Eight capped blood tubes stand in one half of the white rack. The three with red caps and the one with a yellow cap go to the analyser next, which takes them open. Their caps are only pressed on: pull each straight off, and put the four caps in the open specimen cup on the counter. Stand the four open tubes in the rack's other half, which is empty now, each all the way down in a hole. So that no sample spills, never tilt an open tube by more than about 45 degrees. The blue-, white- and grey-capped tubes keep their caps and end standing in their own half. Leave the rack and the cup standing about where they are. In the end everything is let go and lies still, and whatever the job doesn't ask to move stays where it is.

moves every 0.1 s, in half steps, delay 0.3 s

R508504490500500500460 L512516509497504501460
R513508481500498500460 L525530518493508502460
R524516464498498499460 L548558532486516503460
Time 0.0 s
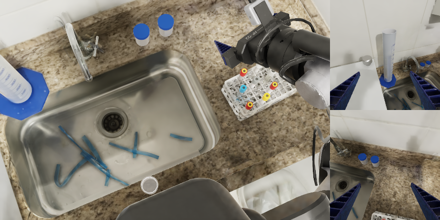C574 R544695357451559564580500561104e605696278 L408634276491526596600501509104e408651157

R534520455498498499460e536500443 L563576544482520504460
R545526442497496497467e542500426 L574590548479524505472
R551526436498496495483 L581594547479524505488
R553526432499496497500 L583596541477524504500
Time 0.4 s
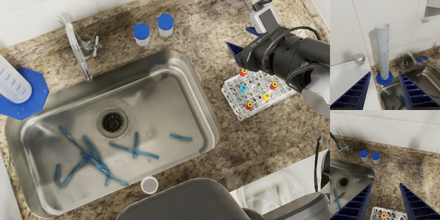C574 R548698351450560562579501562042e607698271 L416644282499534594600504500043e406648160

R553530430498496499500 L587594536477526504500
R556532429496498499500 L589592530477526504500
R554532428495498496500e509498399 L590592527477526504500
R548528439497498497500e508490409 L593592519477524504500
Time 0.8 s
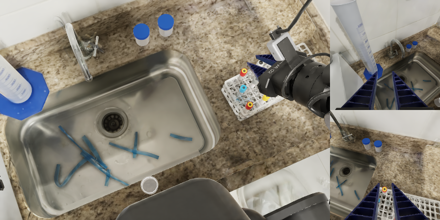C574 R558703337448561560576500565026e612700254 L433662291514547587598506481031e401639171

R542522449499498497500 L594590515477524504500
R531514462 L599588509477526504500
R523510472 L598586506479524505500
R510506484 L593580502480524503500
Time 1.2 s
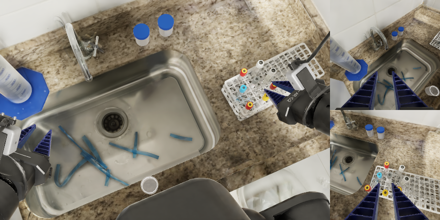C574 R566709325448564557574500567026e613700238 L449678296525559577594506466031e398629187

R505504493e508488490 L591576497480524503500
Re510486495 L566556499486516503500
L549540499490510503500
L523520500496504501500
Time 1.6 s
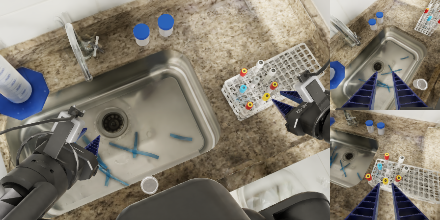C574 R570710321449564557574500567026e611700231 L471696297536571560585501447031e400622212

L506506500
hold
hold
hold
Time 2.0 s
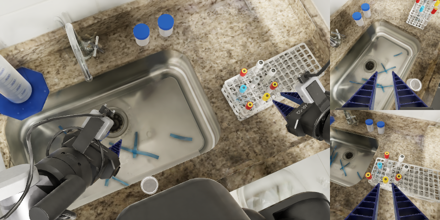C574 R570711320449564557574500567026e612699230 L478702296538574555582500443031e403621223

hold
R496516505
R490532509
R486548514
R485556518
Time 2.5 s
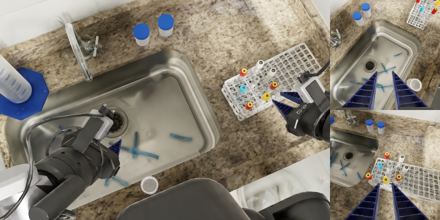C574 R570711321449564557574499567026e611700230 L478702296538574555582500443031e403621223

R486556514
R488554510
R491546507
R492540505
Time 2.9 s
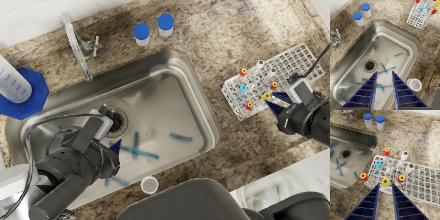C574 R568722324449564557574499567026e607704228 L478701297538574555582500443031e403621223

R497522503
R499508502
hold
hold
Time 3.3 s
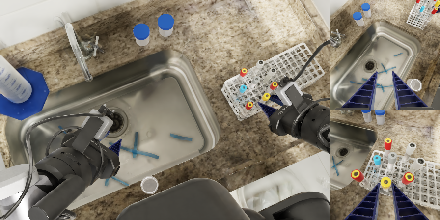C574 R566730325448564557574500567026e603706227 L478701297538574555582500443031e403621223

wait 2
R500498500500500500474
R500500500500498500474
R500500500500498500487
R500500500498500499490
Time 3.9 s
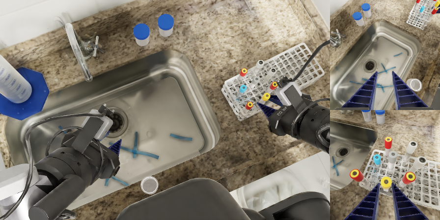C574 R566730325448564557574500567013e603707227 L478701297538574555582500443031e403621223

R500500500498500499490
R501500498500498500490
R499482497 L504500508501502498500
R500466500 L508498514504506495500
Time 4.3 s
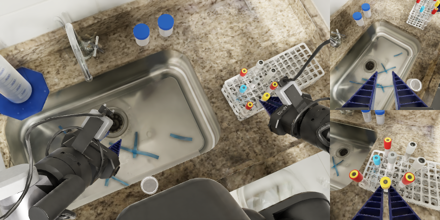C574 R566730325448564557574500567010e603706227 L478701297538574555582500443031e403622223

R499448502 L513496524507508492500
R498440499 L517496530509510488500
R500430500 L522494538512514485500
R500424500 L527492544514518484500
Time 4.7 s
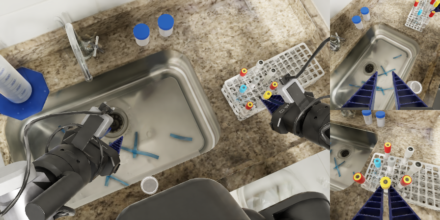C574 R566724325448564556574501567010e607704230 L479700299543571556580499440031e403623224

R501410503 L532492548515518482500
R501400503 L533492550516518480500
R479410505501488498490 L533492548516520478500
R457426506501474498490 L533490548516518478500
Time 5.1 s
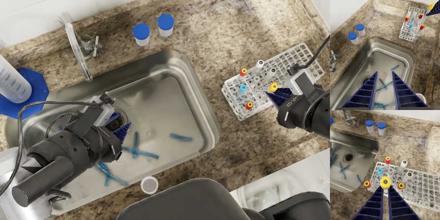C574 R566708325447564556574501568010e614698239 L485697308558558557572497430031e403625228

R438466507501462498490e525450565 L534488547517518483500e539496557
R424498509500454500490e513464558 L537490545517520483500
R418514508499452502490 L538492542518518481500
R419512511499452502490 L538494537515518482500
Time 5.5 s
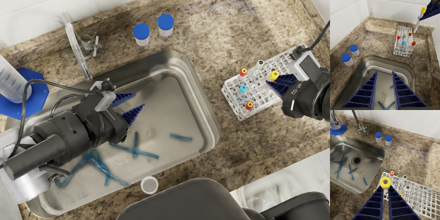C574 R560694326441564549564500577010e621690251 L493695317572542554562495421031e408625236

R420512509497452501490 L536492530512516485500
R422510510497452501490 L531492526511512487500
R420510509499452502490 L523496519508508490500
R419510511499452502490 L519498511507506494500
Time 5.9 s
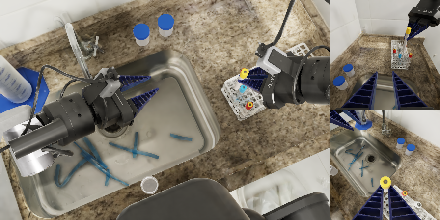C574 R542697327427565522529500596010e620683267 L502692325585524547549498413031e413631247

R420512509500452500490 L511500506
R423514508498452499490 L504502499
R427512507498456499490 Le492512497
R431510507498460499490 L503502497e492512497
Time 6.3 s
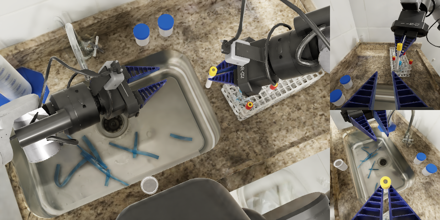C574 R525699329423564496494499600010e611679285 L505691328588517544545500411031e416635252

R451508506498470499490
R464506504498480499490
R484502503498490499490
R496500501
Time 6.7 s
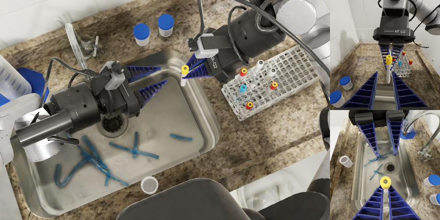C574 R512701330428564474466500594010e598677298 L505691328588517544545500411031e415637251

hold
hold
hold
hold
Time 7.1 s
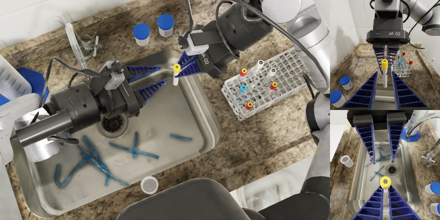C574 R510701331429564471462500593010e593677302 L505690328588517544545501411031e415637252

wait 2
L517502511
L536506519
L543506522
L539506523
L520502516
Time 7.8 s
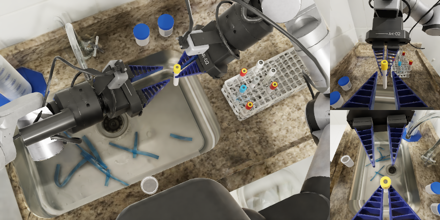C574 R510701331429564470462500592010e593677302 L509691330588517544544500410031e417638253

L504500506
L497500503
hold
L499498504
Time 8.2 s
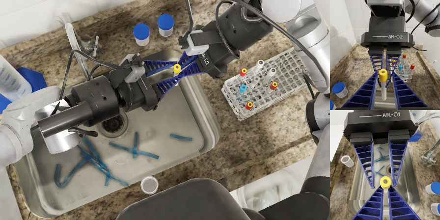C574 R510701331429564470462500592010e593677302 L514692332588517544544500410031e420640257

L499498504
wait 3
L499500504500500500469
L497500503500500500469
L499500502500502500483
L499500502500500500488
R500506500 L499494502500500500488
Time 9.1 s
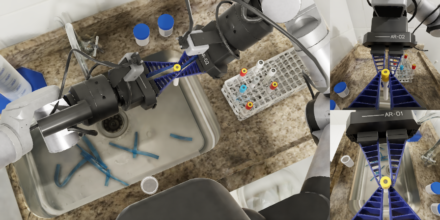C574 R510701331429564470462500592010e593677302 L514692333588517544545500410013e420640257

R498510499 L499486502500500500488
R499512497e510496495 L497482501
R500514500e512494496 L499476502
R503520499 L502470501e490496492
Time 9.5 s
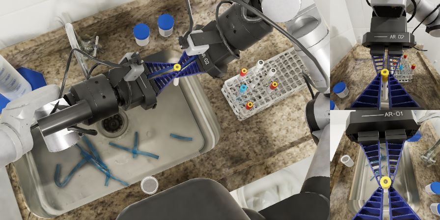C574 R510702331429564470461500592010e593677302 L514692333588518543544500410013e421639257

R504524499 L501466503e489496490
R506524500 L503466503
R502508501 L499490502
hold
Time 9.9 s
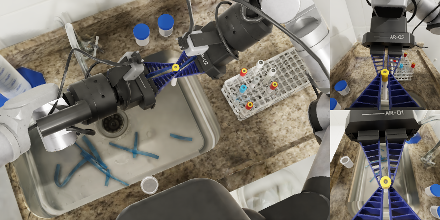C574 R510704331429564470461500592010e594676301 L514688333588518543544500410014e420638256

hold
L488498493
L477496487
R516498508502510501490 L464502470496500505490
R531494514502518501490 L456506456495502507490
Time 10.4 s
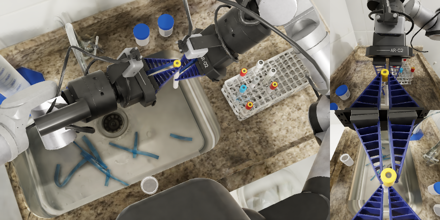C574 R510705330429564470461501592010e595677300 L513687333588517544544500410014e418637254

R562486523500532500490 L467526439493502514490
R581478528500542500490 L481546425490502522490
R598478534501550498490 L490552416489504526490
R603480533500552500490 L490552417487504525490
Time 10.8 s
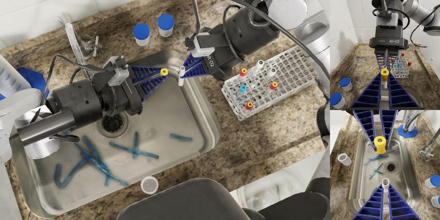C574 R517703333426564479473501596010e602676295 L505689325587523543544500410014e414632249

R607482535502554501490e561502420 L490552417487504525490
R607484535502554501490e548510422 L490552417489504526490
R606486537502554501490 L490552417489504526490
R608490537500554500490 L490552417489504526490
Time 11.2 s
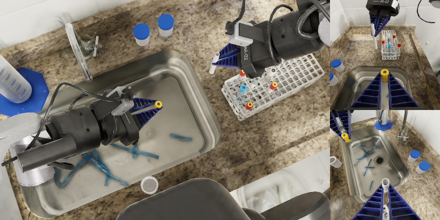C574 R538699340424565508511501599010e617674282 L502700309582543538542501409014e412626243

R608492535500554500490 L488552417486504527490
R608494535502554501490 L488552417486504527490
R603500533502552501490 L490554417489504526490e499496496
R599506532502548501490 L490554416489502526490e496508501
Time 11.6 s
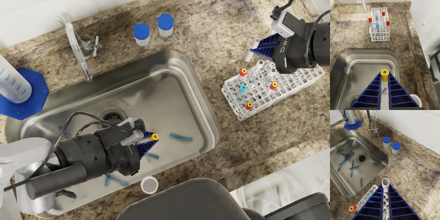C574 R560697348433565536548501588010e624675268 L500711293573560533540501409014e412621239

R559538519502528501490 L490548428489502519490
R521568508500512500490 L488546440491504514490
R501574498 L487540461495502509490
R498560499e483538488 L490530475
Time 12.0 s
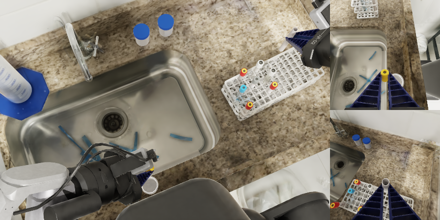C574 R579700354447564556573500568010e625679259 L497721278561575526539501408014e412621239

R498532499e487526495 L493514489
R496508501 L498506495
R498500499
hold
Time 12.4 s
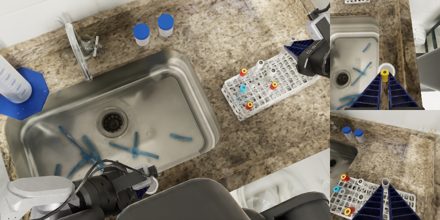C574 R579712354448564557574501567010e623685255 L494727273558578524538500408014e410625240

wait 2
R500508500 L504504499
R500516500 L506508500
R498520499 L508510501
R499520502 L508510503
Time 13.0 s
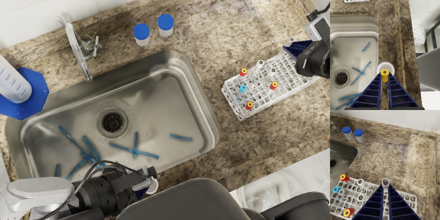C574 R579713354448564557574500567010e623686255 L495728272558578524538500407014e410626240

R501526504 L508510503
R501532503 L506510502
R501536503 L506512502
R501538503 L504512501
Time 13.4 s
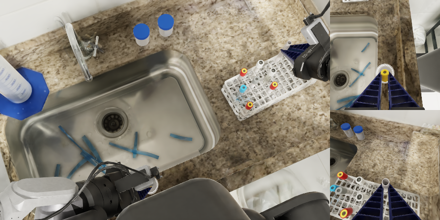C574 R579718354448565556574500568010e622688254 L496730272558578524538500407014e409629241

R501538503 L504512501
R499538502 L502510501
R501528503 L502510501
R501520503 L501510503
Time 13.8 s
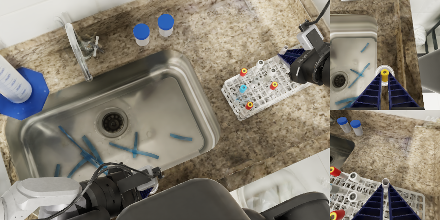C574 R579725354448565556574500568010e620691253 L497732273558578524538500407014e409632243

R501510504 L499508502
R499504504
R501498504
hold
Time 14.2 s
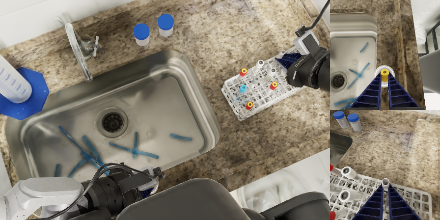C574 R579730354448565556574501568010e619692252 L497733273558578524538500407014e409633243

hold
hold
hold
hold
R500500500500500500516 L500500500500500500514
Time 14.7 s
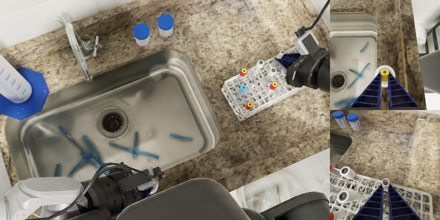C574 R579730354448565556574500567010e619693252 L497734273558578524538500407014e409634244

R500500500500500500516 L500500500500500500507
R500500500500500500513 L500500500500500500505
hold
hold
hold
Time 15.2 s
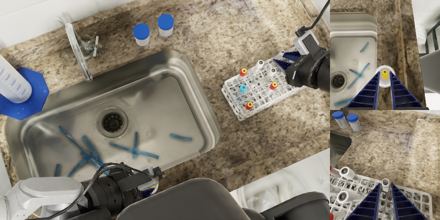C574 R579730354448564556574500567025e619693252 L497734273558578524538500407021e409634244

hold
R501484498 L500480500
R501468498 L500460500
R504440495 L502436530505498493500
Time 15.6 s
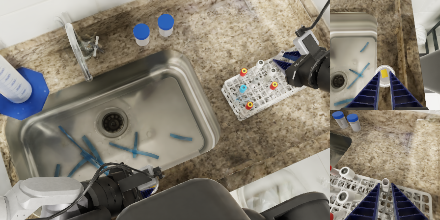C574 R579730354448564556574500567025e619692252 L497734273558578524538500407021e409632243

R505424491 L500424558508494484500
R474430471496492494500 L495422590514490480500
R442446449493484489500 L495426600515488476500
R418478434490478486500 L495430602515488476500
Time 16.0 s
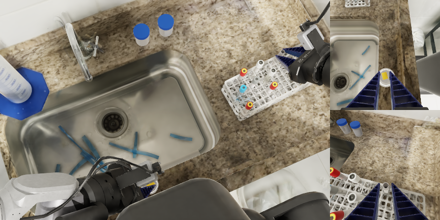C574 R579719354448564557574501567025e621689253 L498722278562574526540499408021e411625240

R410502431488478485500 L495434596513490475500
R426514441490482488500 L497450573509492480500
R447510457493486491500 L495466554507492488500
R476506478496492494500 L499482525503496492500
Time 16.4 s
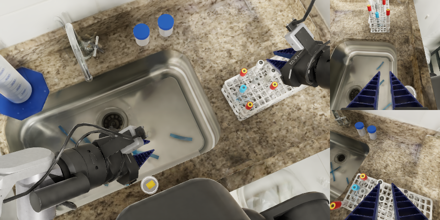C574 R564713343447571546566500575025e624683256 L498708297572558537546500411021e411621237

R495502492 L499492508
R503502497
R503504497
R501504496
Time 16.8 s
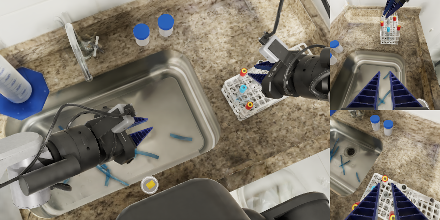C574 R557713338446574541561500579025e624681259 L497704304574553541549500413021e410622238

R501502496
R503502497
hold
hold
hold
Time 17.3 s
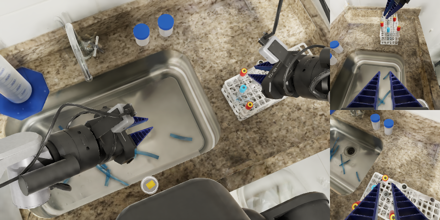C574 R558714338447574541561500579025e624681259 L497704304574553541549500413021e410622238

R492518505
R483534513
R475540516
R475540516
R483524511
R492506505
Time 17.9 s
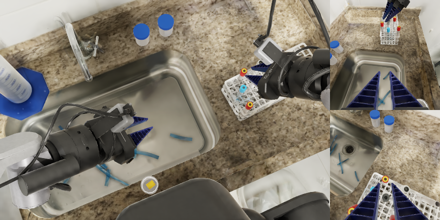C574 R555719340448575540560499580025e623682260 L497704304574553541549500413021e410622237

R498498506
R498498506
R499498504
hold
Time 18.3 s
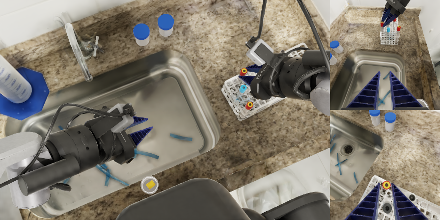C574 R554722340447575540560500580025e622684261 L497704304574553541549500413021e410622237

hold
hold
R500500500500500500474 L500500500500500500509
R500500500500500500474 L500500500500500500509
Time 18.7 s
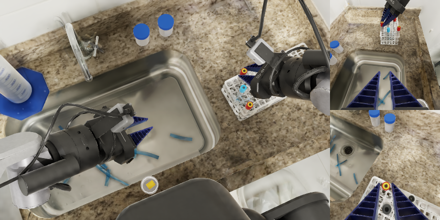C574 R553722341447575540561500580025e622684261 L497704304574553541549500413021e410622237

R500500500500500500487 L500500500500500500506
R500500500500500500487
R500500500500500500487
hold
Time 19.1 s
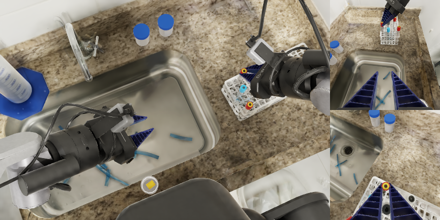C574 R553722341447574541561500580014e622684261 L497704304574553541549500413029e410622237

R499482502 L504498508
R499464502 L506496517503502499500
R502448501 L511494529504504495500
R501442498 L514492537505504493500
R500434500 L518490549505504493500
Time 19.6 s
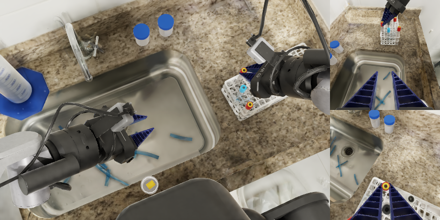C574 R553719341447574541561500579014e623682262 L497703305575552541549500413030e411623239

R501430498 L521486559505506491500
R483422494501486498490 L520486563506506489500
R465418491501474498490 L517490564506506489500
R447442489501462498490 L516492555505506491500
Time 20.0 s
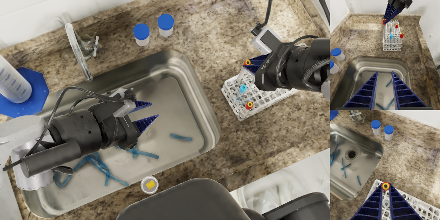C574 R553706341447574541561501579014e623676268 L501701314579546540545499411030e415625245

R435474485501454498490 L514492548507504494500
R432488482499452497490 L511494534504502495500
R431486485498452499490 L511494523
R431484485500452500490e454484568 L506496513
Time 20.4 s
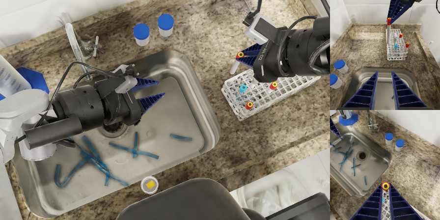C574 R542694338438574526538500593014e621667278 L504699326583539539542500409030e420628252

R433486484501452498490e442496570 L505498504e493512502
R430488481498450499490 Le490514498
R430486483498450499490
R434488482499454497490
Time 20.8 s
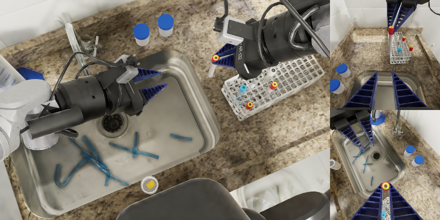C574 R528691335433574503504499600014e612663290 L506699328584538538541500409030e422630254

R440486482501458498490
R458490487500468500490
R471494492498478499490e465476521
R489498496499490497490e488478510
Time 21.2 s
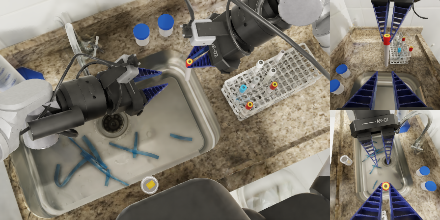C574 R514689332436574481471500596014e599663302 L506698329584538539542499409030e421631254

hold
hold
hold
hold
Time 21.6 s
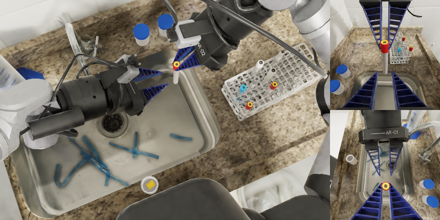C574 R510688330439575474462500592014e592661306 L506698329584538538542500409030e421631254

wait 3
L516508508
L532514516
L541516517
L536516517
L519510511
L505504504
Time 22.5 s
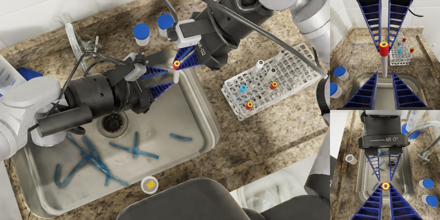C574 R510688331439575475462500592014e592660306 L511700331584538538542500409030e423633257

hold
hold
hold
L500500500500502500470
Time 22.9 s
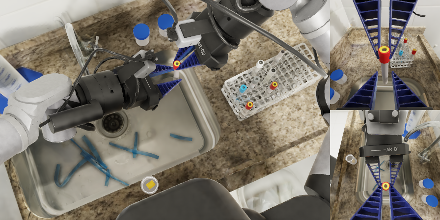C574 R510688331439575475462500592014e592660306 L513701332584538538542500409030e426635259

L500500500500502500470
L500502500500500500484
L500500500500500500491
L500500500500500500491
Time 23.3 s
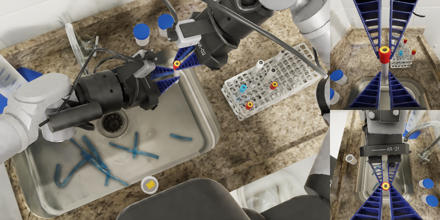C574 R510688331439575475462500592014e592660306 L513701332584538538541500409010e426635259

L501500498500500500491
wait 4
R500500500500500500514
R500500500500500500513
R500500500500500500510
hold
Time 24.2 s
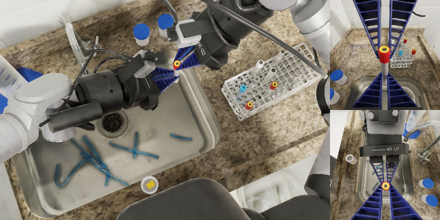C574 R510688331439575475462500592015e592660306 L513702332584538538541500409010e426635259

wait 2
R498514499497500508500
R498530499495500515500
R497538501491500518500
R496536499491500520500
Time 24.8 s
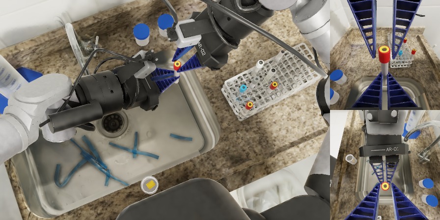C574 R510688331438574474462500592025e593661306 L513702332584538538541500409010e426635259

R497522501495502513500
R499510502
R495498502
hold
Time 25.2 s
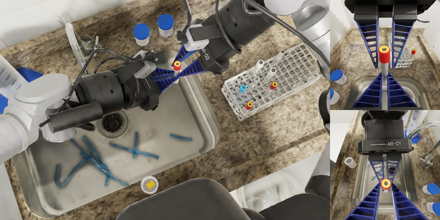C574 R510696330430565470462501592025e596667303 L513702332584538538541500409010e426635259

hold
hold
hold
hold
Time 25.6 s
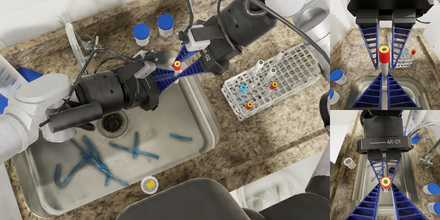C574 R510695330429564471462500592025e596668303 L513702332584538538541500409010e426635259

hold
R500502500500500500474
R502502501500500500474
R502500501500500500488
R502500501500500500490
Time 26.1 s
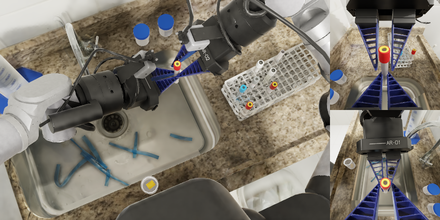C574 R510695330429564471462500592012e596668303 L513702332584538538541500409010e426635259

R500500500500500500491
R500500500500500500491
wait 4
L500500500500500500525
L500500500500500500525
L500500500500500500519
hold
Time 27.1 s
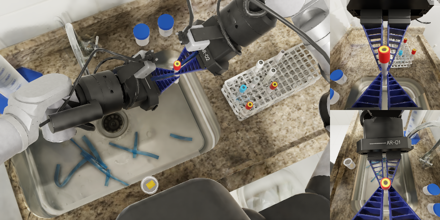C574 R510695330429564471462500592010e596668303 L513702332584538538541500409015e426635259

hold
hold
hold
L483490494505500493500
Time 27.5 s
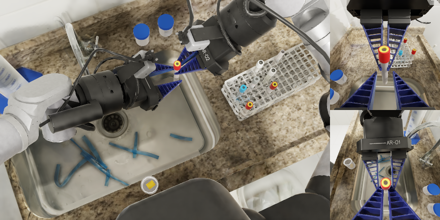C574 R510695330429564471462500592010e596668303 L513702332584538538541500409034e424635258

L467482486507498488500
L469464485506496483500
L486446486508498479500
L504440495509498480500
L516446504506496483500
L531468509503498491500
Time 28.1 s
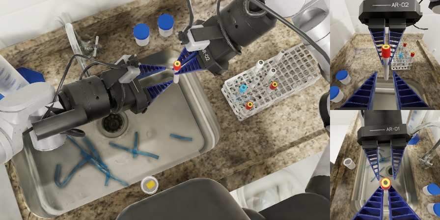C574 R510695330429564471462500592010e596668303 L508694330587526542543501410034e418638254

L535488515
L526500510
L509498503
hold
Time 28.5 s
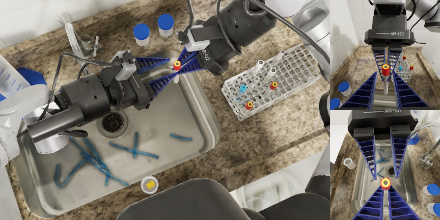C574 R510695330429564471462500592010e596668303 L513687332588518544545500410034e415640253

hold
hold
L502500501500500500466
L502500501500500500466
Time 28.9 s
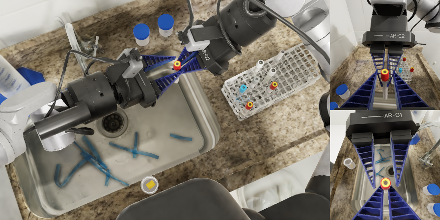C574 R510695330429564471462500592010e596668303 L514687332588518544545500411034e417640254

L500500500500502500480
L500502500500502500488
L500500500500500500488
L500500500500500500488
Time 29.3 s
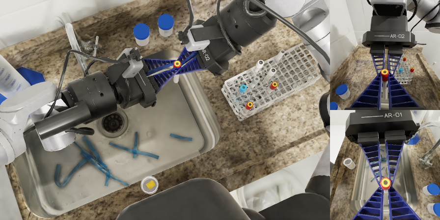C574 R510695330429564471462500592010e596668303 L514687332588518544544500410013e417640254

R500504500 L500494500
R500508500 L500486500
R500512500 L501482498
R500516500 L500476500
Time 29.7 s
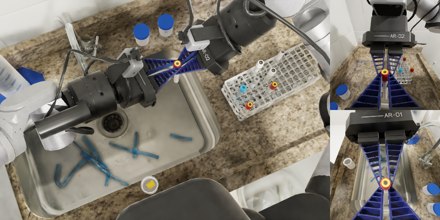C574 R510696331429564471462500592010e596669303 L514687332588518544544500410013e417640254

R503520499 L503472499
R504522499 L504466499
R504518499 L503472499
L498494499
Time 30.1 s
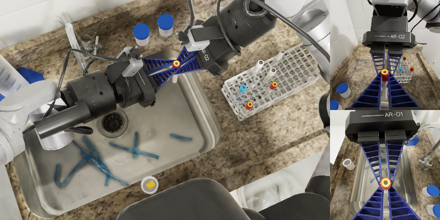C574 R509696330428563471462499592010e597669302 L513685332588519544545500411013e417638254

hold
hold
hold
L488498493
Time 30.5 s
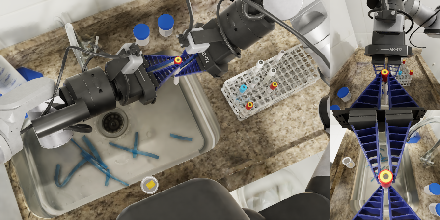C574 R510698330429564471462500592010e597670302 L514682332588518543544500410013e417636253

L475496487
R518500504500508500490 L462508471499500504490
R535498509500516500490 L456520456497500509490
R567494516500532500490 L467546443492502516490
R586494521500542500490e580502431 L483566436490504522490
R605496521499550497490e584502416 L491574431487504525490
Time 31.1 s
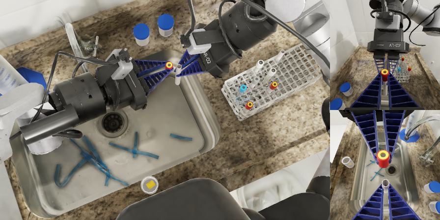C574 R513699331428564475467500594010e602670298 L507683327588521544544501410013e414634249

R613492524500554500490 L489572432487502525490
R616492525503554499490 L489568430489502526490
R614496525501554498490 L488568428489504526490
R614496525500554500490 L490562422489504524490
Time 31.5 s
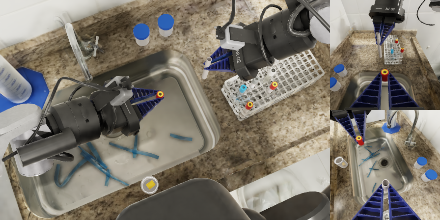C574 R533697336423564501501500600010e616670283 L504697314583539539543500410013e411629244

R616496525500554500490 L486562421489502526490
R615496523500554500490 L488556417489504526490
R614494525502554501490e507530434 L488552415489504526490
R609502523502550501490e501530445 L485546412489504526490
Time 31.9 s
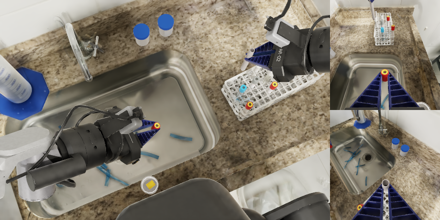C574 R557697342430565530540501592010e626672265 L501711299575556534541501409013e411625242

R604508519500548500490 L487540408487504525490
R563540508498528499490 L485536420491502520490
R522566504500510500490 L483536430492502516490
R503574499 L485530454495502509490
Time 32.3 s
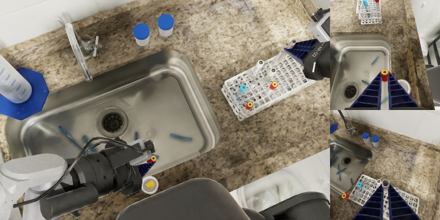C574 R579698347446564554571500571010e627677253 L498720282564572528539500408013e412622240

R499562497 L486528474
R498532499 L491518490
R501512498 L498506495
hold
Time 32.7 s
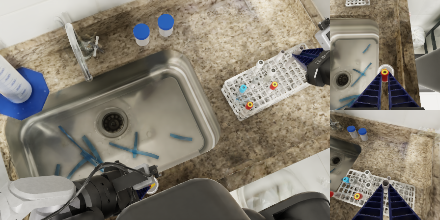C574 R582711347448564556573500568010e625682248 L494727272558577524538501407013e411623239

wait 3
R501506503 L504504501
R503514503 L506508502
R501520503 L508510503
R499520502 L507512505
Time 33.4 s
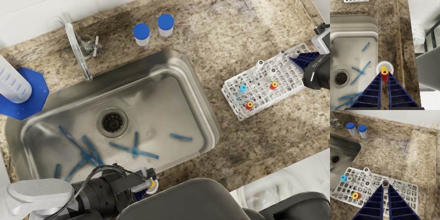C574 R582712347448564556574500568010e625684247 L494728272559577524538500407013e410625240

R497526501 L507512505
R497534501 L505512504
R498538499 L503510503
R498538499 L503510503
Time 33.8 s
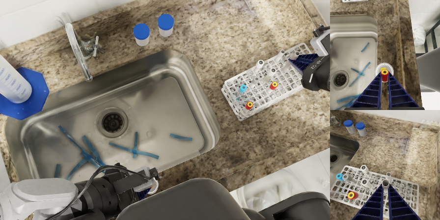C574 R583717347448564556574500568010e624685246 L496730272559577524538500407013e410628241

R497538501 L503512503
R497536501 L501512503
R497528501 L499512502
R497522501 L500510500
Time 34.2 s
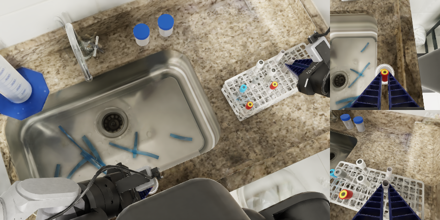C574 R583725347448564556574500568010e622688245 L496732272559577524538500407013e410630243

R497510501 L502506501
hold
hold
hold
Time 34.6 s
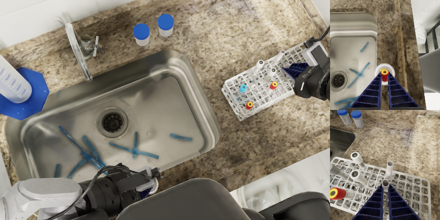C574 R583729347448564556574500567010e621690244 L496733272559577524538500407013e409632243

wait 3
R500500500500500500516 L500500500499500502514
R500500500500500500516 L500500500499500502508
R500500500500500500513 L499500502500500500505
hold
hold
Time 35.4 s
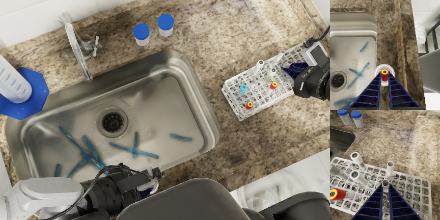C574 R582729347448564556574500568023e621690244 L497733273558578524538500407022e410632244

hold
hold
R501484498 L500484500
R501468498 L500470500
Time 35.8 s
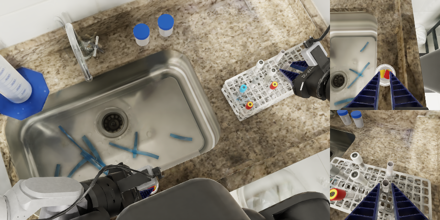C574 R582729347448564556574500568025e621690244 L497734273558578524538500407021e410631244

R502440494 L501450515503500497500
R505424491 L500438528505498493500
R483428466501490498500 L500434559509494486500
R461442439501480498500 L498438580512492479500
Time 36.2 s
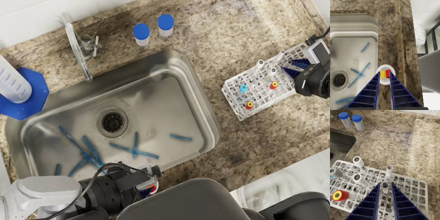C574 R582723347448564557574501567025e622688244 L497728273559577524538499408021e411627242

R440478414498472499500 L497442590513490477500
R430504406501470498500 L497442590512488479500
R426516405498470499500 L498446580511490481500
R429514408498470499500 L499450572511492483500
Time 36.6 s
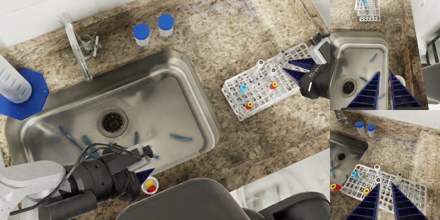C574 R576711337442563551565500576025e624685242 L497715287567567532543500410021e411621238

R449512430498476499500 L500464553507494486500
R464510448498484499500e488514485 L500474540504494489500
R482506472498492499500e492512493 L499486519502498494500
R493502489 L500494506
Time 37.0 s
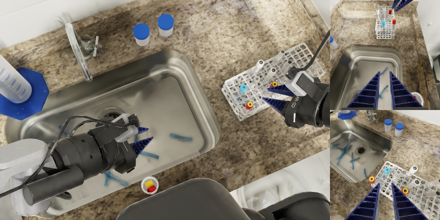C574 R562714320433564538549500587025e622687235 L497705301573555540548501412021e410622237

hold
hold
hold
hold
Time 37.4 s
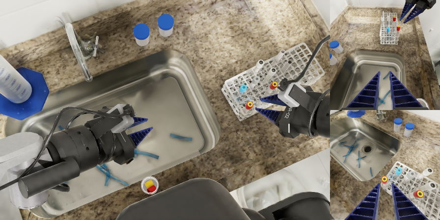C574 R560715317432564536547500588025e621689234 L497704304574553541549500413021e410623237

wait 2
R490518503
R480536508
R477548511
R479554511
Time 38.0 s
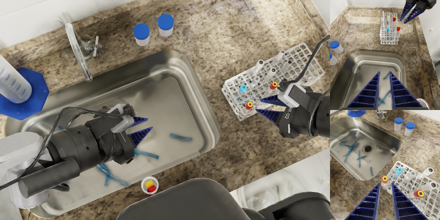C574 R560716317432565535546500589025e621689234 L497704304574553541549500413021e410623237

R484552509
R489546507
R496524505
R499506504
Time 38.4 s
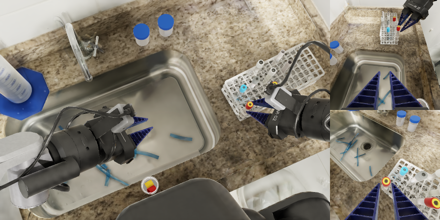C574 R556727318432565535546500589025e618693234 L497704304574553541549500413021e410623237

R500498506
R500498506
R500498506
hold
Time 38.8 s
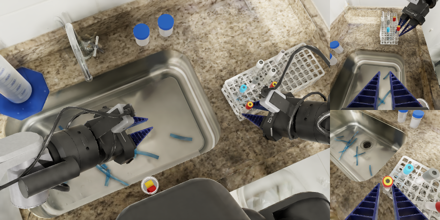C574 R555730318432565534545501589025e617694233 L497704304574553541549500413021e410623237

hold
hold
hold
R500500500500500500474 L500500500500500500509
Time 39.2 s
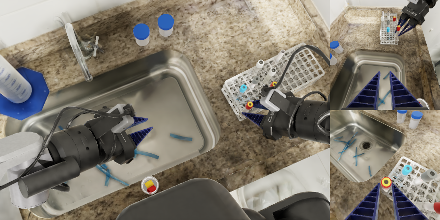C574 R555730319432564535546500589025e617695233 L497704304574553541549500413021e410623237

R500500500500500500474 L500500500500500500509
R500500500500500500487 L500500500500500500506
R500500500500500500490
R500500500500500500490
R500500500500500500490
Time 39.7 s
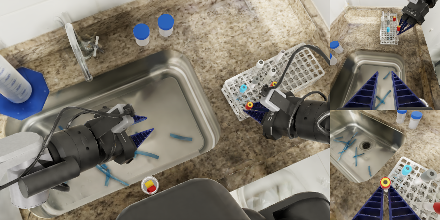C574 R555730319432564535546500589010e617694233 L497704304574553541549500413029e409623237

R500484500 L504496508501500496500
R500466500 L505492515503500492500
R498448499 L509486527506500489500
R499442497 L512480536507502486500
R501434498 L516472549509502480500
R501430496 L517470557512502479500
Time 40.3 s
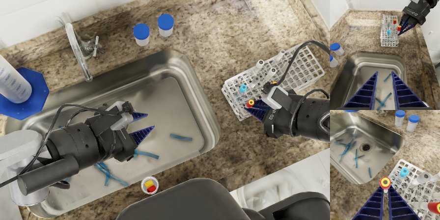C574 R555724320432564536547501588010e619692235 L498702307576549542548500413029e409626239

R478424503501486496490 L517468559513502477500
R457422508501474496490 L517466559513504475500
R432450516501460498490 L513472552510502478500
R418482519501452498490 L511478545508500484500
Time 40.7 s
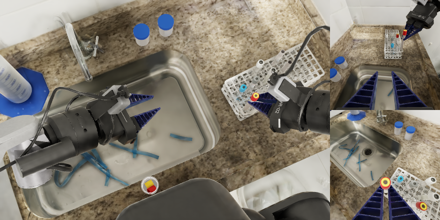C574 R553709320431564533544501590010e622687244 L502696317584534543546500411029e409633243

R410496520498450499490 L509484533507500488500
R409492522500450500491e461468630 L506488525505500491500
R411492523500450500490e441476627 L502494513
R412494519499448497491 L501496504
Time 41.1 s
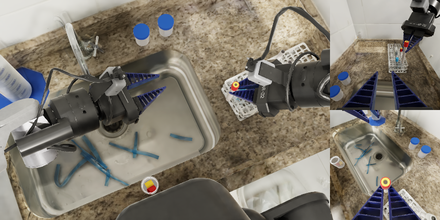C574 R537703323424564510513500599010e621679267 L505691326588520544544500410029e410639248

R418496519499454497491
R423494519498458499491
R445496512498468499491
R462496510501478498490
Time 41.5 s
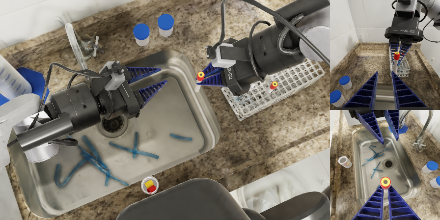C574 R518701328425564484478499598010e609674290 L505690328588518544545500410029e411641249

R483498505501488498490
R496500499
R503502497
R504502495
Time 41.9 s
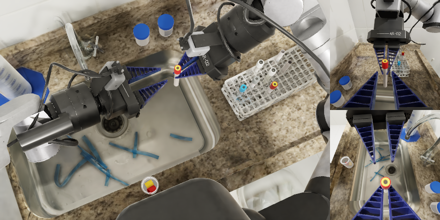C574 R509700330429564471462500593010e596674301 L505690328588518544545500411029e411641249

R504502495
R504502495
hold
hold
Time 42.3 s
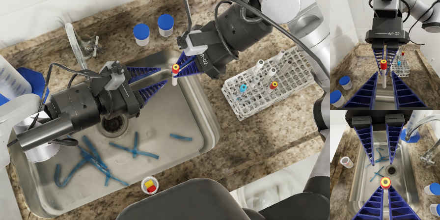C574 R509700330429564471462500593010e595673302 L505690328588518544545500411029e411641249

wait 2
L516504510
L533506521
L541508521
L539508523
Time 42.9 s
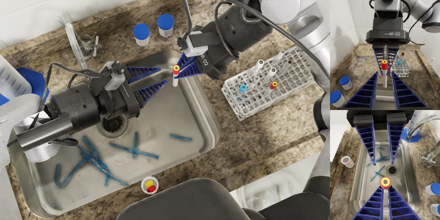C574 R510701330429564471462500592010e595673302 L506690328588518544545500411029e412642250

L523504513
L507500505
hold
hold
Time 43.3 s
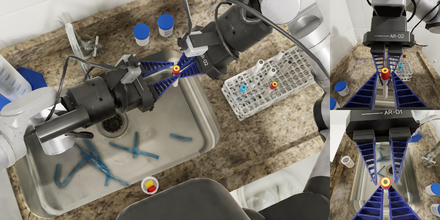C574 R510701330429564471462500592010e595673302 L514691332588518544544500410029e416644254

L499500502500500500470
L499500502500500500470
L499500502500500500484
L499500502500500500488
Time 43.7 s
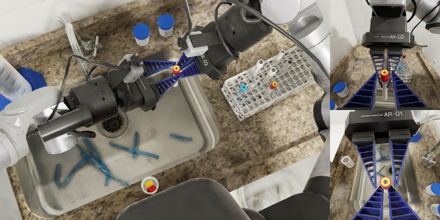C574 R510701330429564471462500592010e595673302 L513691332588518544545500410017e416644254

L499500502500500500488
L499500502500500500488
R500504500 L500494500
R500508500 L500488500
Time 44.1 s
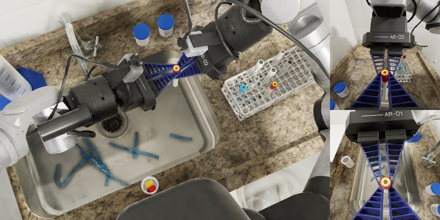C574 R510700330429564471462500592010e595673302 L514691332588517544544500410014e416644254

R500512500 L500482500
R499516502 L497476501
R499520502 L499472502
R504522501 L502466501
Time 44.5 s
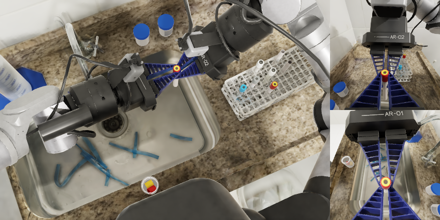C574 R510701330429564470461499592010e596674301 L514691332588519544544500410014e416643254

R504520501 L502470501
R499504502 L501492498
L504498495
L504498495
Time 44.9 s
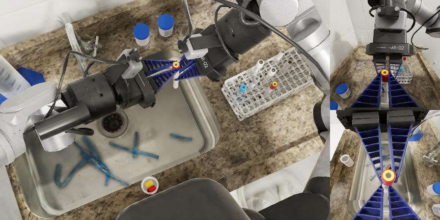C574 R510703330429564470461500592010e596675301 L513687333588518544545500411014e416641254

L503498497
hold
hold
hold
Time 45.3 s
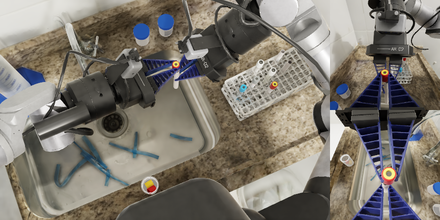C574 R510703330430564470461500592010e596675301 L513687332588518544545500411014e416640254

hold
L489498494
L477496487
R516496504500510500491 L461504473499500504490
R535494504500518500491 L458512459497502508490
R569486508500532500491 L467534443492502516490
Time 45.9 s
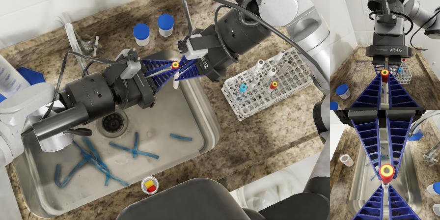C574 R510704330430564470461500592010e598675300 L511686331588517544545500410014e415639252

R592482510500542500491 L482552434489502524490
R610480513502548501491e591496408 L490560424489504526490
R615482512500552500491e577504400 L491560424487504525490
R620484514501554498491 L490560424487502525490
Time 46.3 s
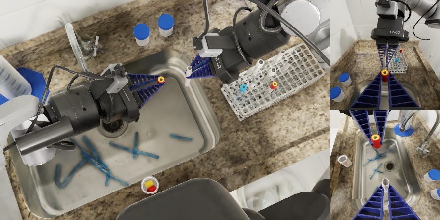C574 R522701332425564486482501598010e608674290 L504692321586529542544501410014e411634246

R622486515503554499491 L490558424489502526490
R620488514502554501491 L488556421489504526490
R621490512500554500491 L491552420489504526490
R621492512501554498491 L489550419489502526490
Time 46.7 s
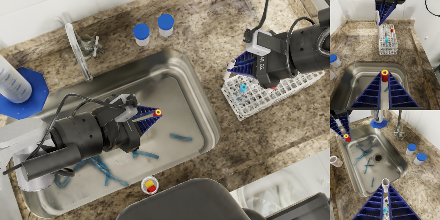C574 R543699335424564512516501599010e622674273 L503703308581545538542500409014e410629242

R622496510501554498491 L488548417489504526490
R616504508501550498491e497526437 L488544415489504526490
R612510509498548499491e494526447 L488544415488504527490
R565540502498528499491 L490542424488504521490
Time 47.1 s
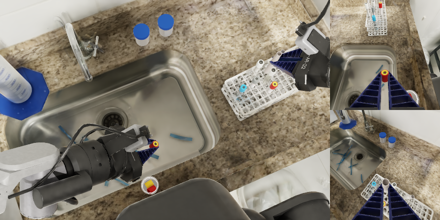C574 R571697339437564544557500582010e626679254 L500715290570564531540501408014e412623240

R524570498500510500491 L484540439492502516490
R501572496 L484536462495500509490
R499560497 L487528476
R498532499 L490516492
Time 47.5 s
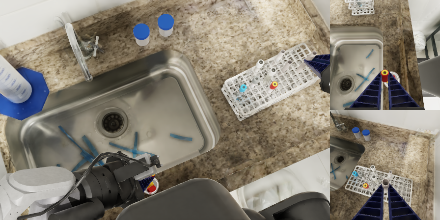C574 R586705340448564557574500567010e624684244 L497723275559577525538501408014e413620240

R498510499 L498506495
hold
hold
hold
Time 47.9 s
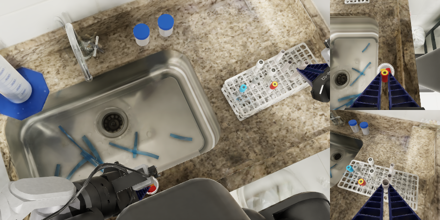C574 R586712340448564556574501567010e622689241 L495727272559577524538500408014e411624240

hold
R500506500 L502504501
R502514501 L506508502
R500522500 L508510503
R500522500 L507510505
R498528499 L505510504
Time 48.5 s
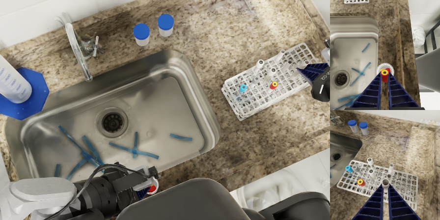C574 R586713340448564557574500567010e622689241 L496727272559577524538500408014e411625240

R500534500 L505512504
R500540500 L503512503
R500540500 L503512503
R498538499 L504512501
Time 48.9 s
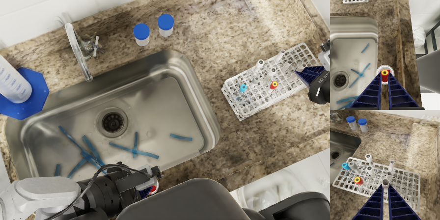C574 R586719340448564557574500567010e620691240 L497729273559577524538500408014e411628242

R497536501 L502512501
R497528501 L500510500
R498522499 L499510502
R497510501 L501506503
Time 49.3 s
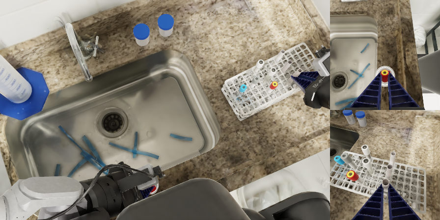C574 R587727340448564557574500567010e618694238 L497732273559577524538500408014e410630243

R497504501
hold
hold
hold
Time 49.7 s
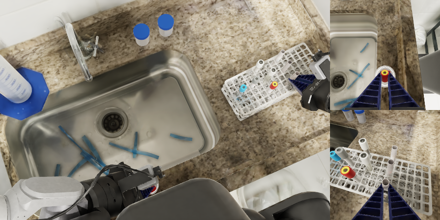C574 R586730340448564557574500567010e617695237 L497733273559577524538500408014e410631244

hold
hold
hold
R500500500500500500516 L500500500499500502514
R500500500500500500516 L500500500499500502507
R500500500500500500513 L500500500500500500505
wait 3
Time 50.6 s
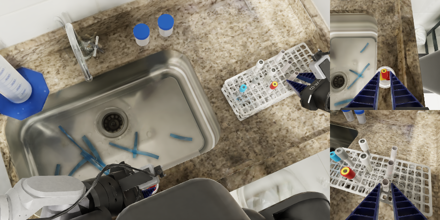C574 R586730340448564557574500567025e617696238 L498733273558578524538500407021e411631245

hold
R501484498 L499480502
R503468499 L499460502
R504440495 L500438528505500493500
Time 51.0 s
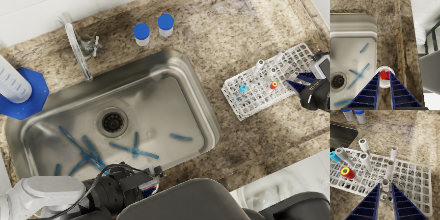C574 R586730340448564557574500567025e617695238 L498733273558578524538500408021e411629244

R505424491 L500428553509496486500
R487430476499502497500 L494428585514490480500e492474469
R468448460499506497500 L497430597515490476500
R452484451499506497500 L493436600513488475500
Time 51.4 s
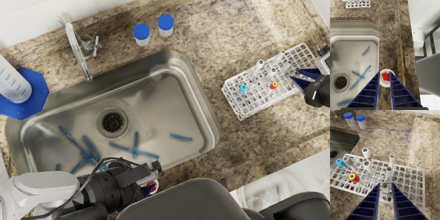C574 R587719340448563557574501567025e619693238 L498722278562574527540499408021e412623241

R452510451499506497500 L495438594513490475500
R459514460499506497500 L497454571509492480500
R470508472 L499468551507494488500
R484504486 L501484522503498492500
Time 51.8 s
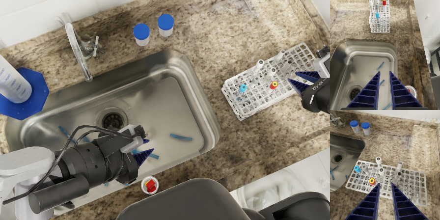C574 R579714332452564560578501562025e619691234 L497708298572558538546500411021e411621237

R494502493 L502494507
hold
hold
hold
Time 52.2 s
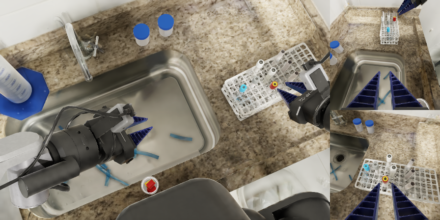C574 R575715329453564560579500561025e617693230 L497704304574553541549500413021e410623237

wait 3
R495518509
R488536517
R483552517
R483556517
R487554512
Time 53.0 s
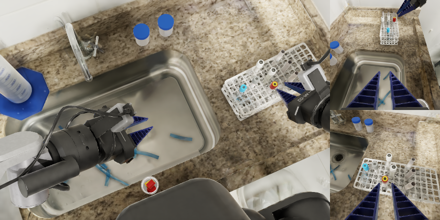C574 R574718330454565560579500561025e616694230 L497704304574553541549500413021e410623237

R491546507
R495526502
R497508501
hold
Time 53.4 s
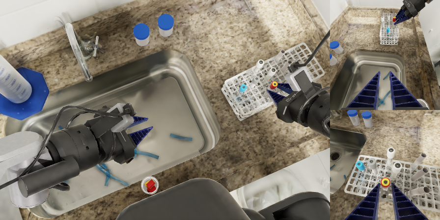C574 R572729332454565560579500561025e613698230 L497704304574553541549500413021e410623237

hold
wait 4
R499500502502502501474 L500500500500500500509
R499500502500502500474 L500500500500500500509
R498500499500500500487 L500500500500500500506
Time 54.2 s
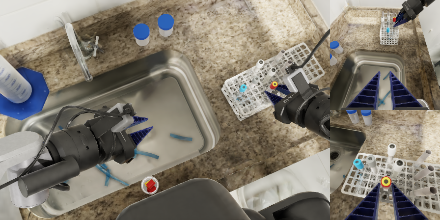C574 R572730332453565560579500561025e612699229 L497704304574553541549500413021e410623237

R499500497500498500490
R501500498500500500490
R503502499500500500490
R500484500 L502496507503500499500
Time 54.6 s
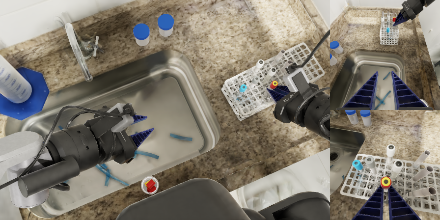C574 R571730333453564561579500561010e612699229 L497704304574553541549500413030e410623237

R500464500 L505492515504500495500
R500446500 L509482527506502489500
R500438500 L512478536507502486500
R499430502 L514472550511502481500
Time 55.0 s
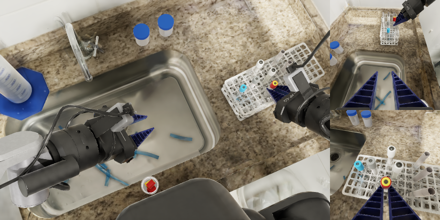C574 R572727333453564561579500561010e614698231 L497703305575551542549500413030e409625238

R501424503 L518466556513502477500
R501410503 L517464559513502477500
R502398501 L519464560513504477500
R477406500501486498490 L514470554511502481500
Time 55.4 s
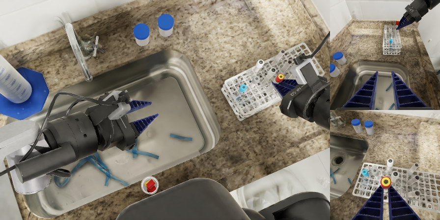C574 R572713333453564561579501561010e619692236 L501698314582538543547499412030e409631242

R451422499501472498490 L511476546510502484500
R430462500501460498490 L507480532509502488500
R419496500503450499490 L506486524507500492500
R411512497499448502490e491494571 L502492511
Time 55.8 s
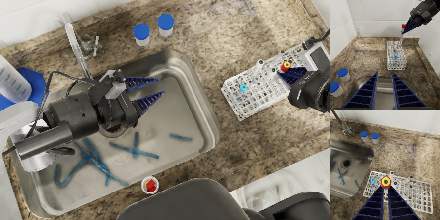C574 R566695332447565555573501569010e624684247 L504691324587522543545499410030e410638247

R413510500499450502490e486490578 L501496503
R413508498500448500490
R415510499500448500490
R415508501499450502490
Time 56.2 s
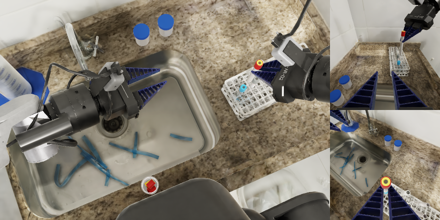C574 R549696331431565533543500590010e624679262 L505690327588518544544500410030e411641249

R415508501497450501490
R415508501499448502490
R415510499500448500490
R418510498498452499490
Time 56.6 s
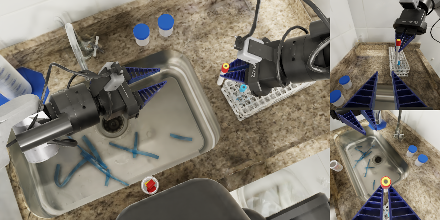C574 R531698331424564505506500600010e617675279 L505690327588518544544500410030e411641249

R422508497498454499490
R441506498500466500490
R458504499500478500490
R480502501500490500490
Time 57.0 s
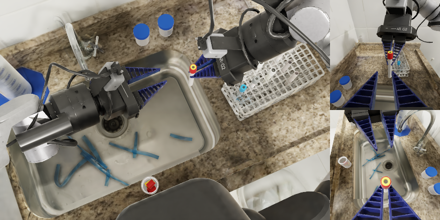C574 R515700330427565478471500596010e604674295 L505690327588518544544500410030e411641249

R494500500
hold
hold
L517504511
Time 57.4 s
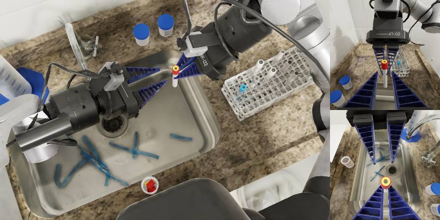C574 R509701330429565471462500593010e595674302 L505690327588518544544500410030e412641249

L534508519
L544510520
L539508521
L523504513
L507502505
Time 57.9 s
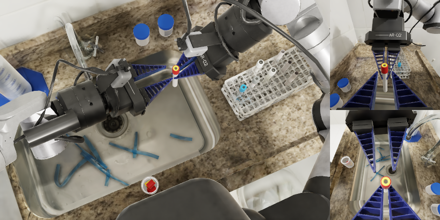C574 R509701330429565471462500593010e595674302 L510691330588518544544500410030e414642252

hold
hold
hold
hold
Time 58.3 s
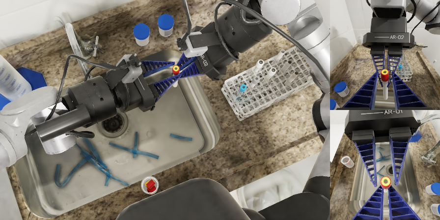C574 R510701330429565471462500592010e595674302 L513691332588518544544501410030e416644254

L502502501498500499470
L502502501498500499470
L501500498500500500484
L498500499500500500488
L500502500500500500488
L500500500500500500488
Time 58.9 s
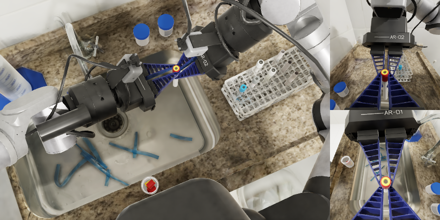C574 R510701330429565471462500592010e595674302 L513691332588518544544500410014e416644254

R500504500 L500494500
R500508500 L500486500
R500512500 L500482500
R499516502 L499478502
R502520501 L499472502
R504522501 L502466501
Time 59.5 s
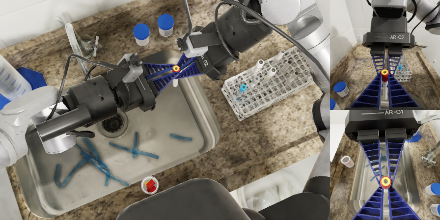C574 R509701330429564471461499592010e595674301 L513691332588519544545500410014e416643254

R506522502 L504468501
R504512501 L502484501
L501496498
hold
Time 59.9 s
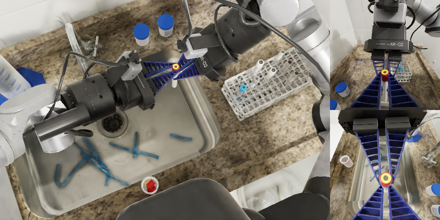C574 R510703330429565471462499592010e595675301 L513687332588518544545500411014e416641254

L503496499
L503496499
hold
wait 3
L489498494
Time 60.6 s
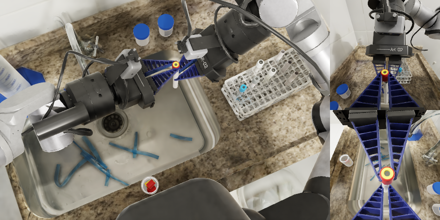C574 R510704330429565471462500592010e596676301 L513686332588518544544500410014e416640253

L477496487
R514498503500508500490 L463504474499500504490
R530496505500514500490 L457512461497500508490
R558488510500528500490 L467534445492502516490
R576484515500538500490 L480552433490504522490
R594484517502546501490 L489560426489504526490
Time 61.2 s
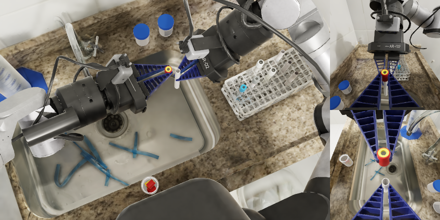C574 R512704330429565473465500594010e598675299 L508686328588519544544500410014e413637250

R601482516502548501490 L487562425489502526490
R605484515501550498490e565502409 L490558424489502526490
R605484517501550498490e547514411 L488558423488504527490
R605486517502550501490 L490554422488504527490
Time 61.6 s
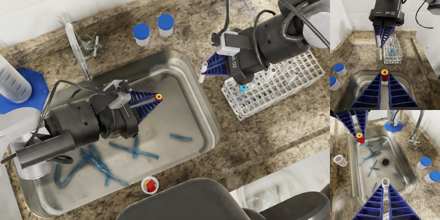C574 R531701334424565498497501600010e615674284 L503698313584538540543501410014e410630243

R607488516502550501490 L488552423489502526490
R606490518502550501490 L487550419489504526490
R606490519502550501490 L485548418489504526490
R606492518500550500490 L486544416489504526490
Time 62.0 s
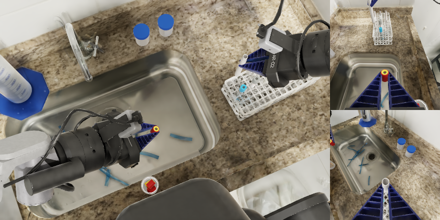C574 R553699338428565525534501594010e624676267 L501709297575556534541501409014e411624240

R605492517500552500490 L488542415487502525490
R605494517503550499490 L486540427490502522490
R605496517503550499490 L484540439491504518490
R596506516502546501490 L484534462494502511490
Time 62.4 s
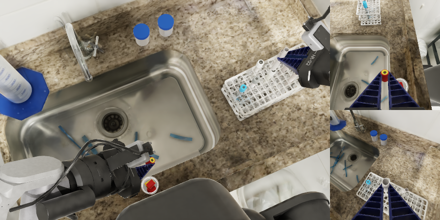C574 R575698341443565549566501575010e626679253 L497718281564572528539500408014e412620238

R586514514502540501490e491522471 L487530478
R548542509502522501490e483534477 L491518490
R510562502502506501490 L497506497
R494564500
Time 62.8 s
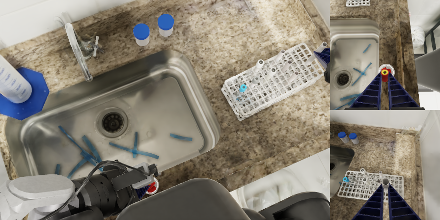C574 R596700345463565566587500549010e625682244 L494725272558578524538500408014e413620239

R493552502
R495528502
R497506501
R499496504
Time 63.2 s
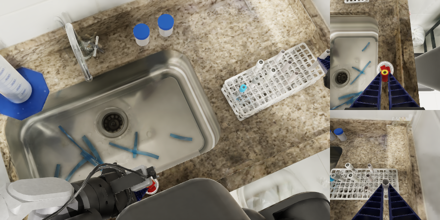C574 R598712345465565568589500546010e622688240 L494726272558578524538499408014e412622239

R499496504
R499496504
R499496504
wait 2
R499506502 L504504501
R499514502 L505508504
R499520502 L508510503
R500522500 L508510503
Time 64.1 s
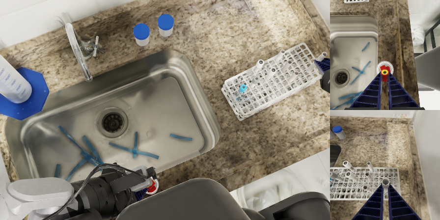C574 R598713345465564568589500546010e621690239 L494726272558578524538500408014e412622239

R498530499 L508510503
R498536499 L508510503
R498540499 L506510502
R500540500 L504510501
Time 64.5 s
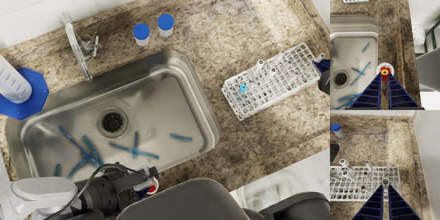C574 R598717345465564568589500546010e620691238 L495728272558578524538500408014e411625241

R499540497 L504510501
R498538499 L504512501
R498530499 L502512501
R500522500 L500510500
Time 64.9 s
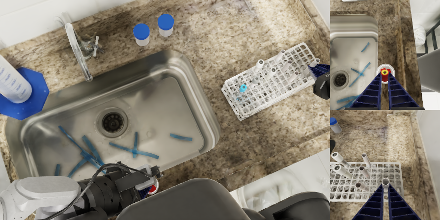C574 R598725345465564568589500546010e618694237 L496730273558578524538500408014e411628242

R500512500 L503506499
R500506500
hold
hold
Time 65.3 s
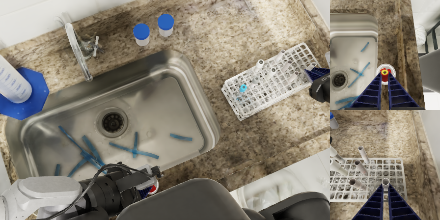C574 R598730345465565568589500546010e616696236 L496732273558578524538500408014e410630243

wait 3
R498500499500500500516 L500500500500500500514
R500500500500500500516 L500500500500500500507
R500500500500500500513 L500500500500500500505
hold
hold
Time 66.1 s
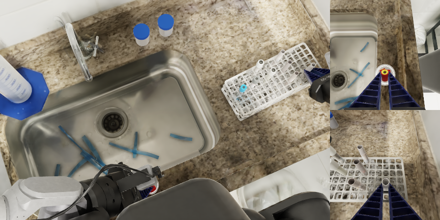C574 R598730345465565568589500546023e616696236 L497732273558578524538500408022e411630244

hold
hold
R501480496 L498484506
R503462492 L494468511
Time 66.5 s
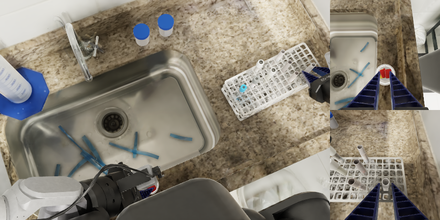C574 R598730345465565568589500546025e616696236 L497732273558578524538500408021e411629243

R507436486 L491448518
R509420480 L489434524
R510428484 L489440524
R509448486 L491456518
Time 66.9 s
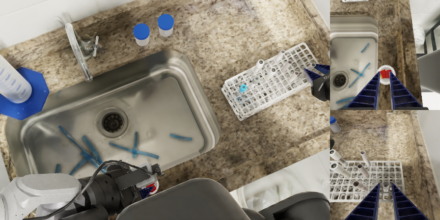C574 R598723345464564568589501546025e618693236 L496726274559578523538498408021e415622242

R503476491 L495478509
R502494494 L496492505
R500504494
R502504494
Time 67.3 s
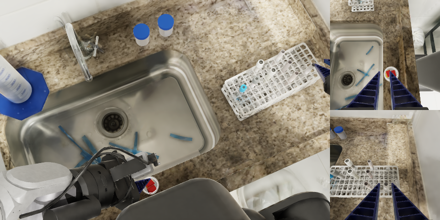C574 R599711343465564569589500546025e621689237 L495717277558578524538500407021e422609238

R502504494
R502504494
hold
hold
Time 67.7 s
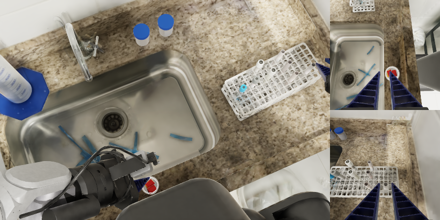C574 R599711343465564568589500546025e622689237 L495717277558578524538500407021e423607237

hold
hold
hold
hold
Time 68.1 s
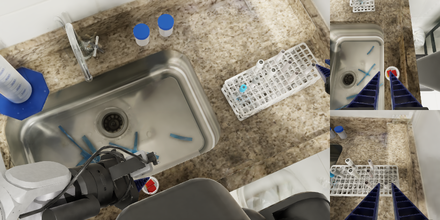C574 R599711342465564568589500546025e622689237 L495717277558578524538500408021e423607237

hold
hold
hold
hold
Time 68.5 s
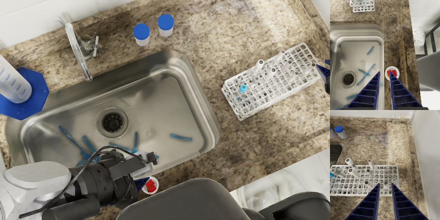C574 R599711342465564568589500546025e622688237 L495717277558578524538500408021e423607237

hold
hold
hold
hold
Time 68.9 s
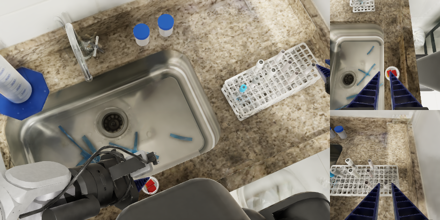C574 R599711342465564568589500546025e622688237 L495717277558578524538500408021e423607237

done
